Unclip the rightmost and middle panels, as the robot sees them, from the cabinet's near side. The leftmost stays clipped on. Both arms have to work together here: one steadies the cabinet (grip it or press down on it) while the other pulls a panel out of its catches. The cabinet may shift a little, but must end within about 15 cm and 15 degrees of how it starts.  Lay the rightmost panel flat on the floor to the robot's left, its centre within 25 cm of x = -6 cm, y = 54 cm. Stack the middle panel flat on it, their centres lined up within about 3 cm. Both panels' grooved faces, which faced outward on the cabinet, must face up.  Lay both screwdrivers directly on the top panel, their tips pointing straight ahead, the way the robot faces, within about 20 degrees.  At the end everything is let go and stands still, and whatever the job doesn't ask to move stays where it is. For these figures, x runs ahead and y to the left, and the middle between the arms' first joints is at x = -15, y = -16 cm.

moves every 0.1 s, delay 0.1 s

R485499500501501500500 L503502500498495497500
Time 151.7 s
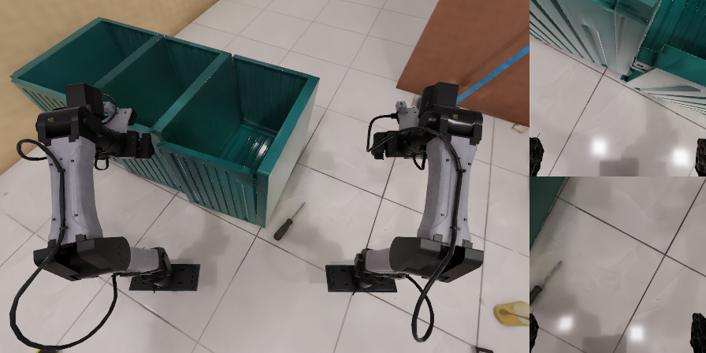C558 R586645359500589545600500500094 L408645360502589546600498499094

R471498500501502501500 L506503501496491493500
R451497500503504501500 L514507502493482488500
R442494499505509501500 L523508502490477483500
R439493498507514501500 L532507502489472480500
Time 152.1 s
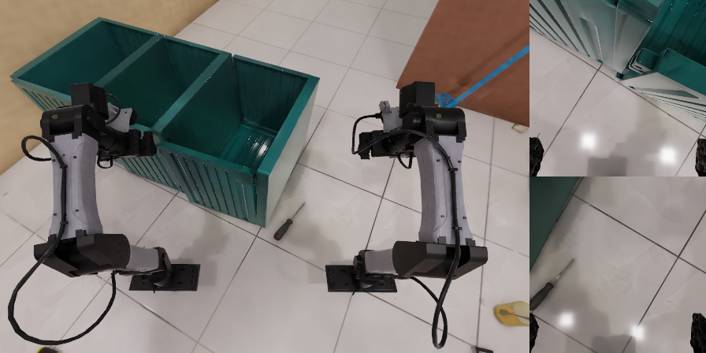C558 R573646360497590544600501504094 L411647362504591542599492508094

R442492499509519502500 L536505501488468479500
R446492501510523502500 L540505501487465478500
R447493504511524502500 L543505501486464477500
R446494507512525502500 L544503501485463477500
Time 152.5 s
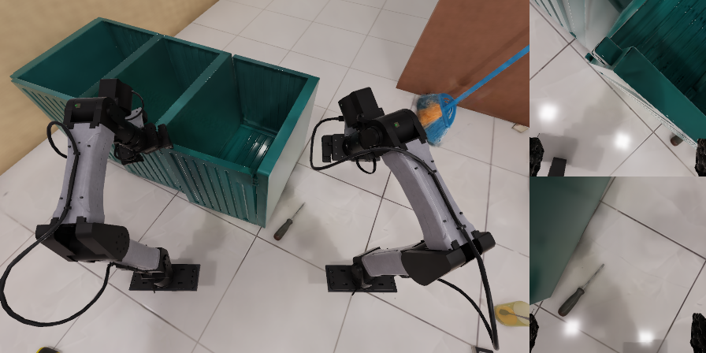C558 R549646358499588548600501500094 L422650364511594533591477535094

R445490508515525503500 L545501500485463476500
R444488507516524503500 L546497500484464475500
R445488506516523504500 L545495499484464475500
R447492504515521503500 L542492499483465475500
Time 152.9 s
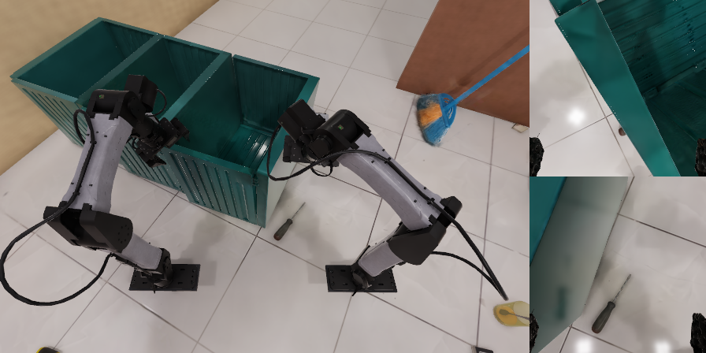C558 R526646359505583556599503487094 L435652366520595526568468565094

R449496501514520502500 L539491497482465475500
R457498500512517501500 L531491496484470478500
R464499499511514500500 L524492494485475481500
R486497500508511498500 L516494493489484487500
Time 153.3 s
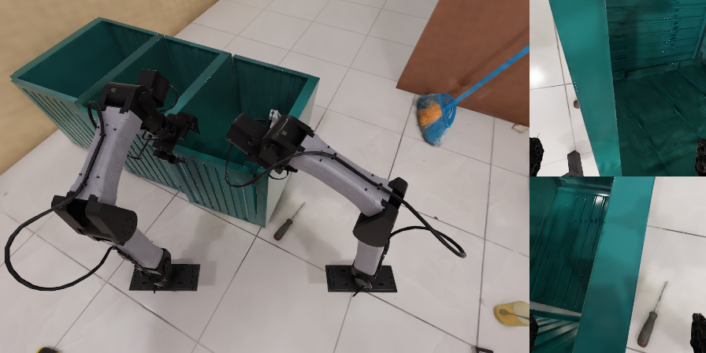C558 R504647360508577564596510475094 L445650368531592523537466586094

R502494500506508497500 L511495493492491491500
R512493501505506496500 L509497492494496494500
R512492501504504496500 L507497493495498496500
R510493500503503496500 L506497493496499497500
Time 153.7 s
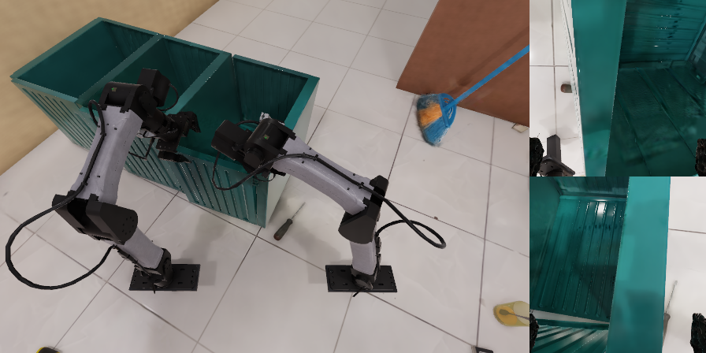C558 R500648361511575566595512470094 L447649368535591522526468591094

R510493500503503496500 L506497493496500497500
R508494500502502497500 L505498494496501498500
R505498500502501497500 L504499495497501499500
R502500500 L502501497
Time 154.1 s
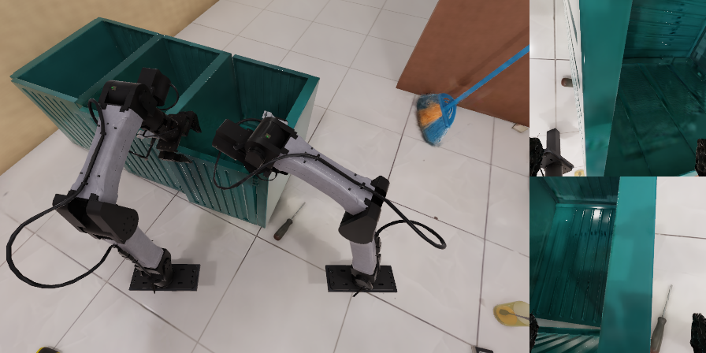C558 R502646361514573567594511468094 L448648367537591520524470592094

L501501497
R499502499
R499502499
R499502500
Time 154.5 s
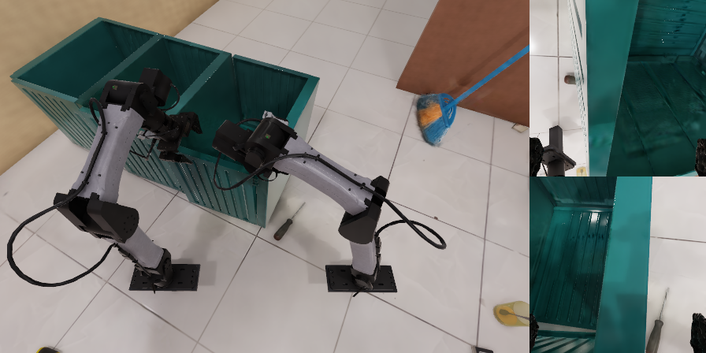C558 R503646361515572568594510468094 L449648366537591518525472593094

R499502500
R499502500
R499502500
R499502500
R499502500
R500515500497502498491 L503513497495502508492
R501527501495504496491 L507526495490503516492
R505536509493506494479 L510539494486504520472
R507540518493507494483 L507545496485502522476
R508533519494507497484 L500537496488500518473
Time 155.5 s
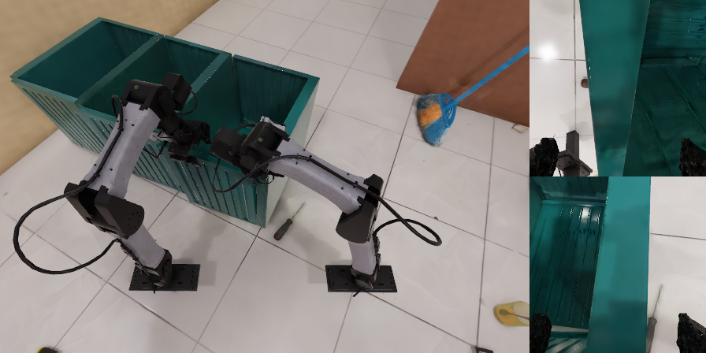C558 R503652361521573565594503465074 L455655364529595508534482592070

R507525518495506499493 L495531495489499514484
R502514510497503502500 L491521495492498510492
R498509505498501503500 L489514496494498508500
R497507502498500502500 L490510495495498506500
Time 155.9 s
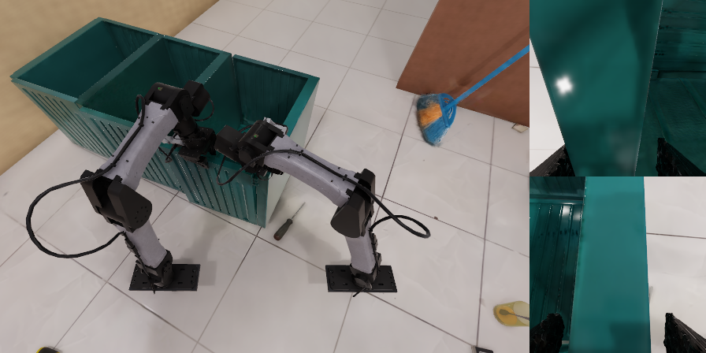C558 R506659366528574561592498460063 L457662364520598501536492593048

R498505501498500502500 L491509495496499506500
R498504501498500502500 L491509495496499506500
R498504501498500502500 L491509495496499506500
R498504501 L493507495496499505500
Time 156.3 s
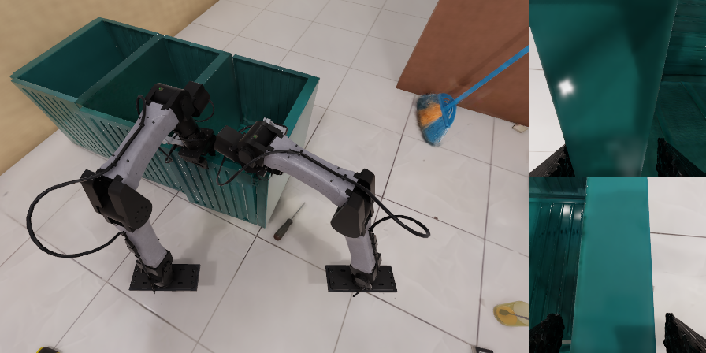C558 R506659366528574561592499460063 L456663364518598501535493593048

R499503501 L495505496496499503500
R500502501 L496504495497500502500
L497502494497500501500
L497500494
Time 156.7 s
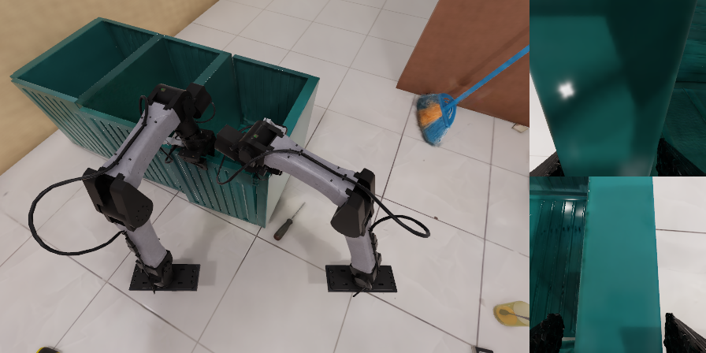C558 R505660366526576560591500460063 L455665364515599500535495594048

L498498495
L498498495
L498498495
L498498495
L498499495
L498499495
L499499495
L499499495
L499499495
R501500500500500500485 L498499495499500500480
R501500500500500500485 L498499495500500500480
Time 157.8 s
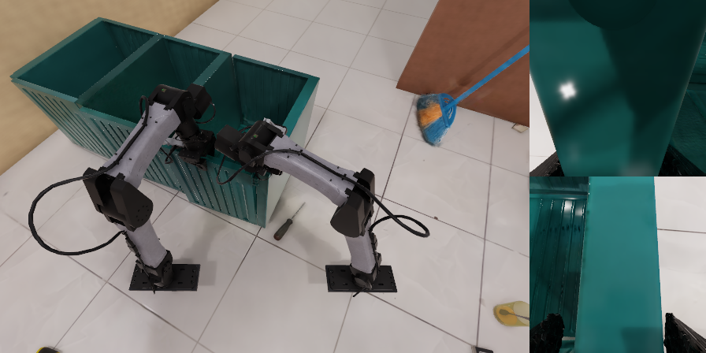C558 R505660366527576560592500460059 L455665364515599499535495594044

R501500500500501500460 L499499495500500500461
R500500500500500500460 L499499496500500500471
R498500500500500501464 L500497499502500499480
R498499500500500501464 L500497502503500499481
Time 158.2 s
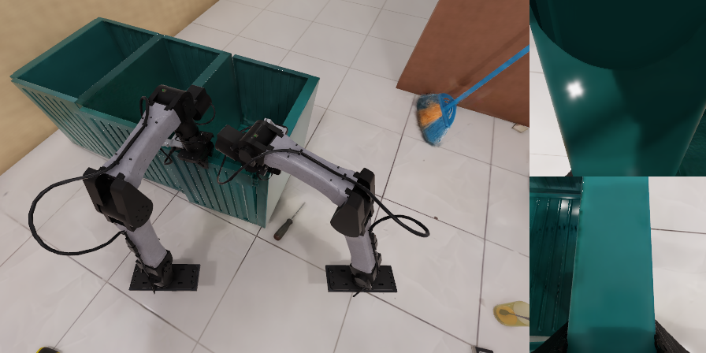C558 R506660366528576559591498460037 L454665362514599497535498594020

R499499500500500501464 L501497502503500499481
L500496500504500499490
L499495498504500499490
L498494495504500499490
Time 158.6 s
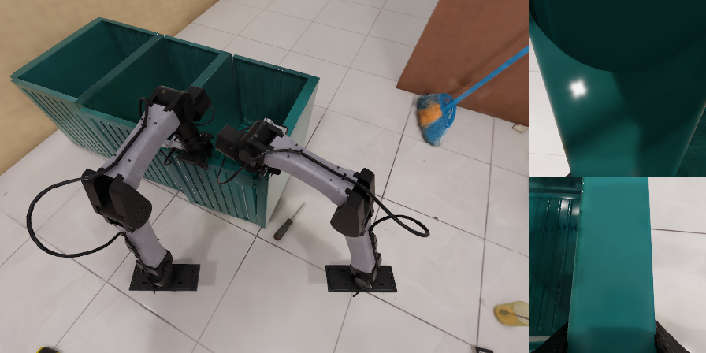C558 R506660366528576559591498460037 L454665361514599496534498594019

L498492494505501499490
L497492493505502498490
L496491488505503498490
L494490483504504499490
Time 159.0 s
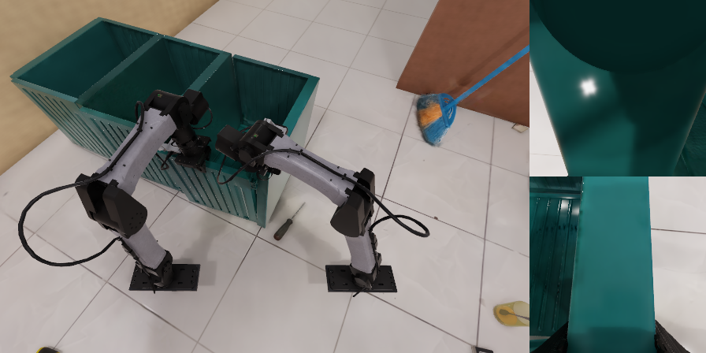C558 R506660366528576559591498460037 L453665358515599498534497594018

L493489479504506499490
L490489475503507499490
L487487470503508500490
L484486469504507499490
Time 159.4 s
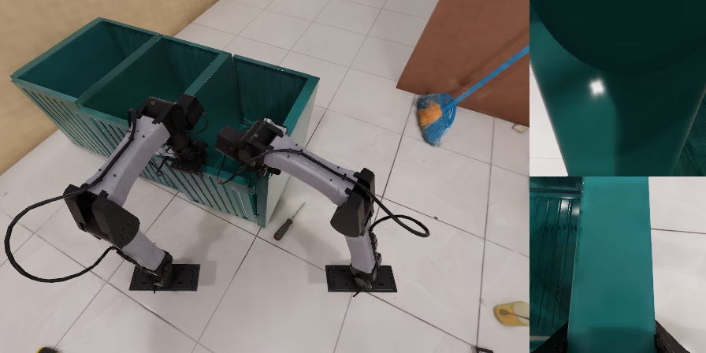C558 R506660366528576559591498460037 L450665353515599501537494593018

L483488475506505499490
L479490484507502499490
L475491491508500499490
L474491498508498499490
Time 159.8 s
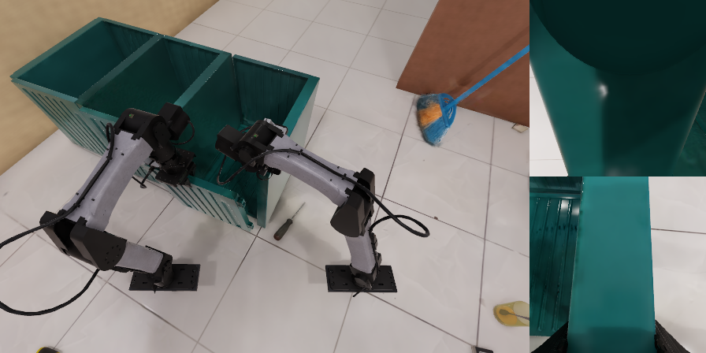C558 R506660366528576559591498460037 L444662343516599503539491591018

L475492502508497499490
L484493505507499500490
L493495506505501500490
L500496507505502500490
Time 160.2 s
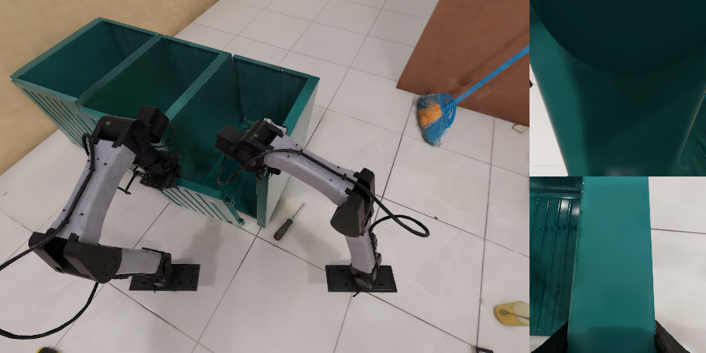C558 R506660366528576559591498460037 L436660342516598508535487593018

L501496508504502499490
L501496508504501499490
L501495509505501499490
L501495509505501499490
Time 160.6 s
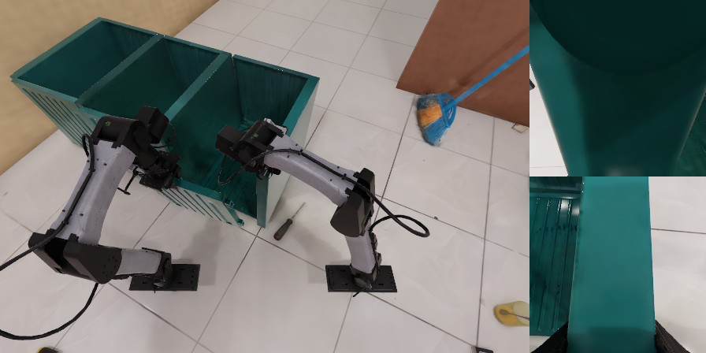C558 R506660366528576559591498460037 L436660341515599508536487592018

L501495509504501499490
L501496509504500499490
L501496508504500499490
L502496508504500499490
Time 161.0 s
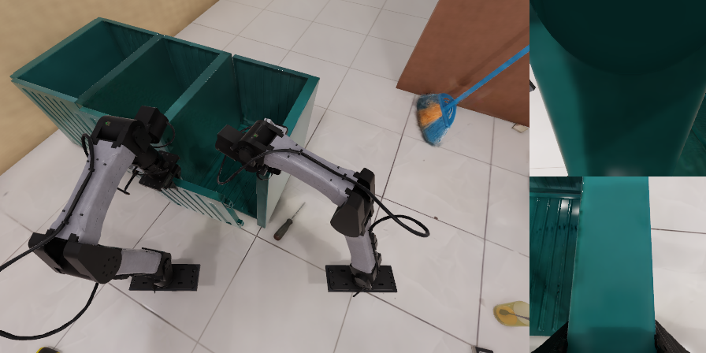C558 R506660366528576559591498460037 L436660341515599508537487592018

L502496508504500499490
L502496508504500499490
L502497508504500499490
L502498507503500499490
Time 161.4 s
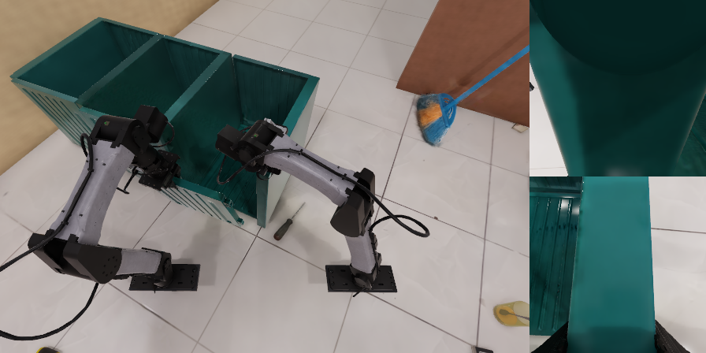C558 R506660366528576559592498460037 L436660342515598509537486592018

L502499507503500499490
L502499507503500499490
L501499506
L501499505
L501499505
L502499505
L502499505
L502499504
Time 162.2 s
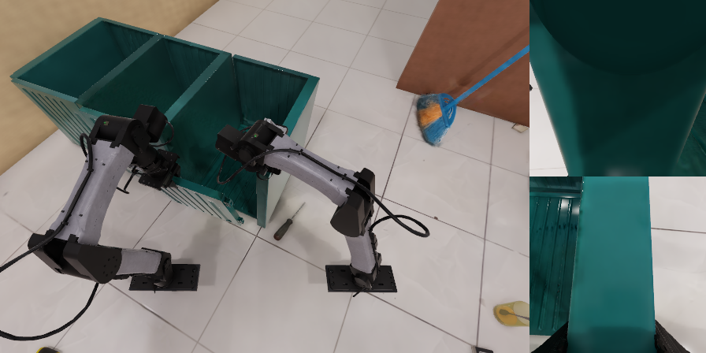C558 R506660366528576559592498460037 L436659342516598510537485592018

L501500503
hold
hold
hold
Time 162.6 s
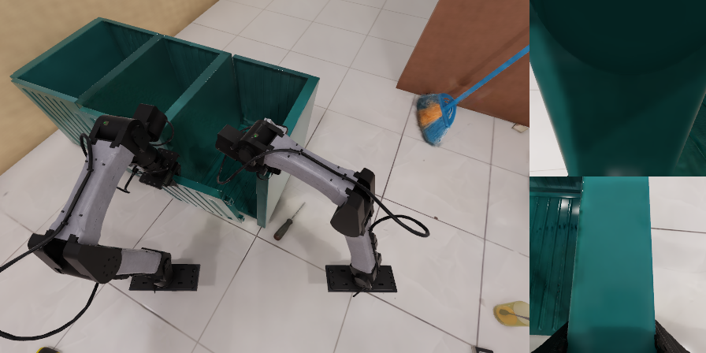C558 R506660366527576559592498460037 L436659343516598511537484592018

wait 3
L492500493502500501490
L484500487504501503490
L470498478509502506490
L459498470511503510490
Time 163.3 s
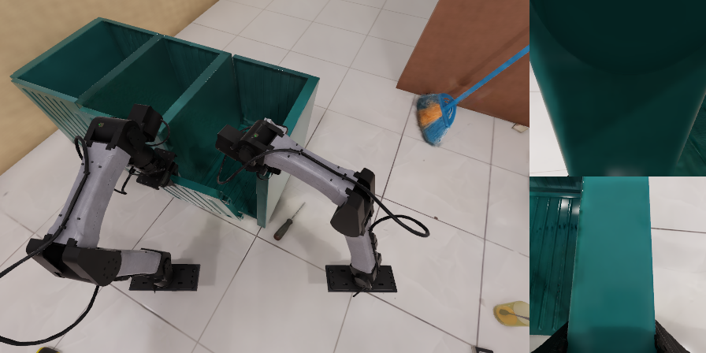C558 R506660366527576559592498460037 L434658342517598515536480591018

L443493475512504516490
L432487483512505522490
L424484493506507528490
L421480499501510532490
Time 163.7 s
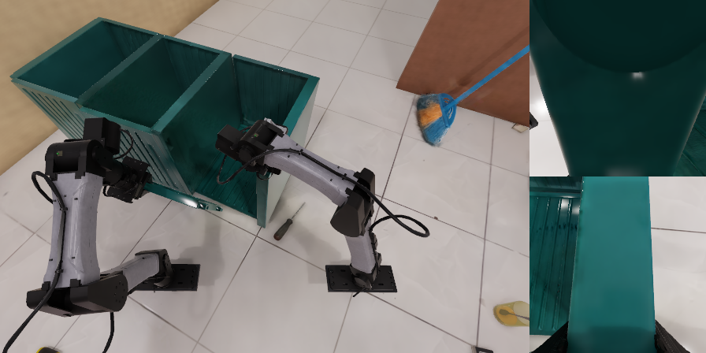C558 R506660366527576559592498460037 L417654336507595531535469588018

L420478501494513532490
L417480502488514531490
L416488497480513529490
L417492491475512527490
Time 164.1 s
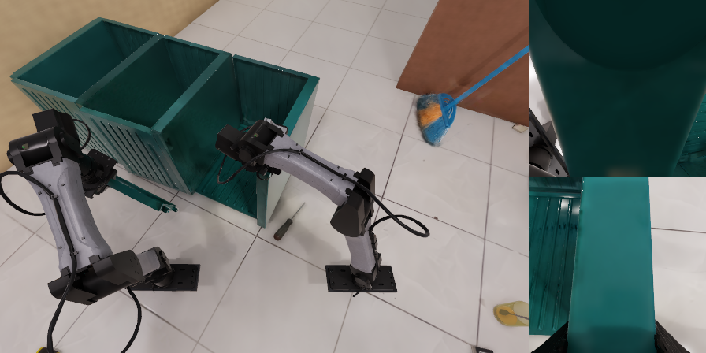C558 R506660366527576559592498460037 L392648338484594529547482587018

L421497484471511524490
L423499479469509522490
L427506475467508520490
L428511474466506519490
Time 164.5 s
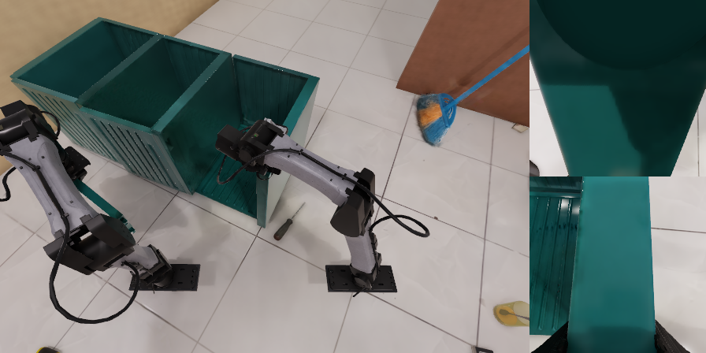C558 R506660366527576559592498460037 L370649336469595508556511582018

L429519474465505519490
L428525476465503519490
L429536475464502519490
L430544474462501518490
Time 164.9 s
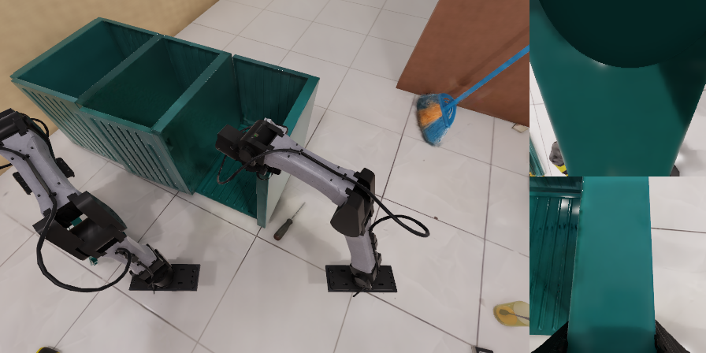C558 R506660366527576559592498460037 L353657331459590485559538571018

L434549473461500518490
L436549473461500520490
L442549475461500521490
L449552476463500520490
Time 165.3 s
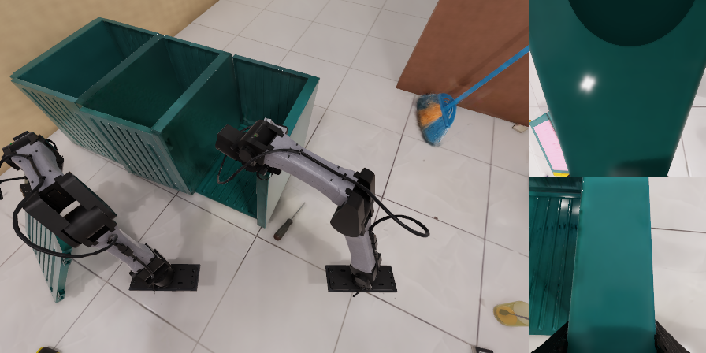C558 R506660366527576559592498460037 L336676326451578460558563552018

L462546481470499518490
L474538484477499516490
L483525488486498515490
L490521490489498511490
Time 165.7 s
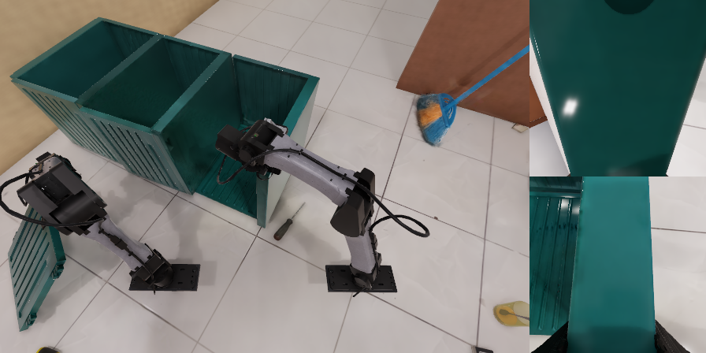C558 R506660366527576559592498460037 L327693323443562446552578534018

L495518490491497508490
L497517490492497507490
L500513490493497505490
L502511490493497504490
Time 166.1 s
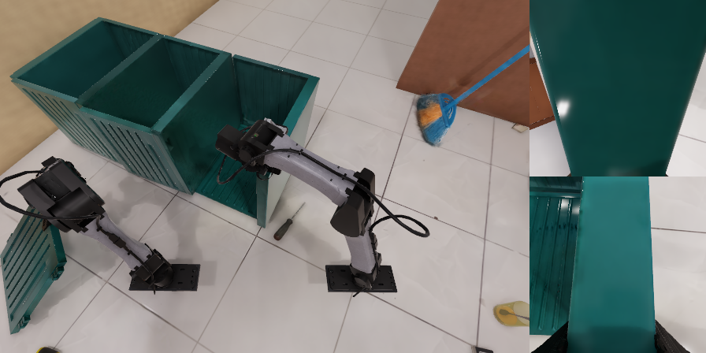C558 R506660366527576559592498460037 L324696323439557444548582532018

L503509490494497504490
L503509490494497504490
L503509490494497503490
L503508490494497503490
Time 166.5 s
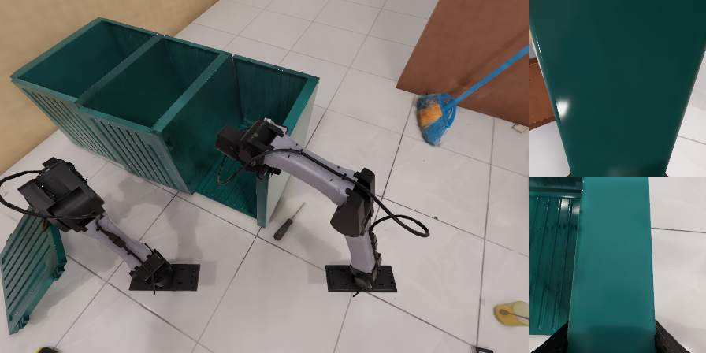C558 R506660366527576559592498460037 L324697323439556444547582531018

L503506491495497503490
L504504492495497502490
L504501493496498501490
L503499495497499500490
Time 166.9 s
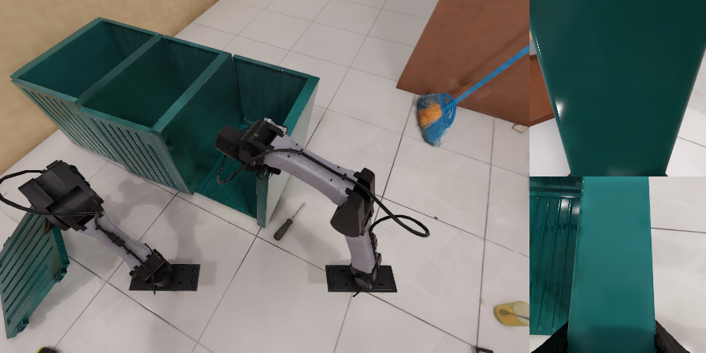C558 R506660366527576559592498460037 L324699322439553442544584530018

L503497496
L502496497
L502496498
L501496498
L501496498
L501496498
L501497498
L501497498
L501497498
L501497498
L501497499
L501497499
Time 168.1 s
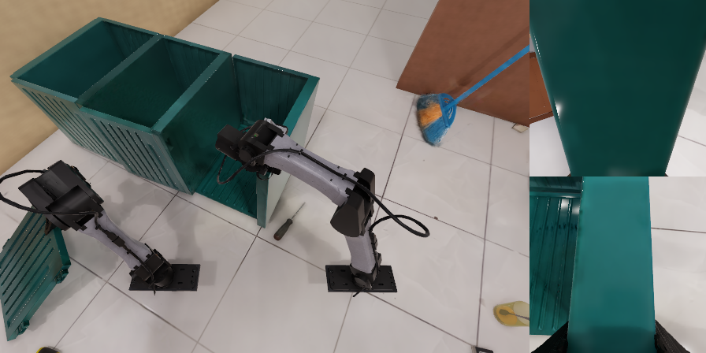C558 R506660366527576559592498460037 L324700321439553441544585530018

L500497499
L500497499
L500497499
L500497500
L500498500
L500498500
L500498500
hold
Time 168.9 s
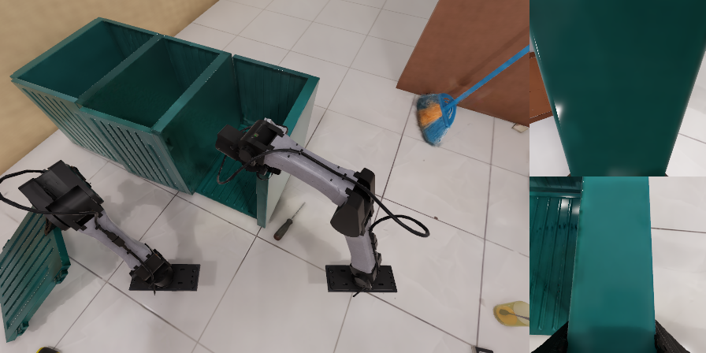C558 R506660366527576559592498460037 L325700321439552440544585529018

hold
hold
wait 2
L499499501500500501514
L499500501500500501508
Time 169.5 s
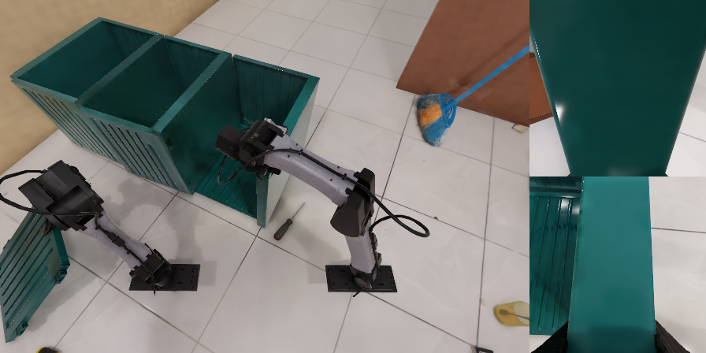C558 R506660366527576559592498460037 L325699320439552440544585528019

L499500501501500501506
L500504503
L500506504504500499500
L500506504503500499500
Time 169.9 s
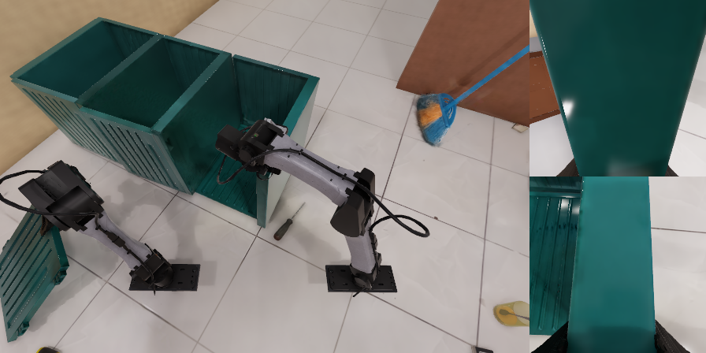C558 R506660366527576559592498460037 L324698320438549439542587526026

L500506504503500499500
L505516507504500498515
L510525511505500497515
L517543515505500496523
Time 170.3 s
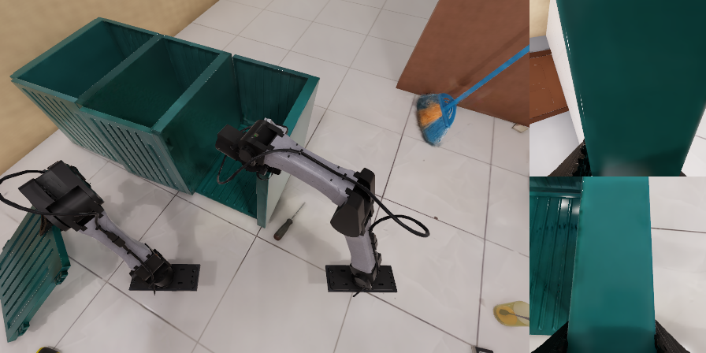C558 R506660366527576559592498460037 L325698320438550439543586527036

L522558519505500495515
L523574520505500493518
L522582519506499493511
L518582516507498495506
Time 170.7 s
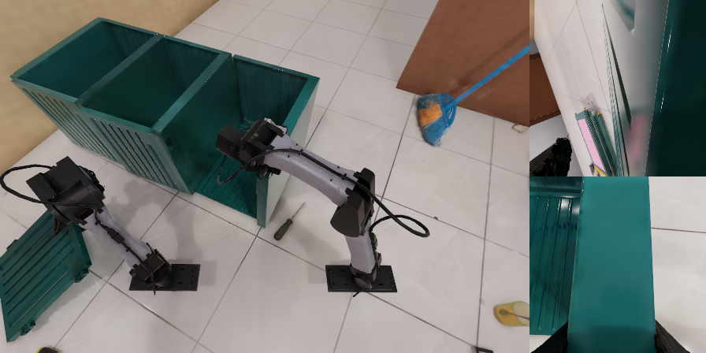C558 R506660366527576559592498460037 L331712324440554441548583528063

L515580515507497496500
L512572513507497498500
L509564510507498498500
L506550509506498499500
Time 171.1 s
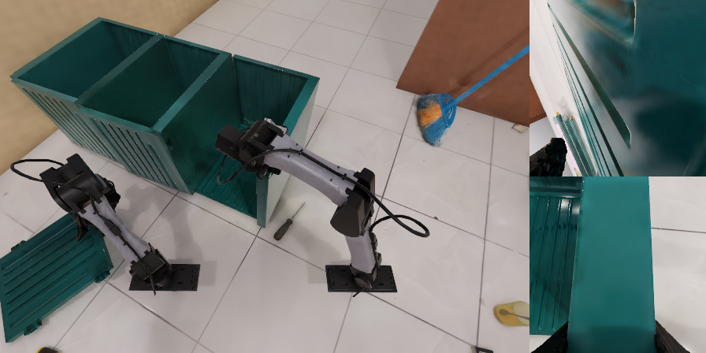C558 R506660366527576559592498460037 L336733326444559442552579531066

L504540507505499499500
L504529505504499499500
L503521505503499500500
L504516504
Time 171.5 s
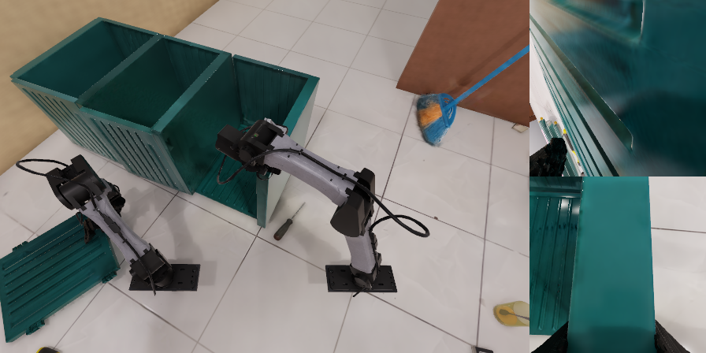C558 R506660366527576559592498460037 L336741328445561444552578534066

L505516502
L505516502
L505516502
L505513501
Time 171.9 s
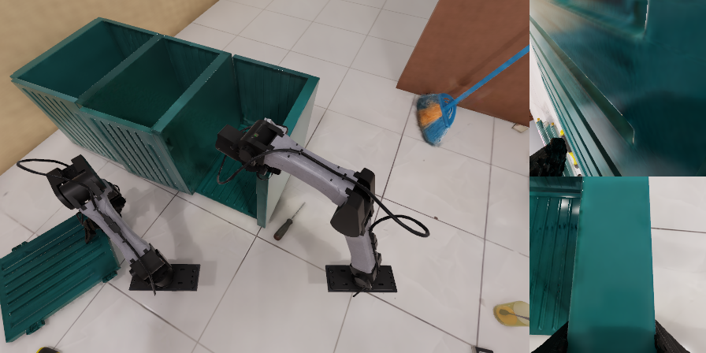C558 R506660366527576559592498460037 L336742328445562444552578535066

L502507502
L499502502
L498500502
L498500502
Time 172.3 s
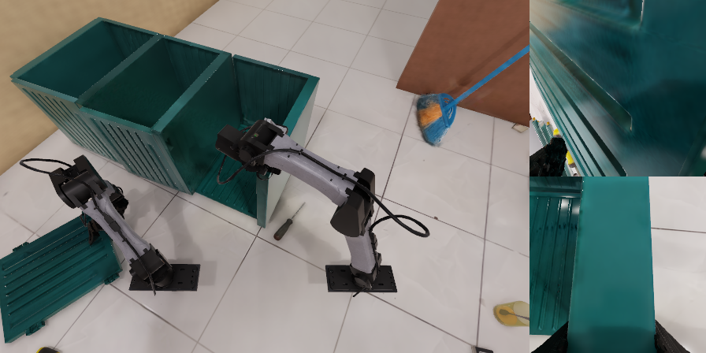C558 R506660366527576559592498460037 L338745328446562444553577535066

L498499502
hold
hold
hold
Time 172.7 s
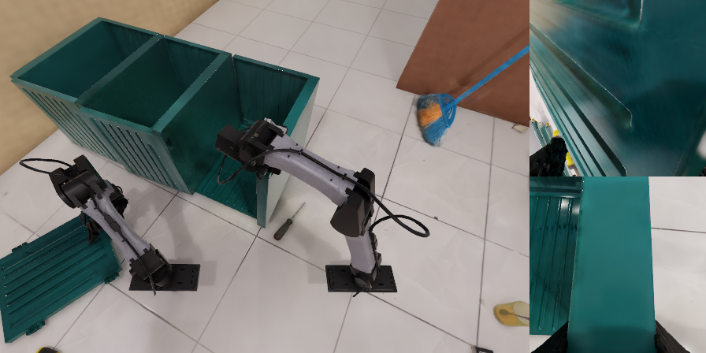C558 R506660366527576559592498460037 L337745328446563444552577536066

hold
L513500508
L525499517
L536482525500500499500
L541465525
L537442521506496495500
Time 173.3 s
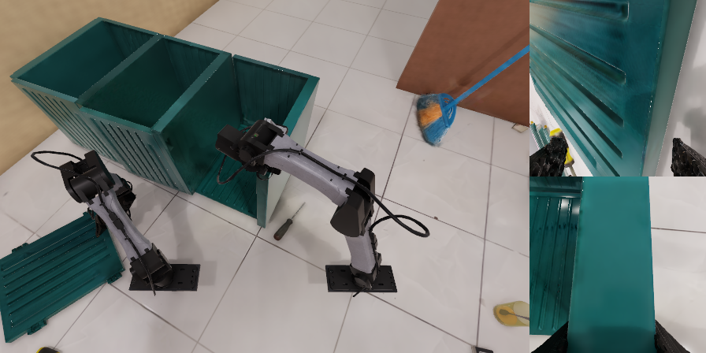C558 R506660366527576559592498460037 L344743336443562447552578535066

L530423522514493493500
L524410525523491491507
L524411527526491490507
L530419525526492487507
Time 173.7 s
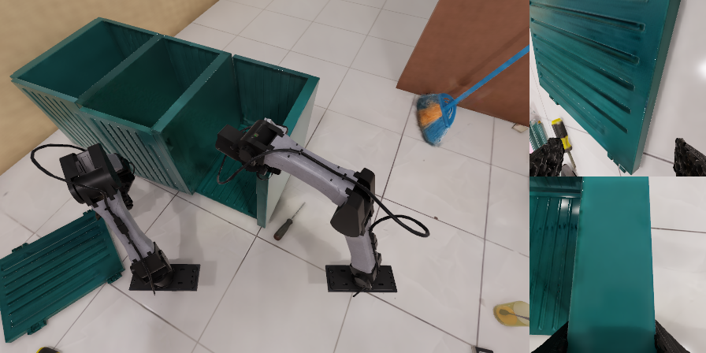C558 R506660366527576559592498460037 L350721347445572457552570550071

L536426523525494485500
L537428524525494485506
L537426526526494486500
L537424529527494487505
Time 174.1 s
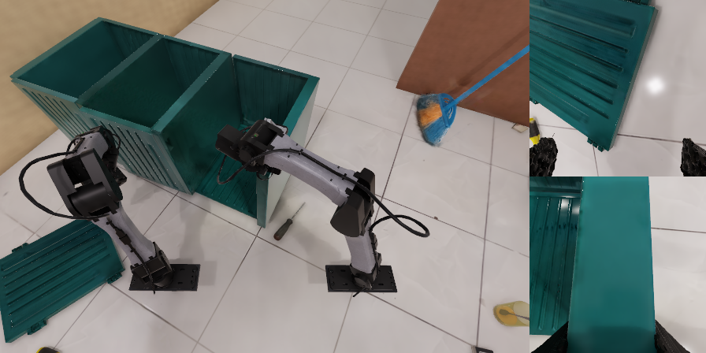C558 R506660366527576559592498460037 L355697359453585477553548570078

L538424529528493488500
L538425529528493490505
L537425529529492491500
L537427533528492493506
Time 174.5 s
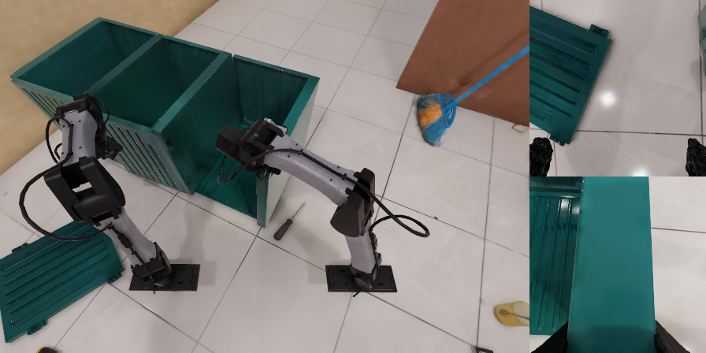C558 R506660366527576559592498460037 L363673372458591501551522583084

L537428536528493494500
L539447547522493496506
L540472556516494497500
L535504554506495497500
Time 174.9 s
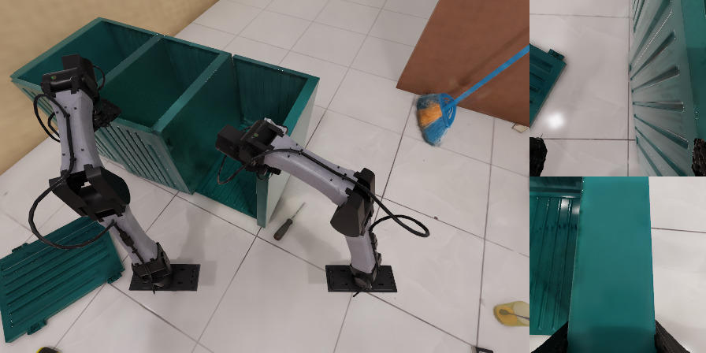C558 R506660366527576559592498460037 L373647387457586528547494588091

L526519543500494499500
L511515519498494500500
L502504504499495501500
L498497494500496500500
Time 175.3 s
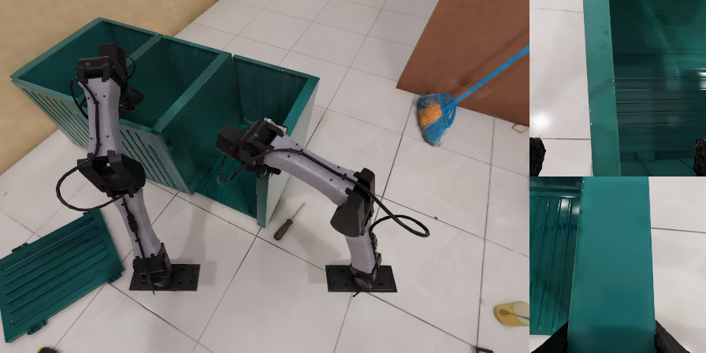C558 R506660366527576559592498460037 L383652402458586529544491589092

L497495495
L498498497
L498499497
L498499497
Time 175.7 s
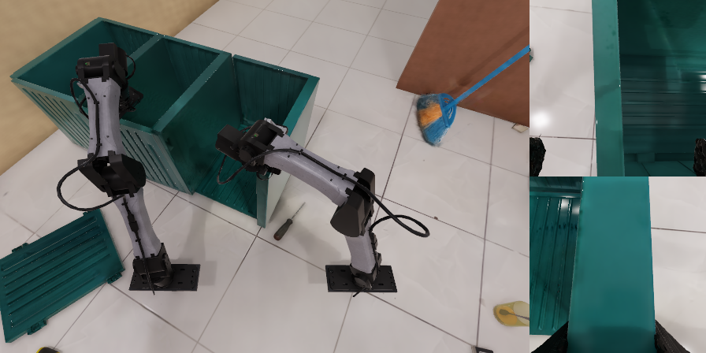C558 R506660366527576559592498460037 L383651402457586529542491590092

L499499498
L500499498
L500499498
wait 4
L500498499
L500497499
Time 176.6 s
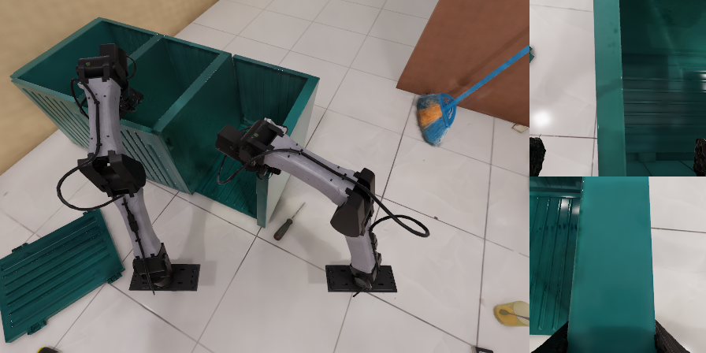C558 R506660366527576559592498460037 L383651401457586528542492590092

L500497499
L495507500498499499500
L490517501495498498500
L485529502492496497481
L481541505490496496481
L483546509490497495474
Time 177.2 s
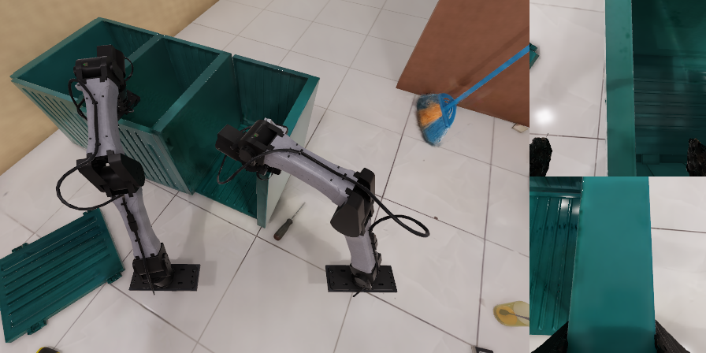C558 R506660366527576559592498460037 L380653400457587525540494592079

L486545510491498495483
L491539510493499496482
L494535511495500496490
L496528512497501497495
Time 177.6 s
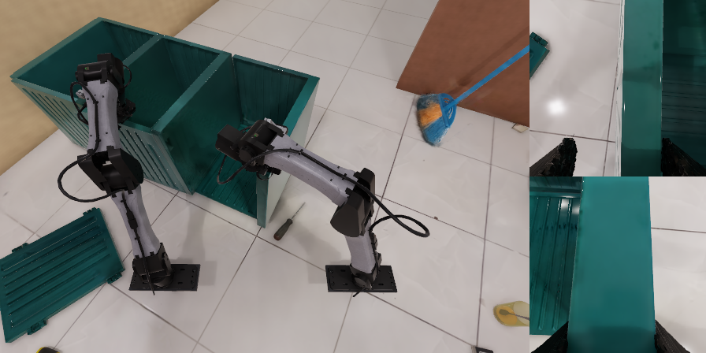C558 R506660366527576559592498460037 L376661400458589516536500593051

L497523513499501497500
L497519513
L498518512499501497500
L499517511499501497500
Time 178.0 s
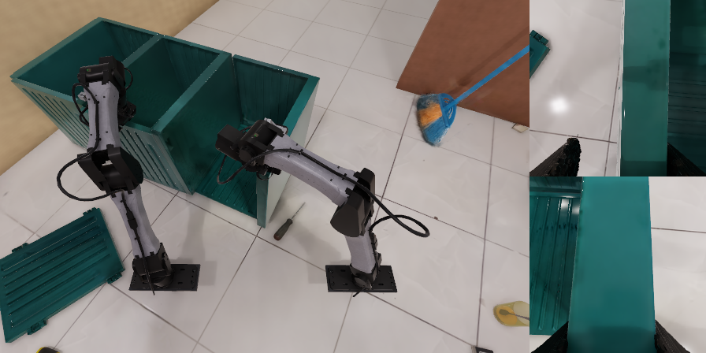C558 R506660366527576559592498460037 L375663400458589515536501593049

L499517511499501497500
L499514510
L499507508
L499500505
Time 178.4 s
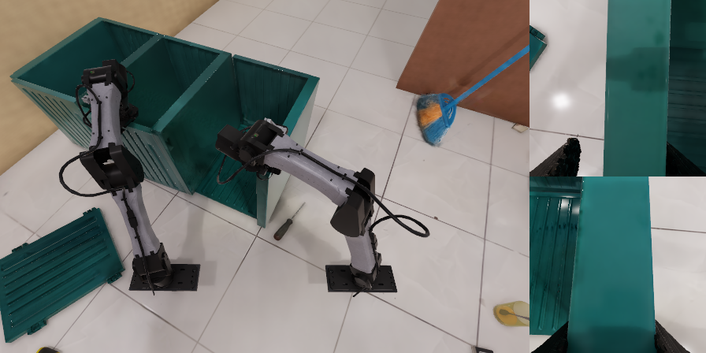C558 R506660366527576559592498460037 L375668402460591513536503593049

L500496503
L500497501
hold
hold
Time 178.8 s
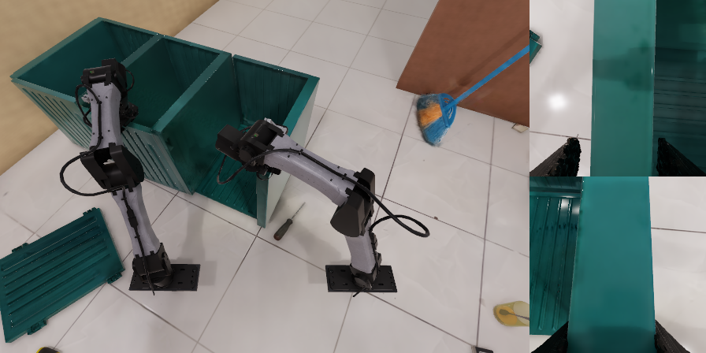C558 R506660366527576559592498460037 L375668403460591515536501593049

hold
L500500499500500500460
L500500499500500500460
L500500499499500500471
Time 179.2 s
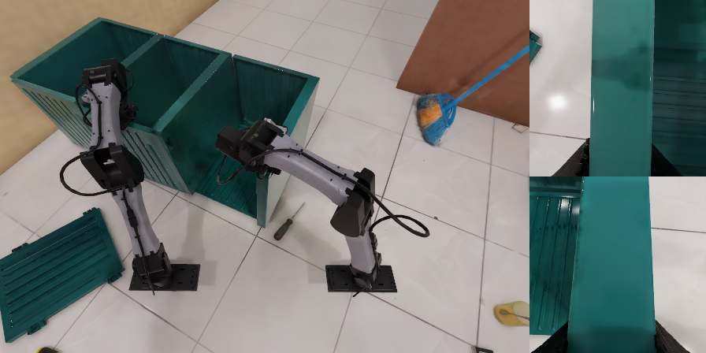C558 R506660366527576559592498460037 L375668403460591515537501593024

L501500500500499500483
L501500500501499500484
L501500500501499500484
L498498499500500500514
L494496498
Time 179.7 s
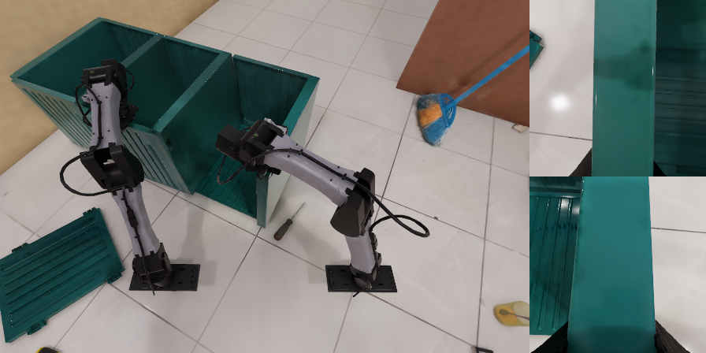C558 R506660366527576559592498460037 L375668403460590514537502593018

L490494497499500502482
L485494495498500503471
L482497490496500503482
L477496487496500503483
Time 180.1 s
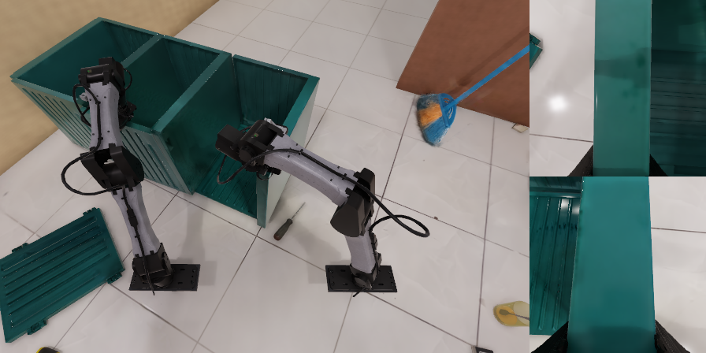C558 R506660366527576559592498460037 L374667404460590515538501593018

L473495480495500503483
L468494474494499503490
L465493467494499503490
L461491459493499503490
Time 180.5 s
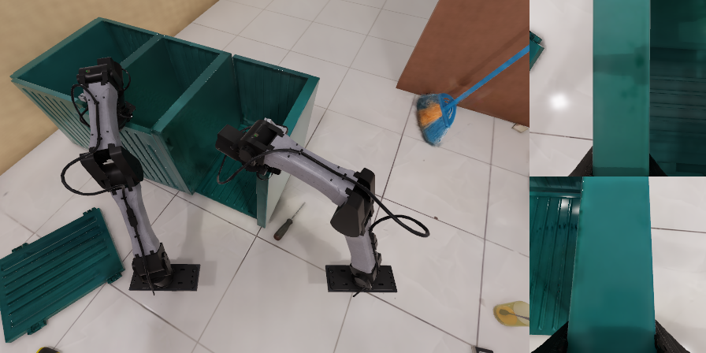C558 R506660366527576559592498460037 L373667402461591514538501593018

L459486455494499504490
L461482457494502507490
L475476460495503507490
L487470465497504506490
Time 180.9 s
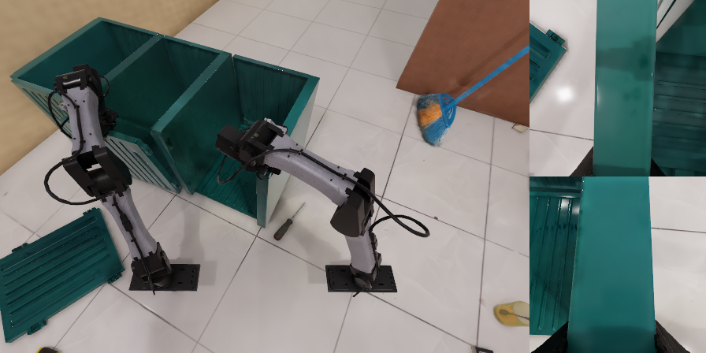C558 R506660366527576559592498460037 L362667392463592509534504594017

L493471473498503506490
L496472479500502506490
L499472483501501506490
L500472485501501506490
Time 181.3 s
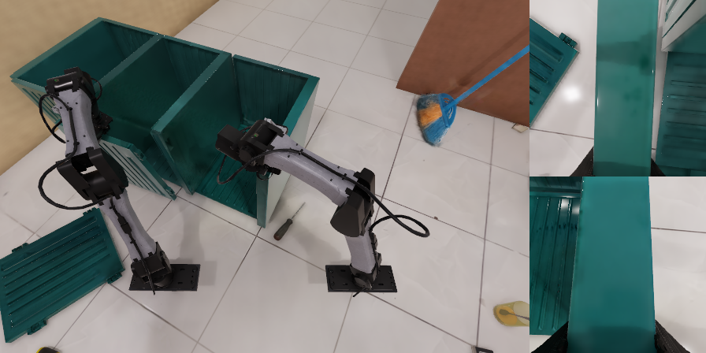C558 R506660366527576559592498460037 L360666388463593507536507593017

L500472486501501506490
L500472486502501506490
L499473487502501506490
L498476490502500506490
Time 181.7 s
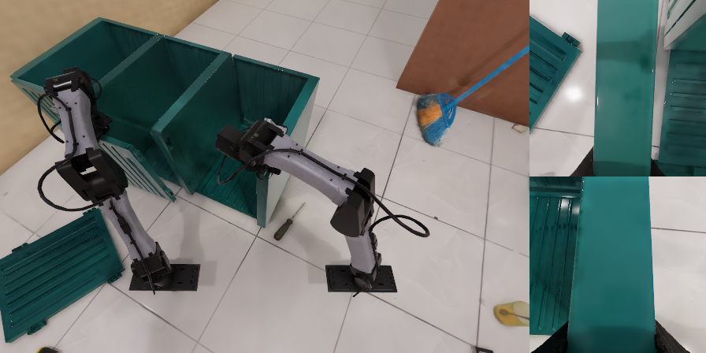C558 R506660366527576559592498460037 L360664387462592507537508592017

L498486495501499504490
L498498499
L498503503
L498503505
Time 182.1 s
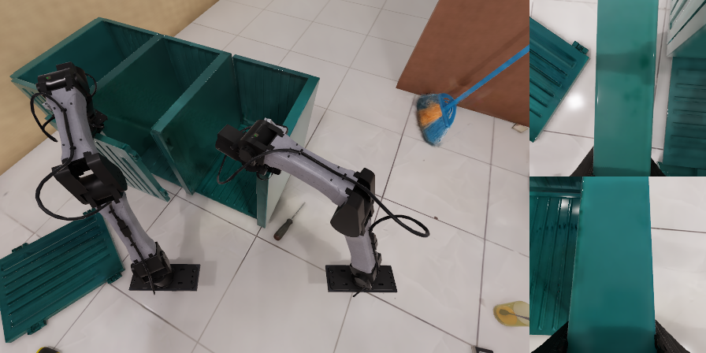C558 R506660366527576559592498460037 L360659383458591508537509593017

L498503506
L498504506
L499506505
L499507505
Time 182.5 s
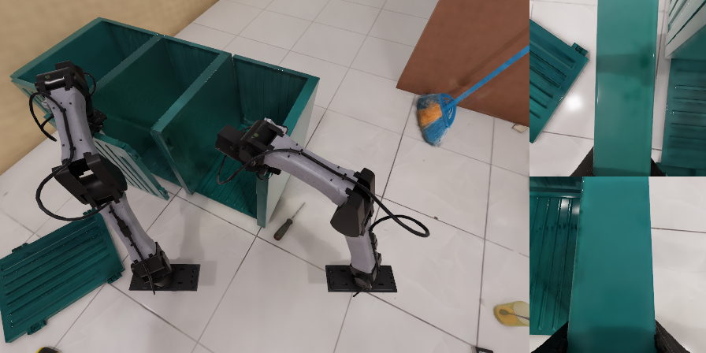C558 R506660366527576559592498460037 L360657383458590509537508593017

L499507504
L499506504
L500503503
hold
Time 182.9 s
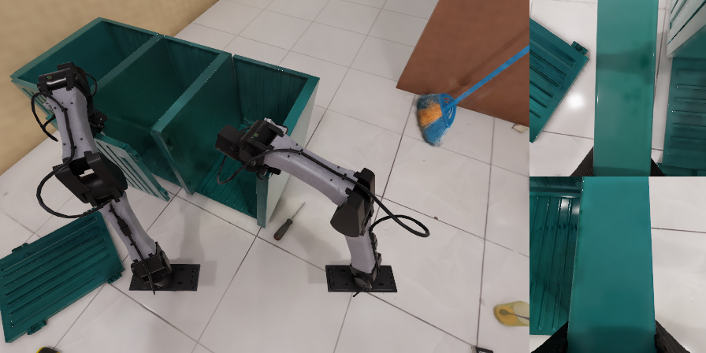C558 R506660366527576559592498460037 L359659384459591508537509593017

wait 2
R500500500500500500534 L497498496499502502490
R499500500500500500534 L495496490496503504490
R500500500500500500529 L489493479491506507490
R508502495497500496500 L484490466486509510490
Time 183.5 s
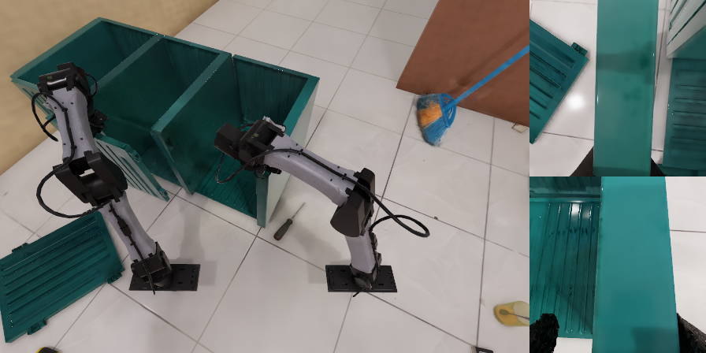C558 R503659368523575562591505460070 L359660384458590507538510592017

R508494485496500494514 L475485447481511513490
R504484476496500494514 L468476432479513517490
R504474468499497497518 L461474422478514520490
R506486471497497495511 L470474442484512517490
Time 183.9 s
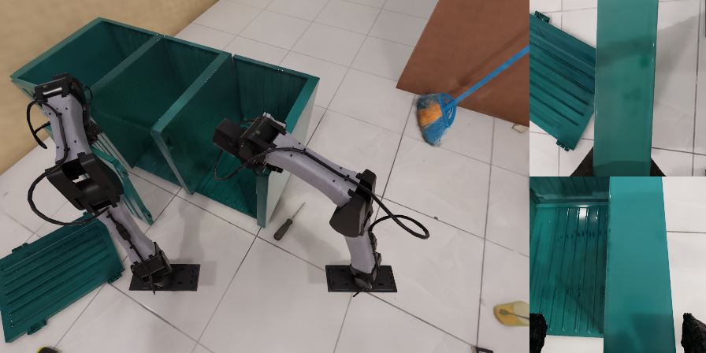C558 R502654366520574564591509460086 L352662372452587496545528585017

R511500478496498492506 L481479467490509513490
R516501488496501493500 L491484490495506509490
R515500491497501494500 L497491498498505506490
R515500492497501494500 L500492495497504504490
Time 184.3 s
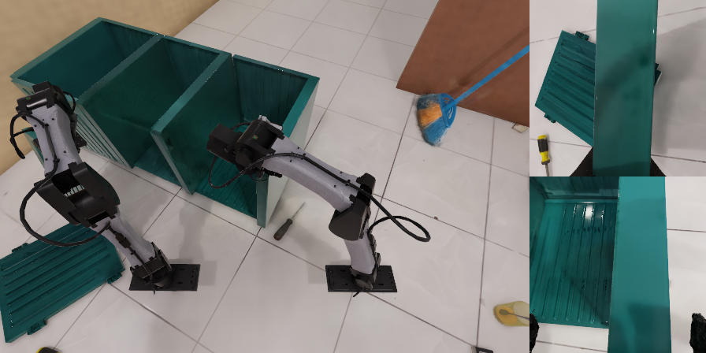C558 R500652362519574564593508463094 L345658362443582493546539580017

R515500492497501495500 L502493493496503503490
R513500493497501495500 L502492492497502503490
R512500493497501496500 L502491493498501503490
R512500493497500495500 L501492494
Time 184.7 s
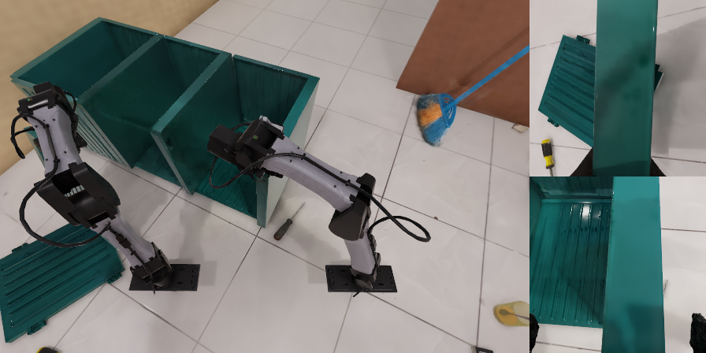C558 R501652362520574564592507462094 L345657362441581493548542577017

R511500493497500495500 L500495497
R511501494497500495500
R510503494497500494500
R509505495496500494500 L501502500
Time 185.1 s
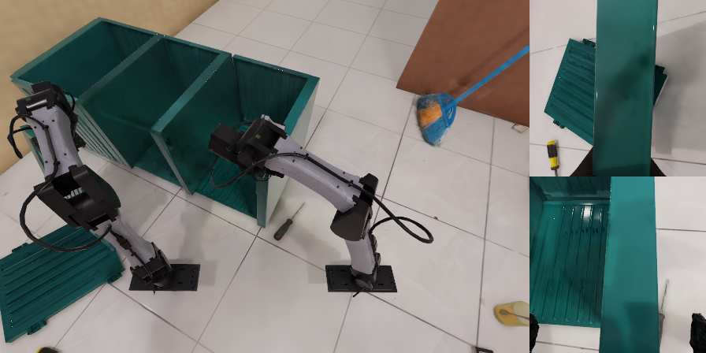C558 R501651361519574564592509462094 L345655360439579493547543577017

R509505495496500494500 L501502500
R509504495497500494500 L501502500
R509504495497500494500 L501502500
R509504495497500494500 L500502500
R509503495497500494500
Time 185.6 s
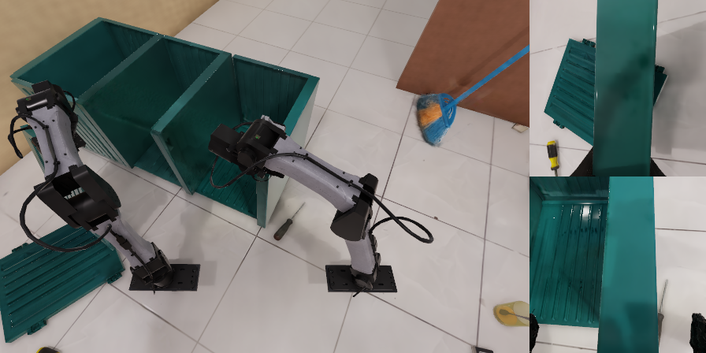C558 R501651361520574564592508462094 L345655361439579493547543577017

R509503495497500495500
R509503495497500495500
R509503495497500495500
R508502495497500495500
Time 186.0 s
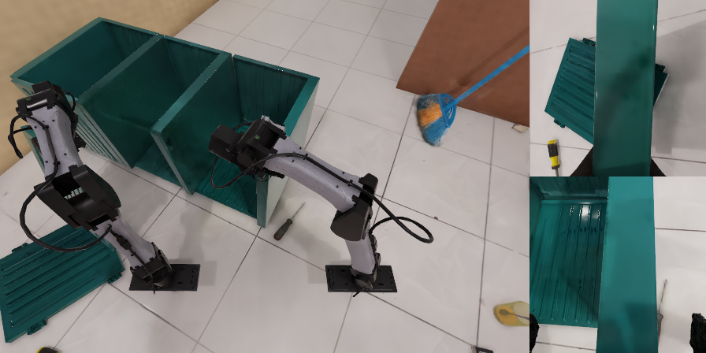C558 R501651361520574564592508462094 L345655360440579492547543577017

R508502495497500495500
R508502495497500495500
R508502495497500495500
R508502495497500495500
R508502495497500495500
R514490497500497497500 L495503494498501502490
R519479498502494500500 L491504488495503503490
R538473499501491500500 L483510475489507507490
R551468503501490502500 L476511463486509511490
R557474508499489504500 L466511448483512517490
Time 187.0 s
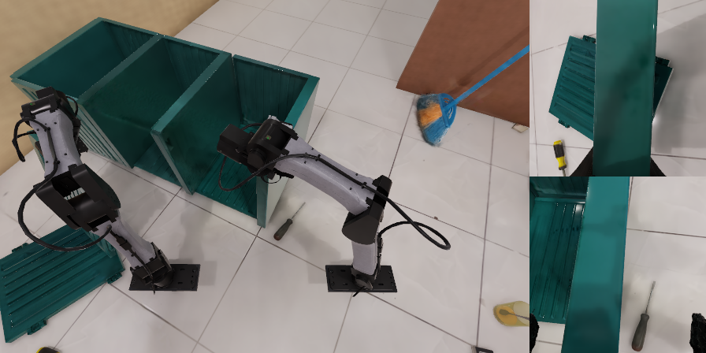C558 R510648358521575563594503466094 L344661357440579489551548571017

R551482512498487506500 L458510443481514522490
R540491514497485507500 L453513445480516525490
R531494518497483508500 L451516450479517527490
R527494521498481509500 L452521458479518527490
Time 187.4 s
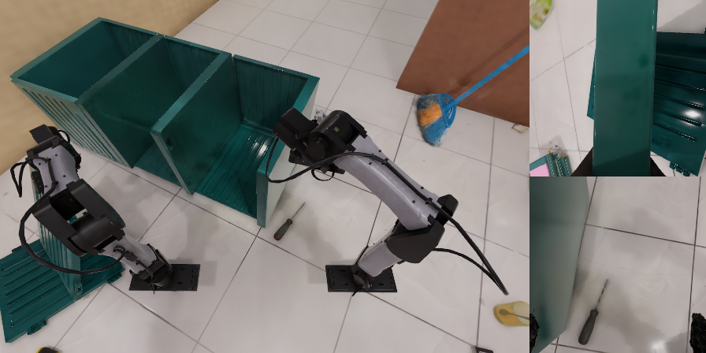C558 R539644354523581554595494469094 L335673337431569481553567553017

R527493524500480510500 L455526463479517526490
R527492526502479510500 L463526476483515522490
R528490529504479509500 L472525488488512518490
R529490532506478508500 L479519500494509513490
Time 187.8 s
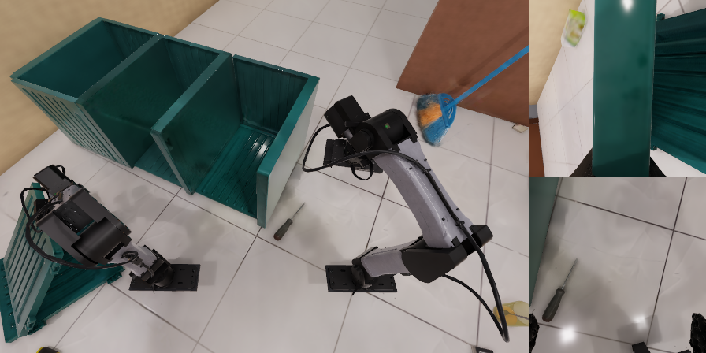C558 R559646351519589541597491477094 L326687323417552479545584531017

R531491534508478507500 L484517506498507510490
R535492535509478506500 L490513506501506507490
R539490536511478504500 L493512504502505506490
R535490537514479502500 L495508503502504504490
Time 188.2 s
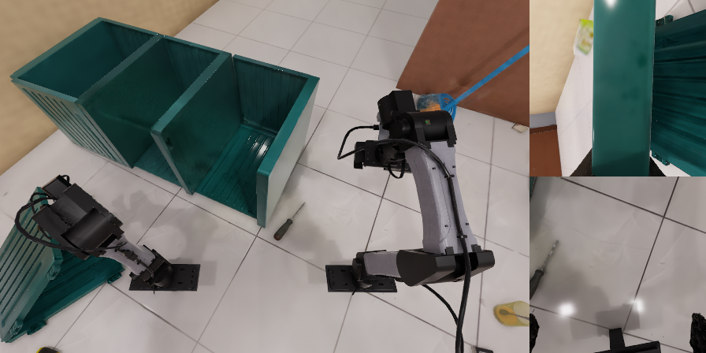C558 R577648349511594532599494484094 L322693323413545480540588525017

R531490537515480501500 L496506503502504503490
R516489539516482500500 L497504503502504502490
R506489541516485500500 L498504503502504502490
R501488542516488499500 L498504503502504502490
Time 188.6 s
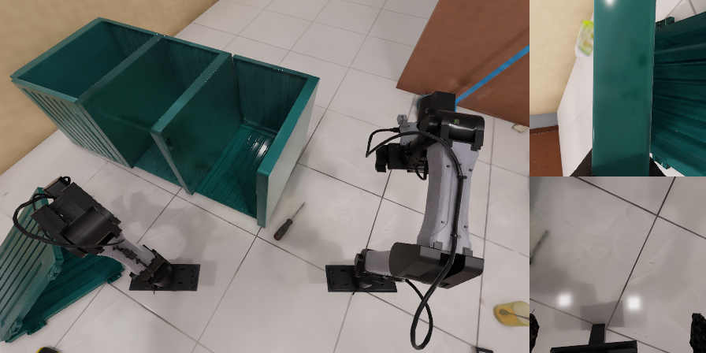C558 R587649348506595531600496493094 L322694323413544480539589525017

R501487541517491499500 L498504503502504502490
R502486541517494499500 L497503503502504502490
R502486541518495499500 L497502504502503501490
R503486540518496498500 L498500505502503501490
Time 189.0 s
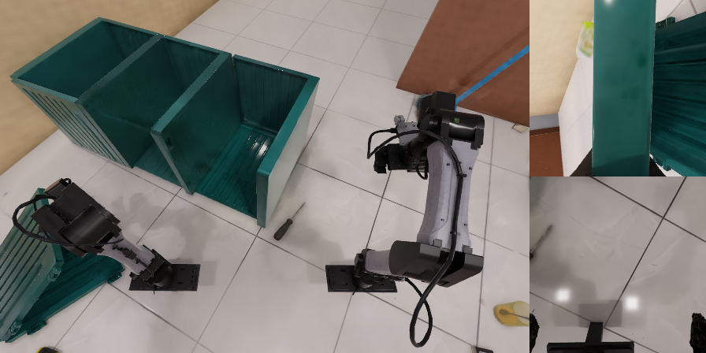C558 R586649348503595530600498499094 L322695322412543481538589525017

R505485539518498498500 L499500505502503500490
R507485535517499497500 L499500505502502500490
R507487531515500497500 L500499504
R506488527513500497500 L500499503
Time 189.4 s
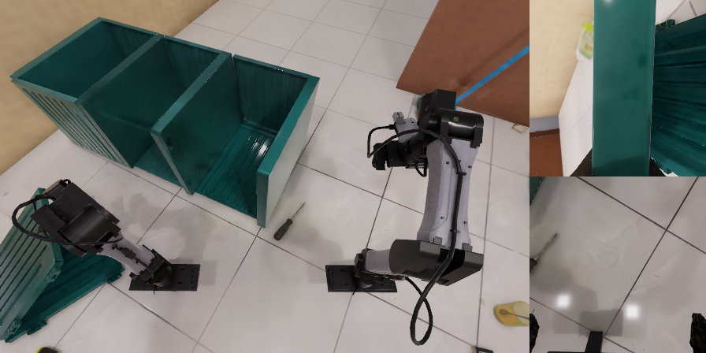C558 R586649352501594535600498502094 L321695323411543482538589525017

R506489523511501497500 L500499503
R505491518509501498500 L500499502
R504493514507501498500
R503495510505501499500
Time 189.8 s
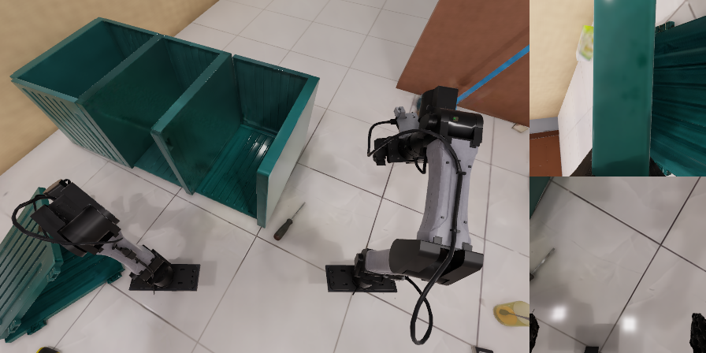C558 R587647356502591541600497502094 L321695323411543482538589525017

R502497506
R502498502
hold
hold
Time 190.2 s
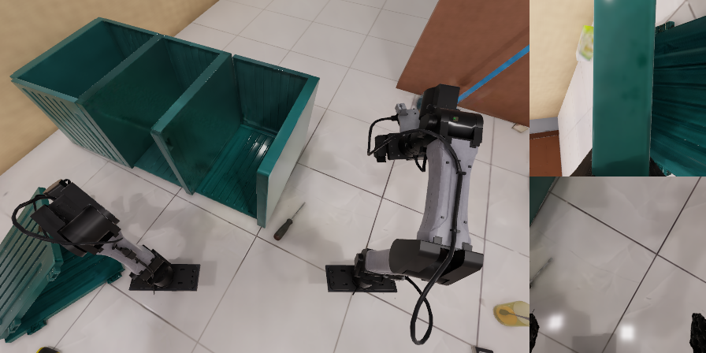C558 R587646358503589545600495502094 L321695323411543482538589525017

hold
L500499501501500500514
L500499501500500500509
L500499500500500500507
hold
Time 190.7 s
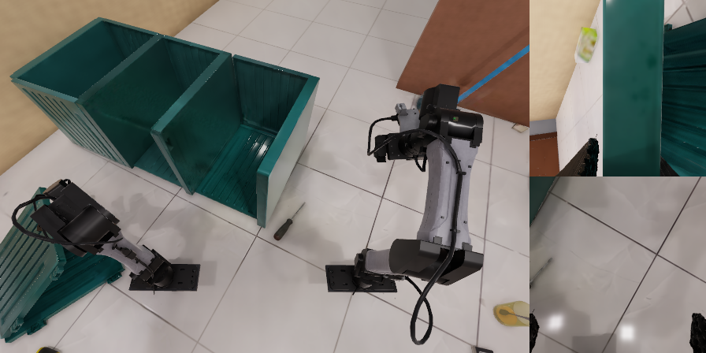C558 R587646358503589545600495502094 L321695323411543484539589525026

hold
hold
hold
L505508503501499500516
L510518507501499499516
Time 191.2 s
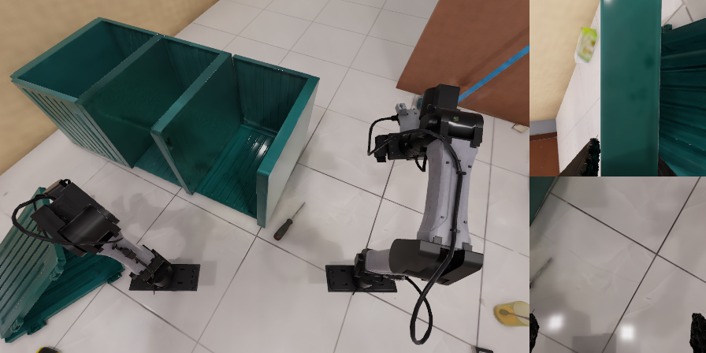C558 R588646358503589545600495502094 L321695323411543484539589525029

L517536511502499497523
L523553513503499496514
L525567510503497495518
L523569506504496496511
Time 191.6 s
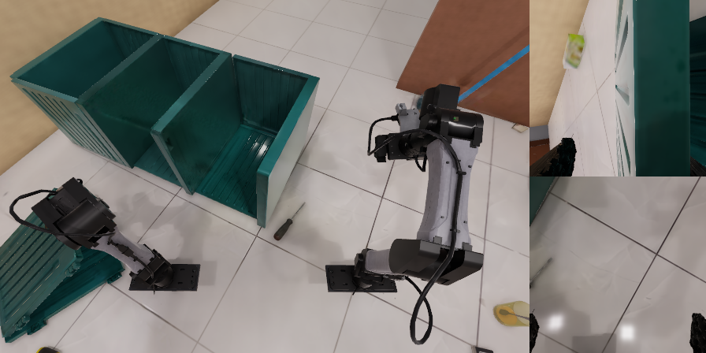C558 R588646358503589545600495502094 L326705329413548487544586525057

L518565504505495499506
L516562502506495501500
L511552500506495502500
L509543498505495503500
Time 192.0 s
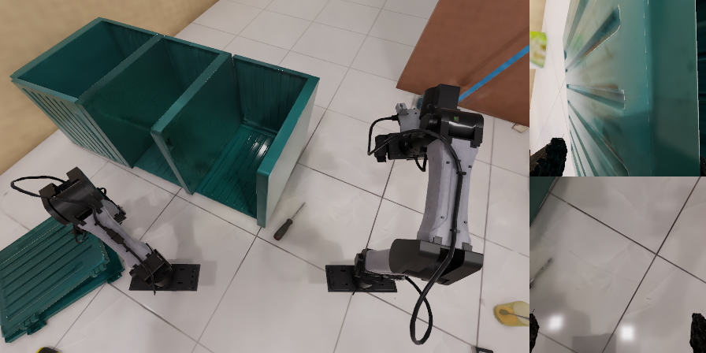C558 R588646358503589545600495502094 L332729332417555488551582526066

L505529497505495504500
L502520499504496504500
L500509499504496504500
L499502500503497504500
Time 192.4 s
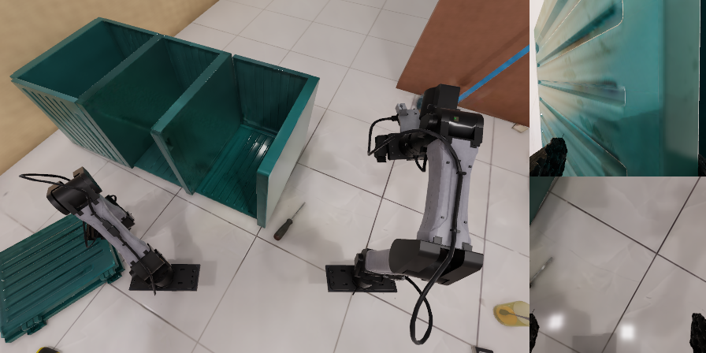C558 R587646358503589545600496502094 L334740332418557488551581529066

L500500499502497504500
L501501498501497503500
L502502497500497502500
L502502496500498502500
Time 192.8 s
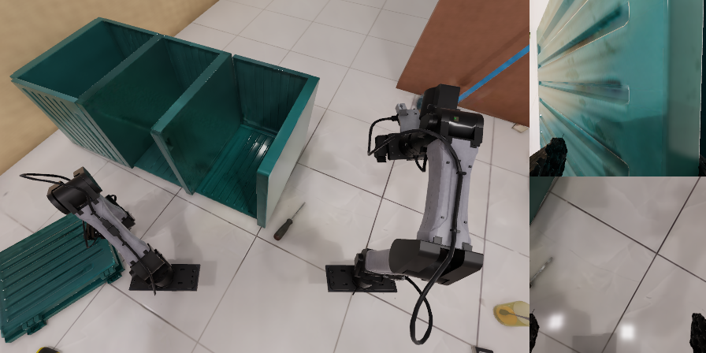C558 R587646358503589545600496502094 L333740332417555489550581532066

L502502496
L501501495
L501500496
L501499496
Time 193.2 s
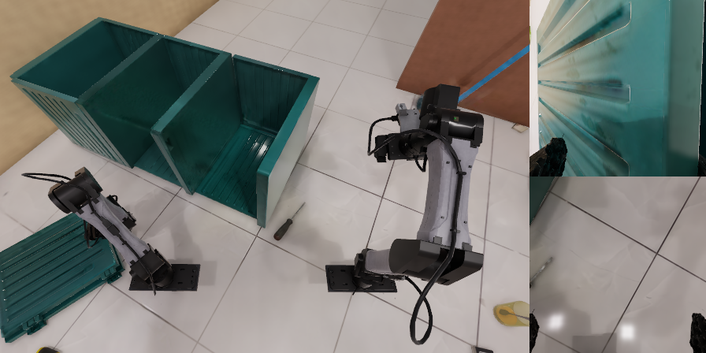C558 R587646358503589545600496502094 L333740333417554489549581532066

L502500496
L502501496
L503501497
L503502497
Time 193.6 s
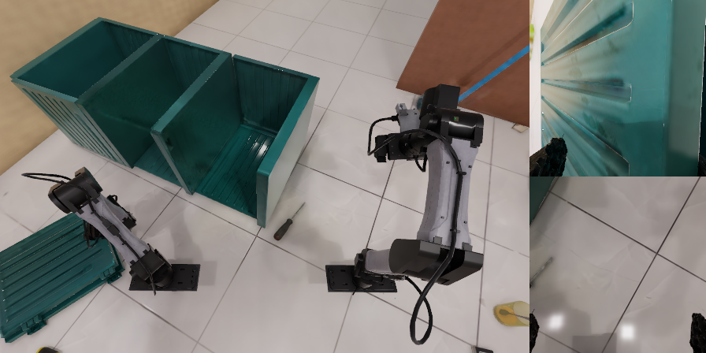C558 R587646358503589545600496502094 L333740332416553488547582533066

L502502498
L502502499
L501502499
L501502499
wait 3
L512501509
L523500519
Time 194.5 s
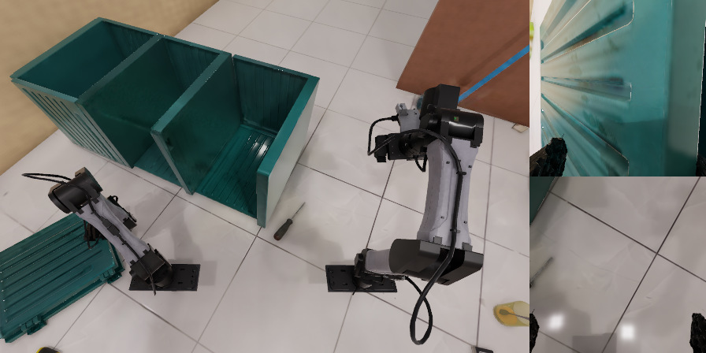C558 R587646358503589545600496502094 L334740332416553487547582533066

L536486526
L542472526
L555469511498501497500
L569478497497503494500
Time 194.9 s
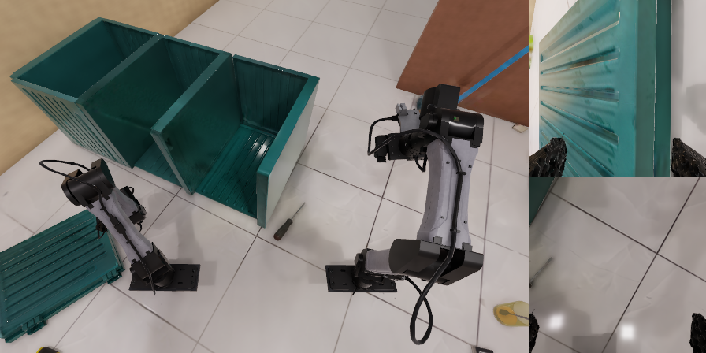C558 R587646358503589545600496502094 L344735342415553493548581533066

L584498481493508489500
L588508474490511487500
L585506476492514487500
L583503478494515488500
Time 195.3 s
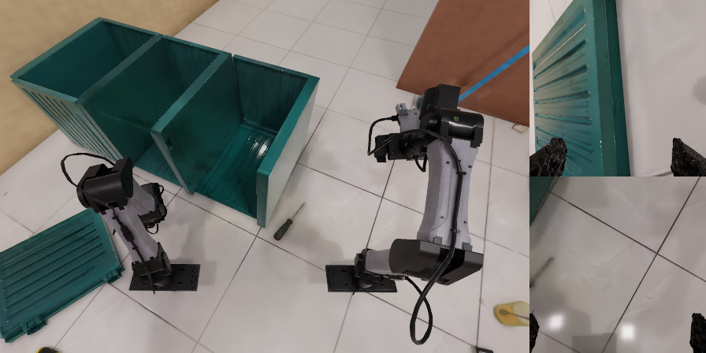C558 R587646358503589545600496502094 L370732342419559505558577526066

L582503477495517487500
L582506474494518486500
L580506469492518486500
L577505467491517487500
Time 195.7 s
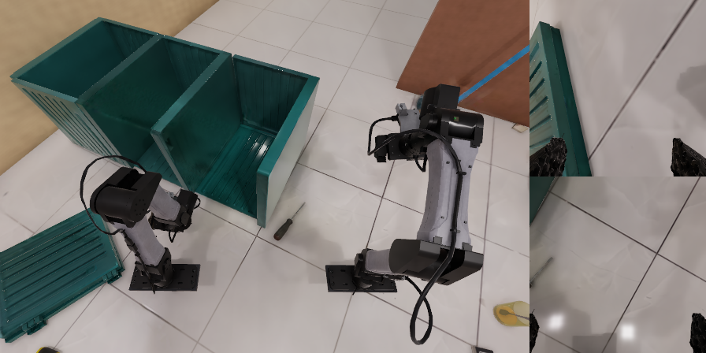C558 R587646358503589545600496502094 L399732343431566529571570510066

L574503467491516488500
L572500471493515489500
L572498475494515490500
L570497476495515492500
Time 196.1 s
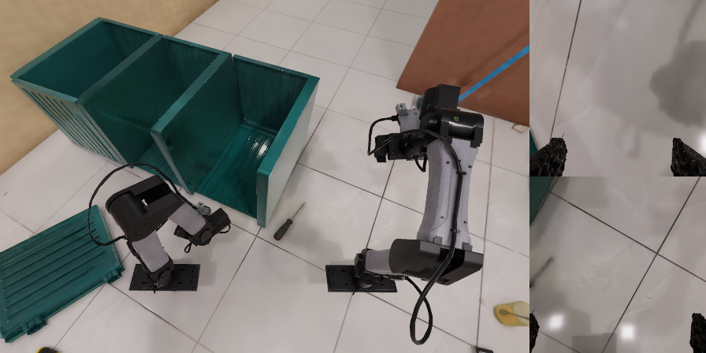C558 R587646358503589545600496502094 L428733338452575546580559488066

L567497477494515495500
L564498477494515498500
L563499479494515500500
L564499480494516501500
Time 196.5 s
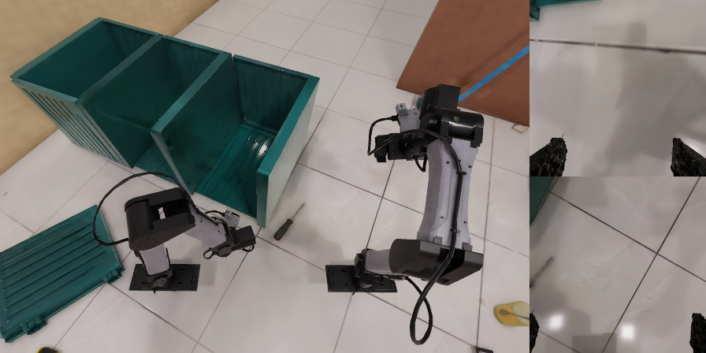C558 R587646358503589545600496502094 L456733333475579555584547471066

L564499483493515501500
L564499485493515502500
L564499491490514503500
L565501495487514504500
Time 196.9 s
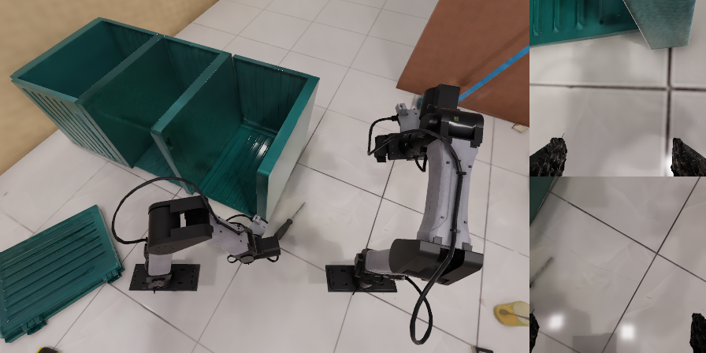C558 R587646358503589545600496502094 L483733330492581558583538459066

L563501503485513504500
L560502509483512504500
L544504511484510505500
L530505513485509507500
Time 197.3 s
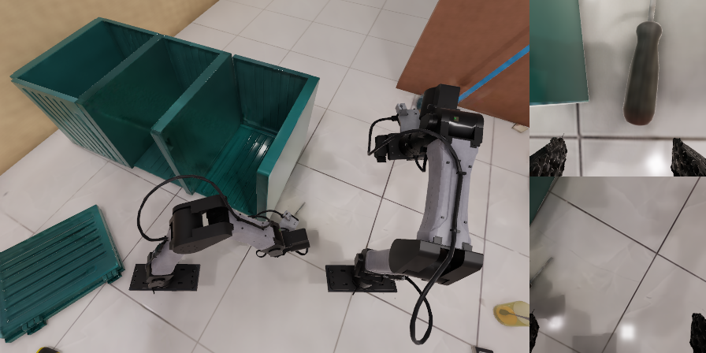C558 R587646358503589545600496502094 L510732333505586551581526448066

L507507503488508510500
L494507495490507511500
L486507490492506511500
L485506491493504510500
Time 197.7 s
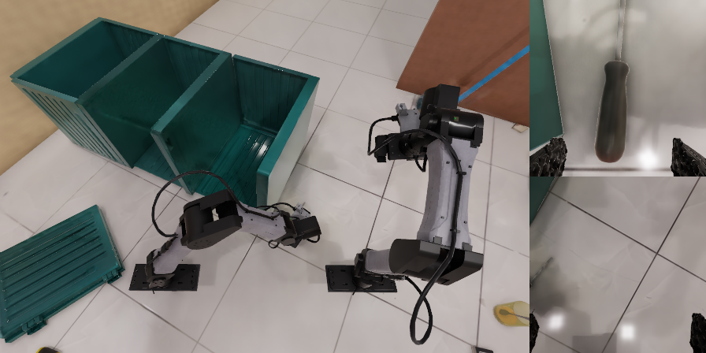C558 R587646358503589545600496502094 L519732336508588546580522444066

L486505492493504510500
L487505492494504510500
L488504494495503509500
L490502496496502507500
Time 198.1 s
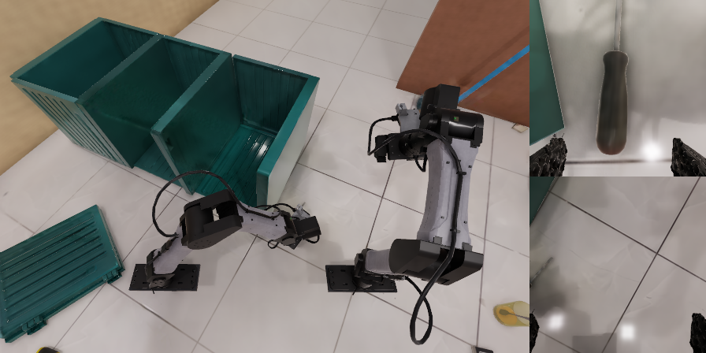C558 R587646358503589545600496502094 L517733335506590544577523441066

L491501497497501505500
L493501499498500503500
L496500500
hold
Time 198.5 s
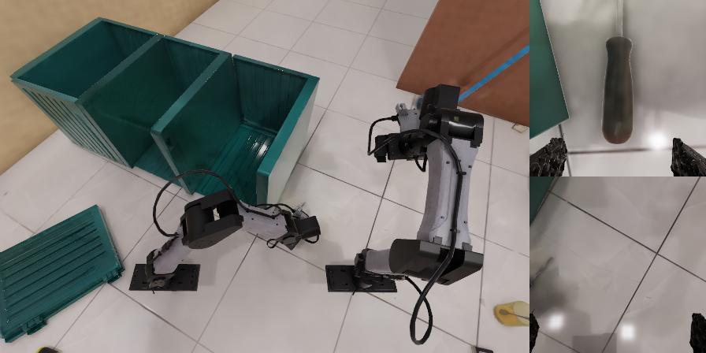C558 R587646358503589545600496502094 L515734334502591541575525439066

hold
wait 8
L501510506
L501521511
L501534516
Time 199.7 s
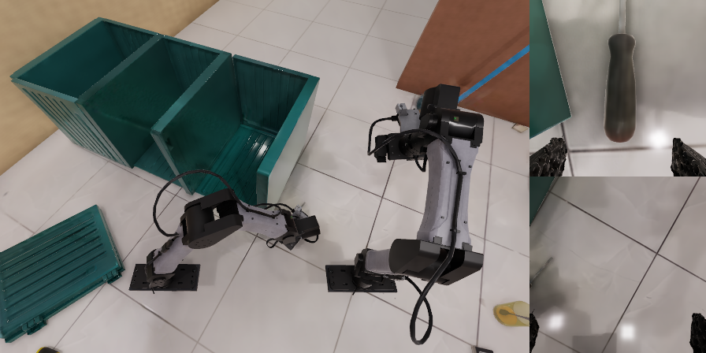C558 R587646358503589545600496502094 L515734335501591540575526439066

L502543518
L504539516501501499495
L508531515501502497495
L512520512502502496500
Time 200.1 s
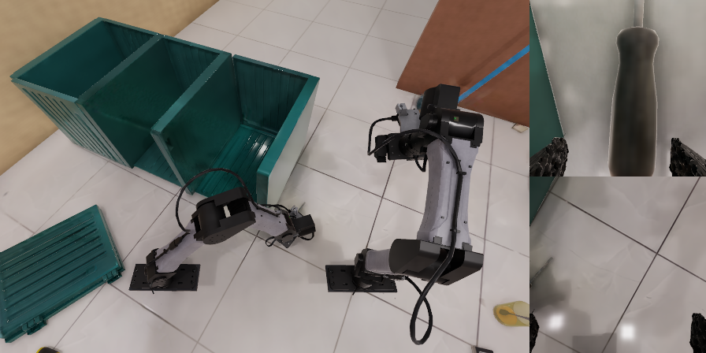C558 R587646358503589545600496502094 L512747340497592540575528441063

L513514511502502495500
L511509507501502496500
L508506504501502497500
L507504502
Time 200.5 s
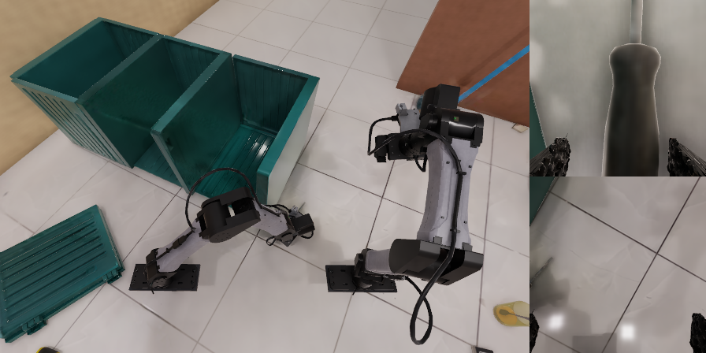C558 R587646358503589545600496502094 L513751342499591540576527440062

L505504501
L505504501
L504504501
L503504500
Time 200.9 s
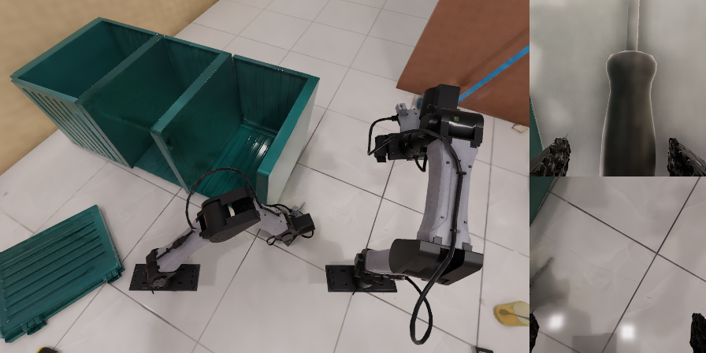C558 R587646358503589545600496502094 L514751343501591541576526440062

L501504500
L500504499
L499504499
L498503499
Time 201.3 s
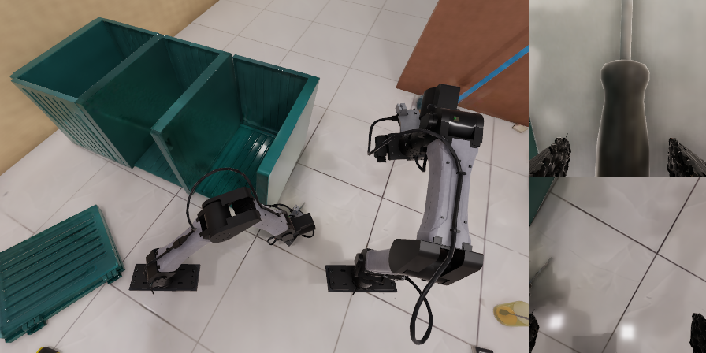C558 R587646358503589545600496502094 L515751343502591541575526440061

L498503499
L498503498
L497503498
L497503499
L498503499
L498503498499500501460
L498503498499500501460
L496501499500500502460
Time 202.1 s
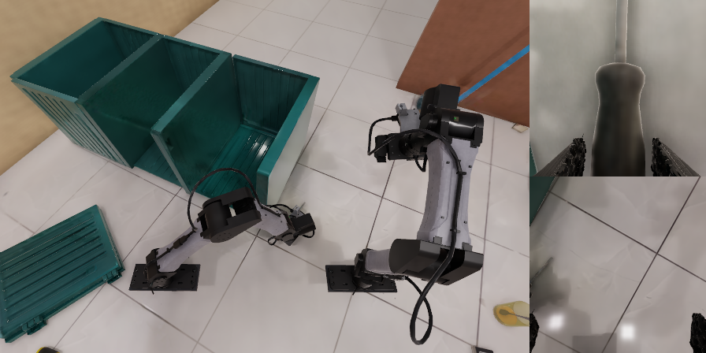C558 R587646358503589545600496502094 L516752343503591541576525439037

L496499499500500502470
L497499499500500501471
L497499499500500501471
L497485496
L497471493
L482462474498504504490
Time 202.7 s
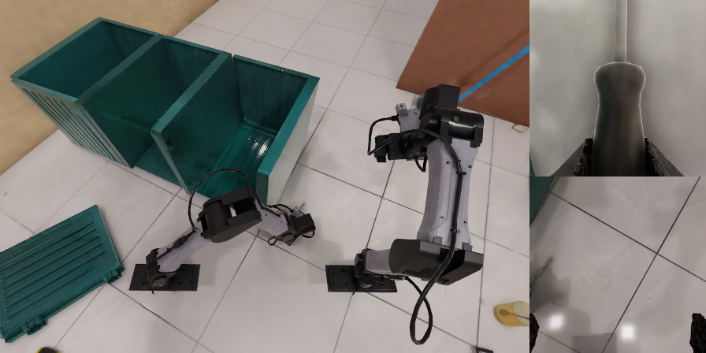C558 R587646358503589545600496502094 L516752343503591541576525439030

L468453456496507505490
L455449448492512503490
L453449451490516500490
L446455462485517498490
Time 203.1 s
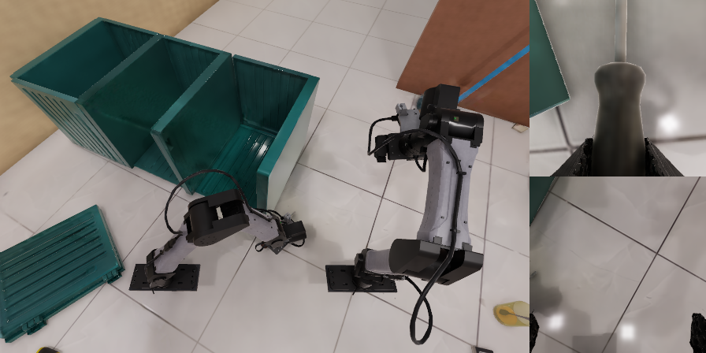C558 R587646358503589545600496502094 L501745331496594534568528432030

L441461469482518498490
L437465475479518498490
L433468479477517498490
L431471484477514497490
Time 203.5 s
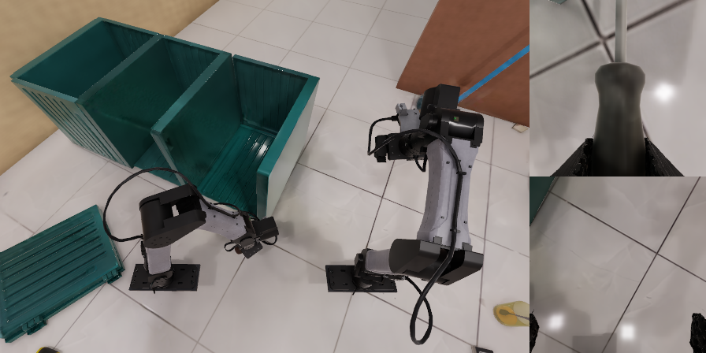C558 R587646358503589545600496502094 L478735323497599517557515419030

L428474488477511497490
L426478493479506497490
L425481497481502497490
L424484498484499497490
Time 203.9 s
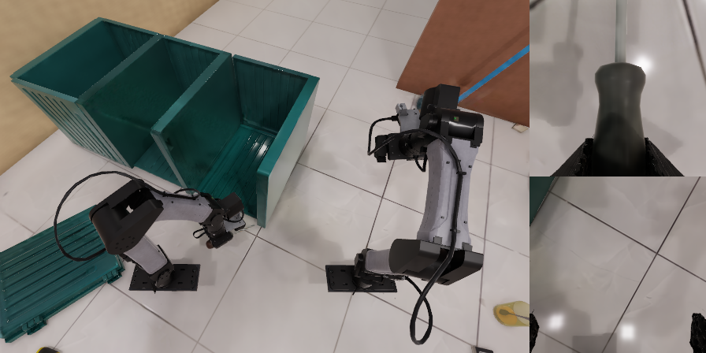C558 R587646358503589545600496502094 L454729325497600496558498418030

L424486498486498497490
L424488495490497496490
L425488494493496496490
L425489490497495497490
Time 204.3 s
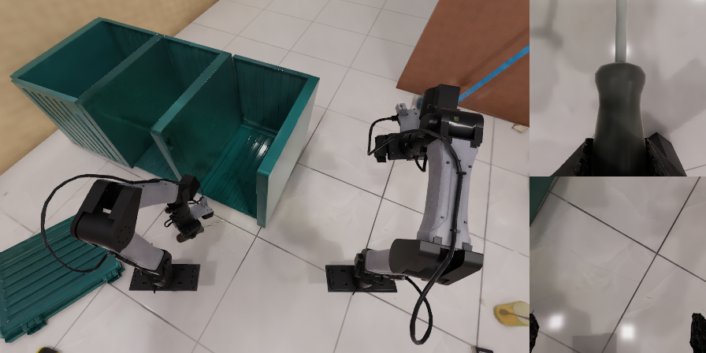C558 R587646358503589545600496502094 L427727329501598482571487430030

L424489487501495499490
L423489484505495502490
L422488483507494503490
L422488483511494505490
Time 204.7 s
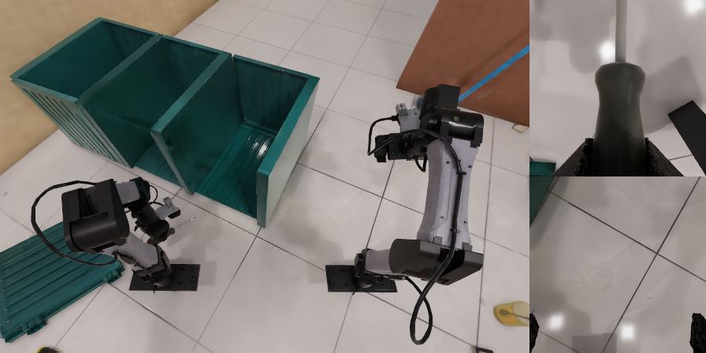C558 R587646358503589545600496502094 L402727325508598481583483446030

L419488485515493508490
L418491484517493510490
L417494484518492512490
L416496484520492513490
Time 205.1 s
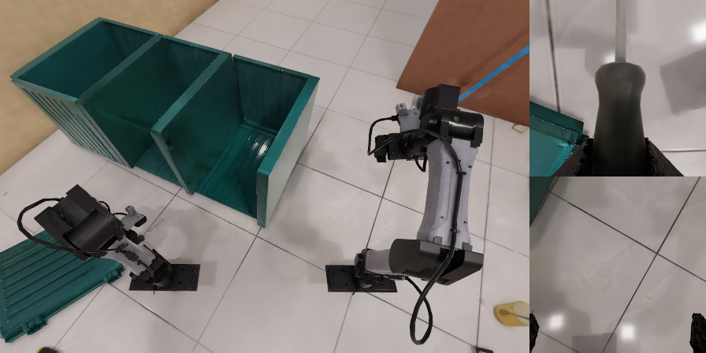C558 R587646358503589545600496502094 L378726316507599493592491462030

L415495486522491514490
L412494487523491515490
L410493487523491517490
L409493487522491517490
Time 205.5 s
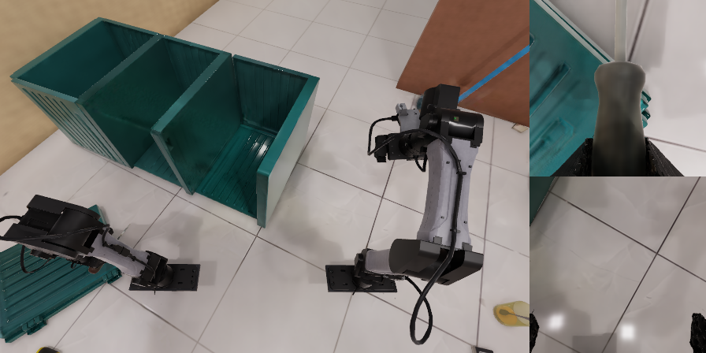C558 R587646358503589545600496502094 L354729307500600510598502479030

L410492485522490518490
L414494486519492517490
L418496486517493516490
L439502494513497513490
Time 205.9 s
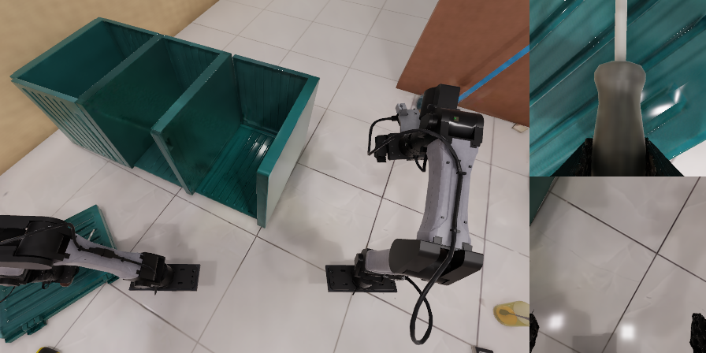C558 R587646358503589545600496502094 L329733299488596525599513495030

L457506501510499511490
L476506507508501509490
L481505508506501509490
L481500506505501509490
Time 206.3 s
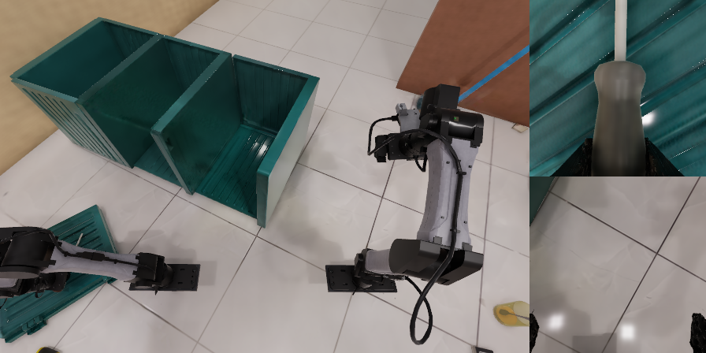C558 R587646358503589545600496502094 L320740297485594530599516499030

L482498505504501509490
L485495505504501508490
L487494504503501507490
L489494504503501506490
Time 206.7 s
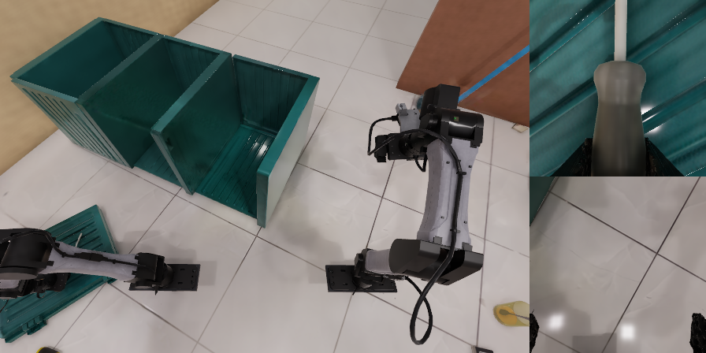C558 R587646358503589545600496502094 L319742298482593532598519499030

L490494503502501506490
L489494503502501506490
L490494503502501506490
L491494503502501505490
L495495503502500503490
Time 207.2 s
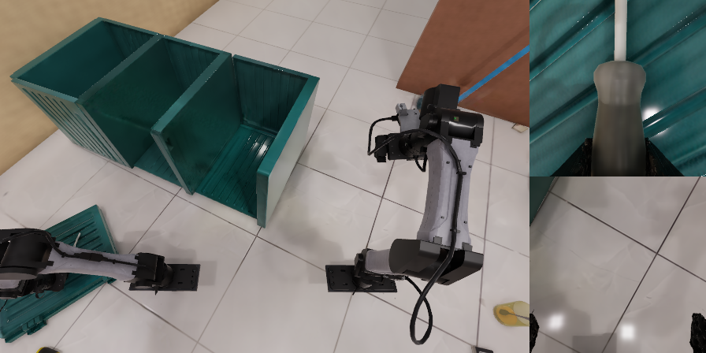C558 R587646358503589545600496502094 L317742298479592533598522499030

L499495503
L501496503
L502497502
L501497501
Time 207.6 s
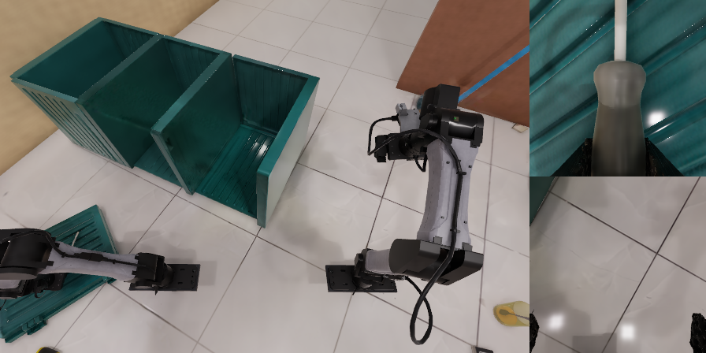C558 R587646358503589545600496502094 L316741298478591534597524499030

L500496501
L500497500
L500497500
L500497500
L500497500
L500497500
L499496500
L498496500
L498496500
L498496500
L498497500
L499498500
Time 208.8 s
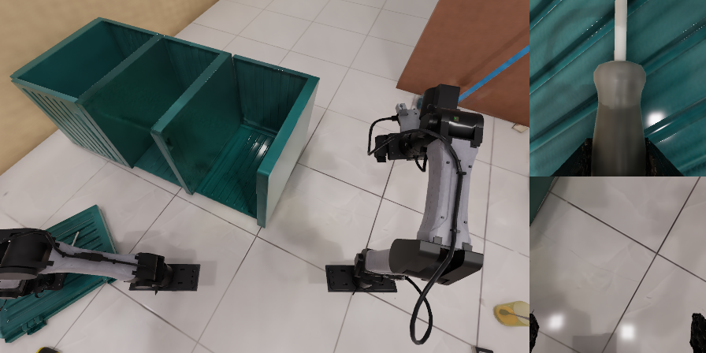C558 R587646358503589545600496502094 L316741298478591534597524499030

hold
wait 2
L500500500500501500522
L500500500500501500522
L500500500500501500519
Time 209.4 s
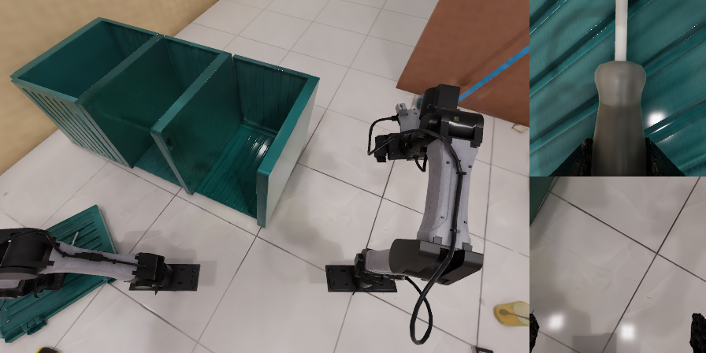C558 R587646358503589545600496502094 L316740298477591534597524499041

hold
hold
hold
L503486496
L506472493
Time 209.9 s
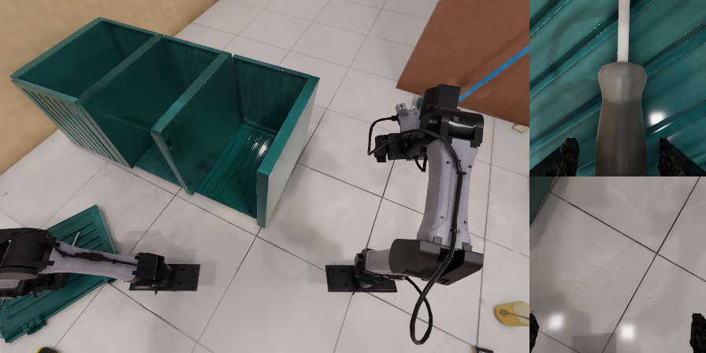C558 R587646358503589545600496502094 L316740298477591534597524499051

L511458478499491496500
L515452465499481493500
L518466450498470487500
L519482442497464483500
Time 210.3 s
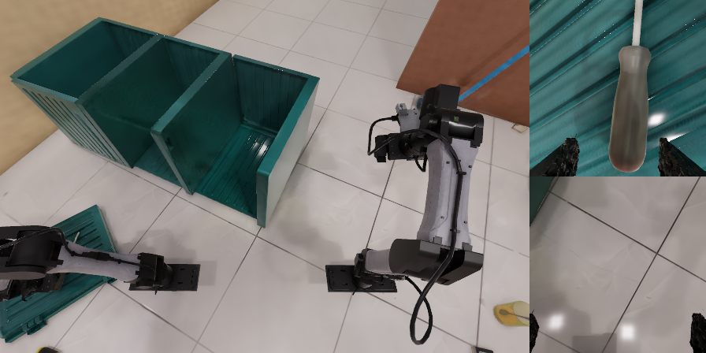C558 R587646358503589545600496502094 L317727292474591533597524508051

L517499436496460480506
L516507432495458480506
L515514430495457480505
L516522430495457479500
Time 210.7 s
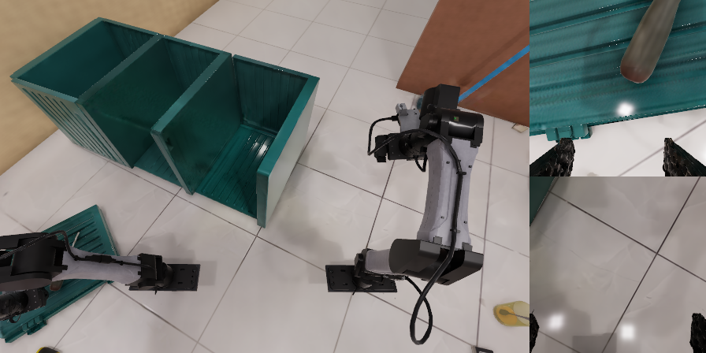C558 R587646358503589545600496502094 L319721274475594522589513543057

L520531432496457478500
L522533435496457477500
L522531440495457478505
L521529443495457479505
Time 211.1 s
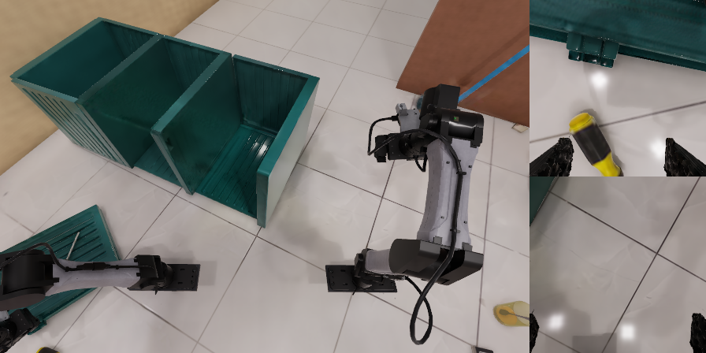C558 R587646358503589545600496502094 L320725253483598511565503576059

L521526457495462481500
L521524467496467482500
L520521481497478485500
L516518489498486488500
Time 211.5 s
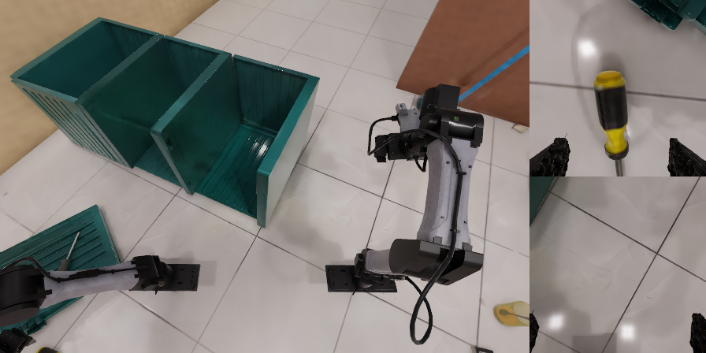C558 R587646358503589545600496502094 L322728241492600503536500593062

L515517493498492491500
L513516493498495492500
L511516493498496493500
L511516493498497493500
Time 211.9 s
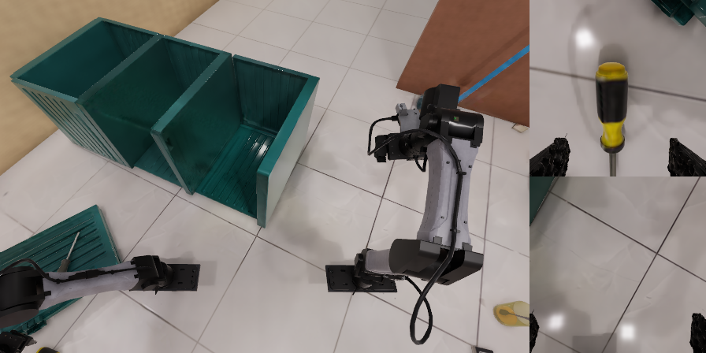C558 R587646358503589545600496502094 L323729240495600503529499596062

L510514494499497494500
L507509495499498495500
L502503497
L499499498
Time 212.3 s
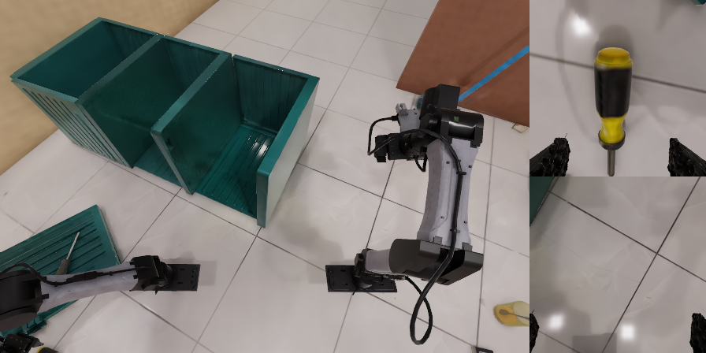C558 R587646358503589545600496502094 L326733239501600501527498596062

hold
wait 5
L503511499500501501500
L506523498501502501500
L508537497
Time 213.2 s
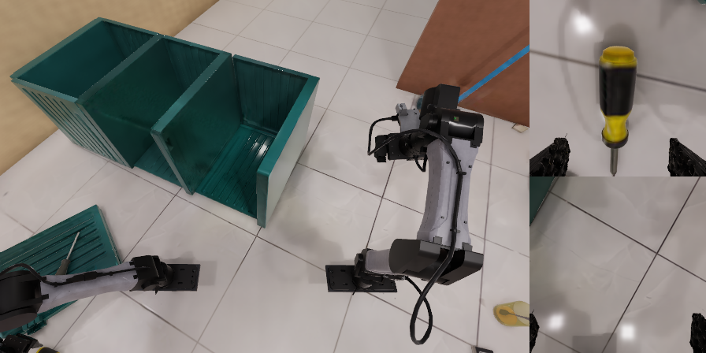C558 R587646358503589545600496502094 L326733238501600500526499597062

L510549497
L507549498500503501500
L501542499499503502500
L496530498498503504500
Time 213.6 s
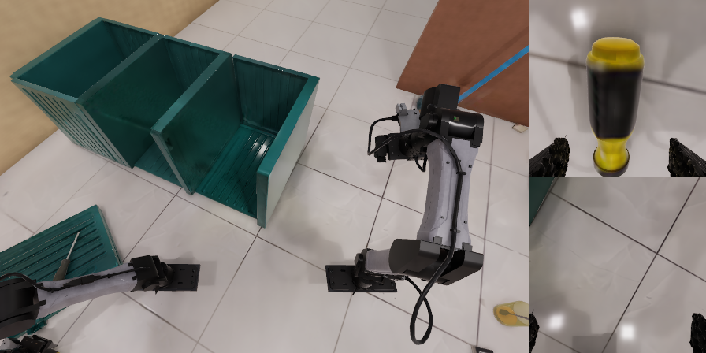C558 R587646358503589545600496502094 L330745238504600502525497597062

L495522497498503504500
L497515498499503503500
L500511500499503502500
L501508500500503502500
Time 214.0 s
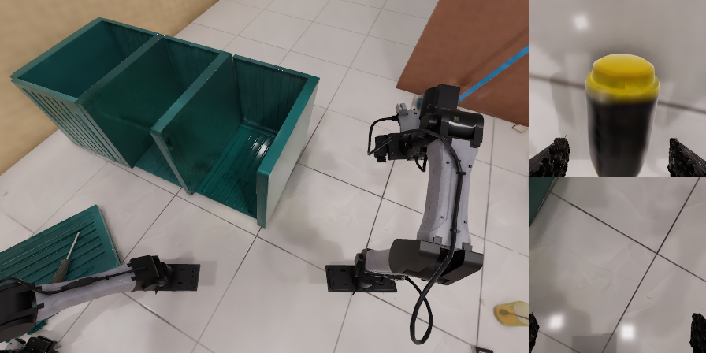C558 R587646358503589545600496502094 L329750237502600501526498597062

L501507500500503502500
L502507501
L502507501
L502506501
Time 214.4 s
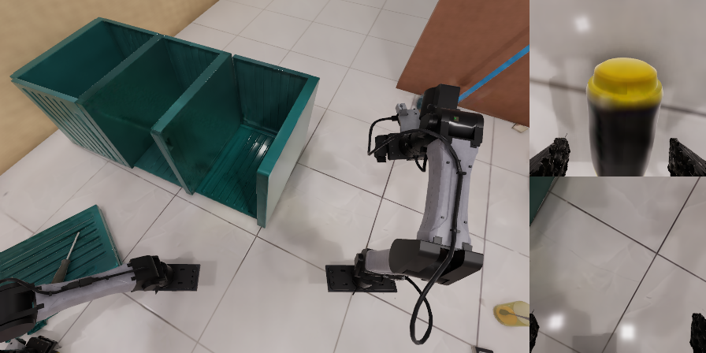C558 R587646358503589545600496502094 L328751237502600501527499596062

L501504501
L500502501
L500501502
L500501502
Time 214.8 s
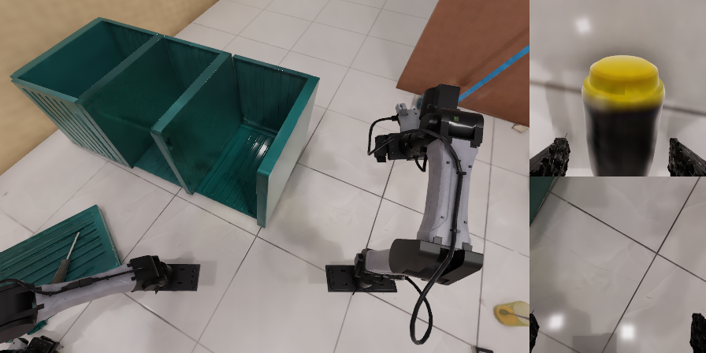C558 R587646358503589545600496502094 L329752237501600501529499596062

hold
hold
hold
L500500501500499500460
L500500501500499500460
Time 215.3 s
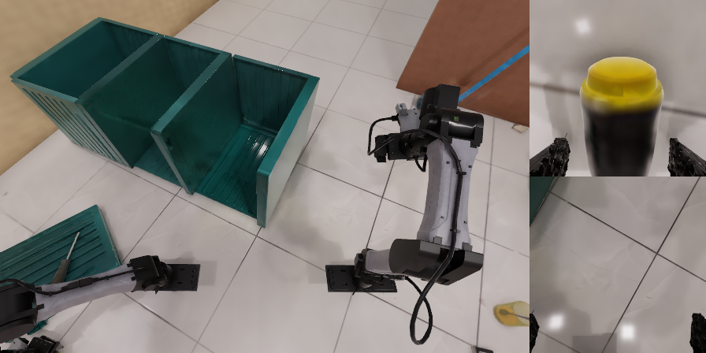C558 R587646358503589545600496502094 L329752237501600501529499596053

L500500501500499500460
L500500500500499500467
L500500500500499500467
L500500500500500500467
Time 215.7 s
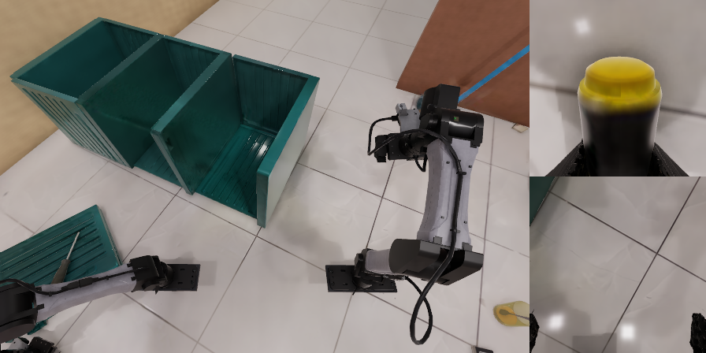C558 R587646358503589545600496502094 L329752237501600501529499596034

L500484501
L500469501500499500490
L493455509500487499490
L487441518500474499490
L474433527498464501490
L461431535497459503490
L455435542497456503490
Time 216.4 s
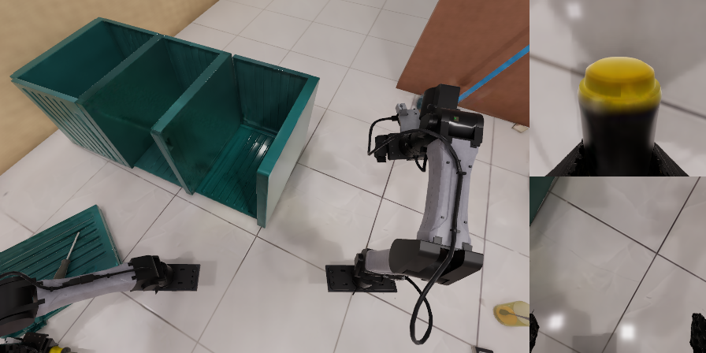C558 R587646358503589545600496502094 L328745243505600503506497600034

L457441546497453502490
L461446549498451501490
L463449552498450501490
L464454554498449501490
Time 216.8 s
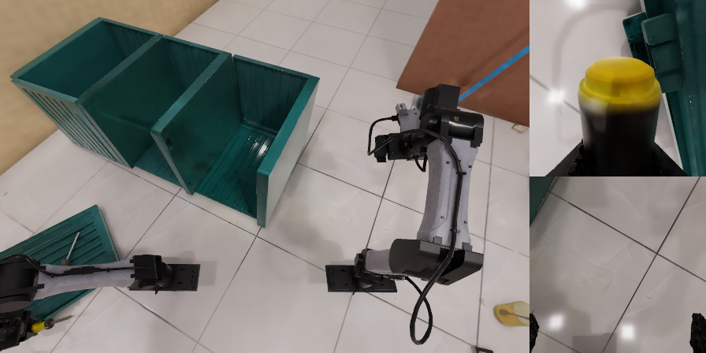C558 R587646358503589545600496502094 L316734259503600502467499594034

L465460555499449501490
L467470557499449500490
L471482558500449499490
L476494557500449497490
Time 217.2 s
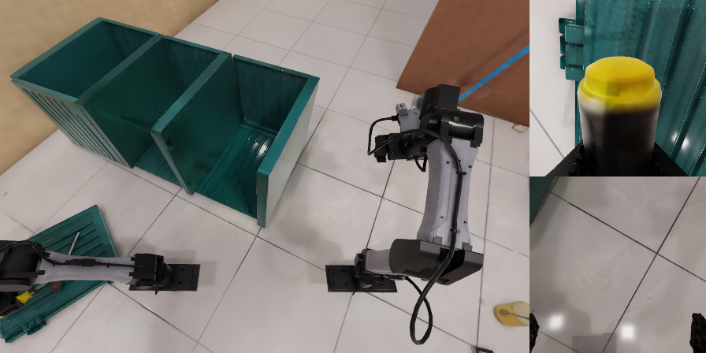C558 R587646358503589545600496502094 L303725277498600501429498570034

L478500556500449496490
L480507548499450497490
L482512541499451498490
L491518527499460498490
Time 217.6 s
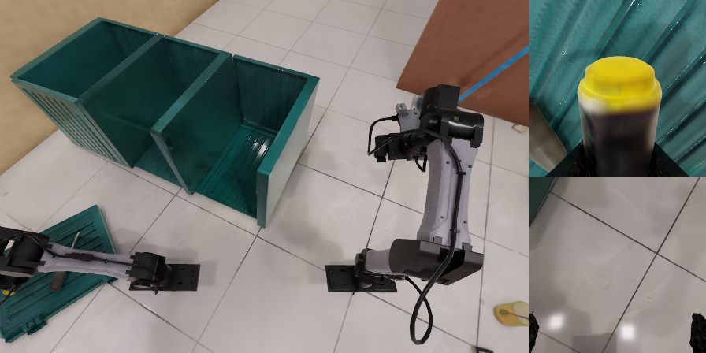C558 R587646358503589545600496502094 L294729295500600502405499532034

L495522516498469498490
L497520507498480500490
L493517503498488502490
L491511503498494504490
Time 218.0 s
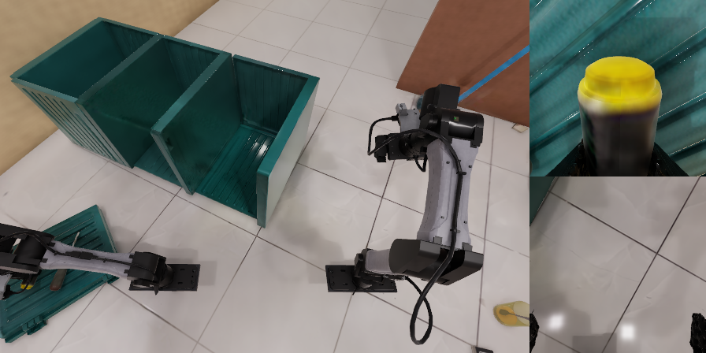C558 R587646358503589545600496502094 L295738300504600502400504504034

L493510503498497503490
L496507503
L497503502
L498500502
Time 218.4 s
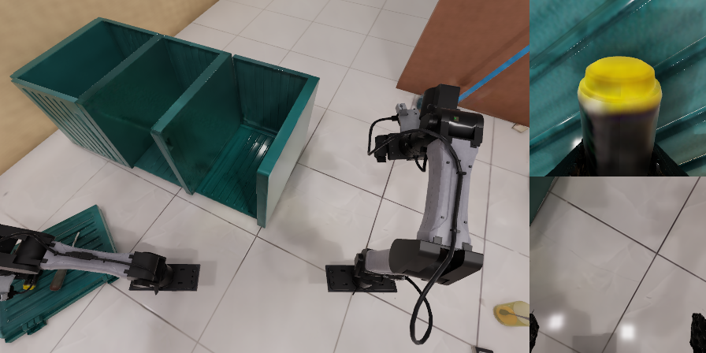C558 R587646358503589545600496502094 L293742300502600502400502500034

L499499502
L499499502
L499499502
L499499502
L499499503
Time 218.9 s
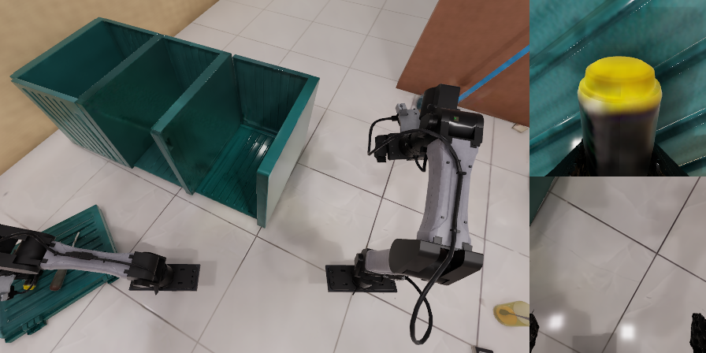C558 R587646358503589545600496502094 L293742300501600502400501499034

L499499503
L499499502
L500498500
L500499497
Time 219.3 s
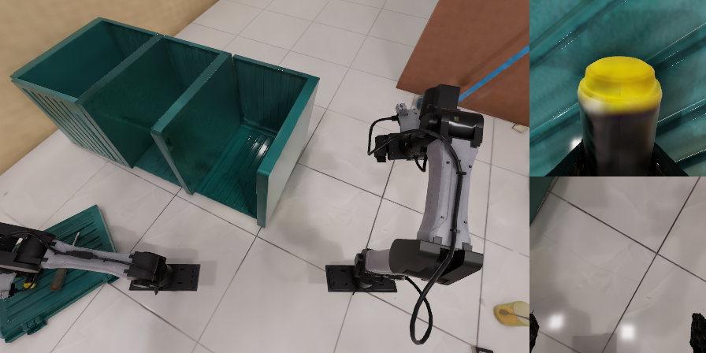C558 R587646358503589545600496502094 L293742302501600501400501500034

L500499497
L500499497
L500498497499500500523
L500498497499500500523
L500499497499500500520
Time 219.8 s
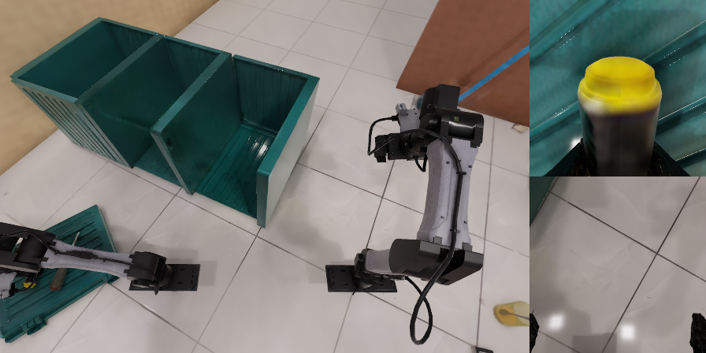C558 R587646358503589545600496502094 L293742302501600501400501501045

L500499497
L500499498
hold
L500487500
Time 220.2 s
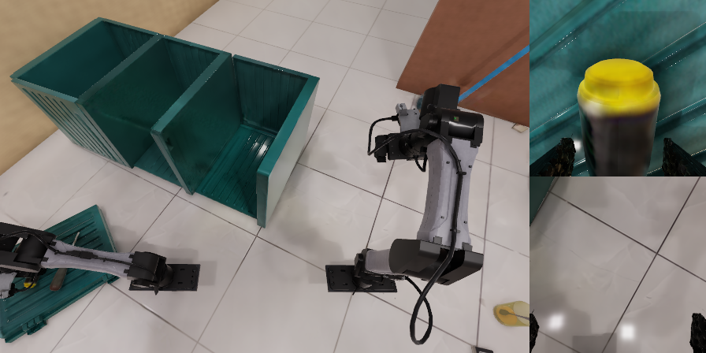C558 R587646358503589545600496502094 L293742301501600500400501501056

L500475500
L500453500500500501506
L498431500500500503506
L495409500501500507513
L493394500501500510510
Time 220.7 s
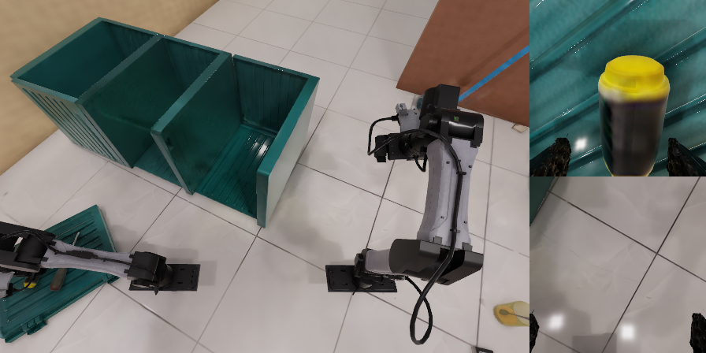C558 R587646358503589545600496502094 L294736301504600500400504500063

L495390500501500511514
L499396501501500510510
L505415501501500506510
L509431500501500503505
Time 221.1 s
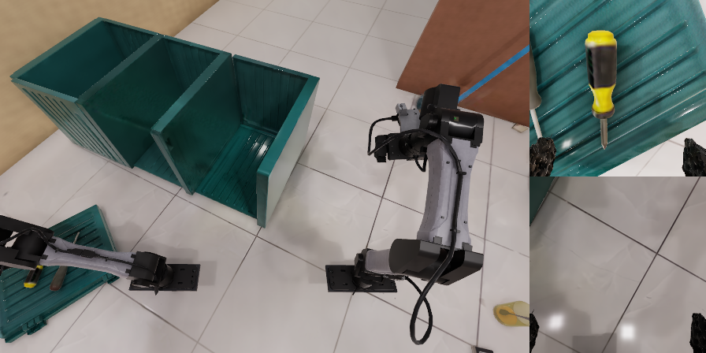C558 R587646358503589545600496502094 L290708301491600501400491500080

L511454500
L513478501
L515502501500501493500
L511507501500501494500
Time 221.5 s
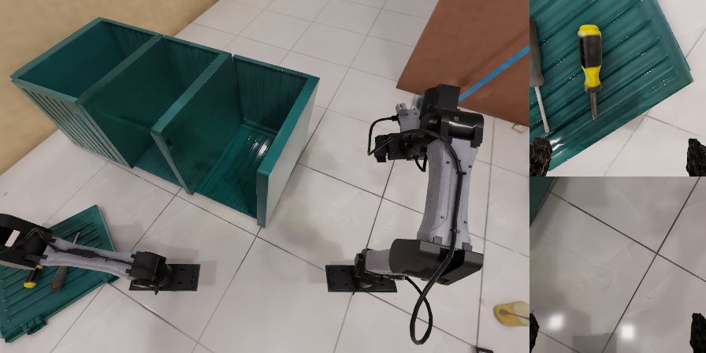C558 R587646358503589545600496502094 L289692301485599501401485500084

L507506501501501496500
L505506501501500497500
L505505501
L503502502
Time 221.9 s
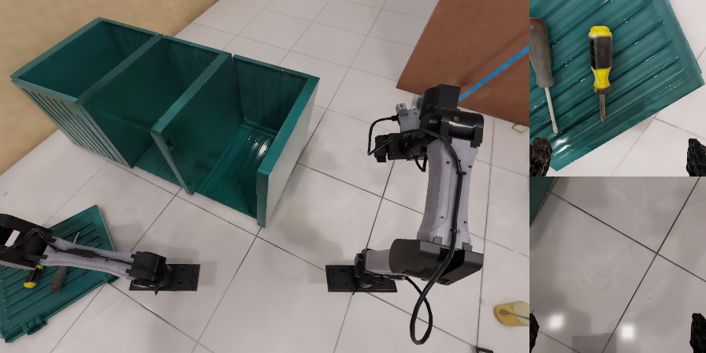C558 R587646358503589545600496502094 L291694301489599501401489500084

L500497502
L497493502
L497492501
L497493501
L497493501
L497493501
L497493501
L497493501
L497493501
L497493501
L497494500
L497494500
L498495500
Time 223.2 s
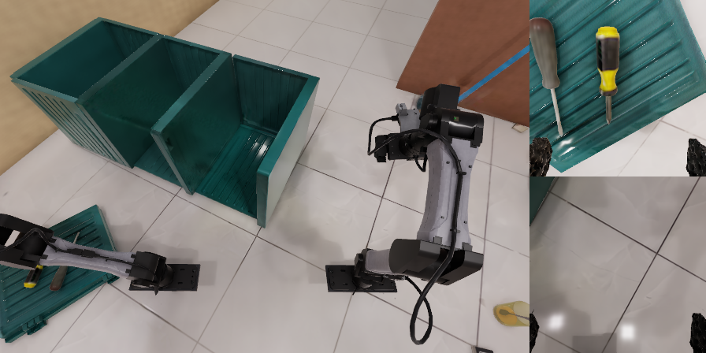C558 R587646358503589545600496502094 L292695301491600501400491500084

L498496500
L499498500
hold
hold
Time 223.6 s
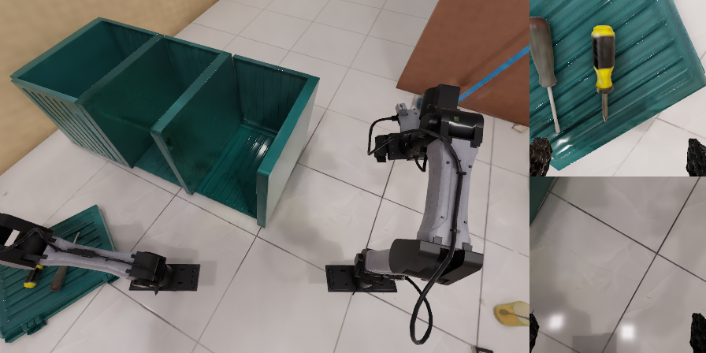C558 R587646358503589545600496502094 L292694301489599501401489500084

done
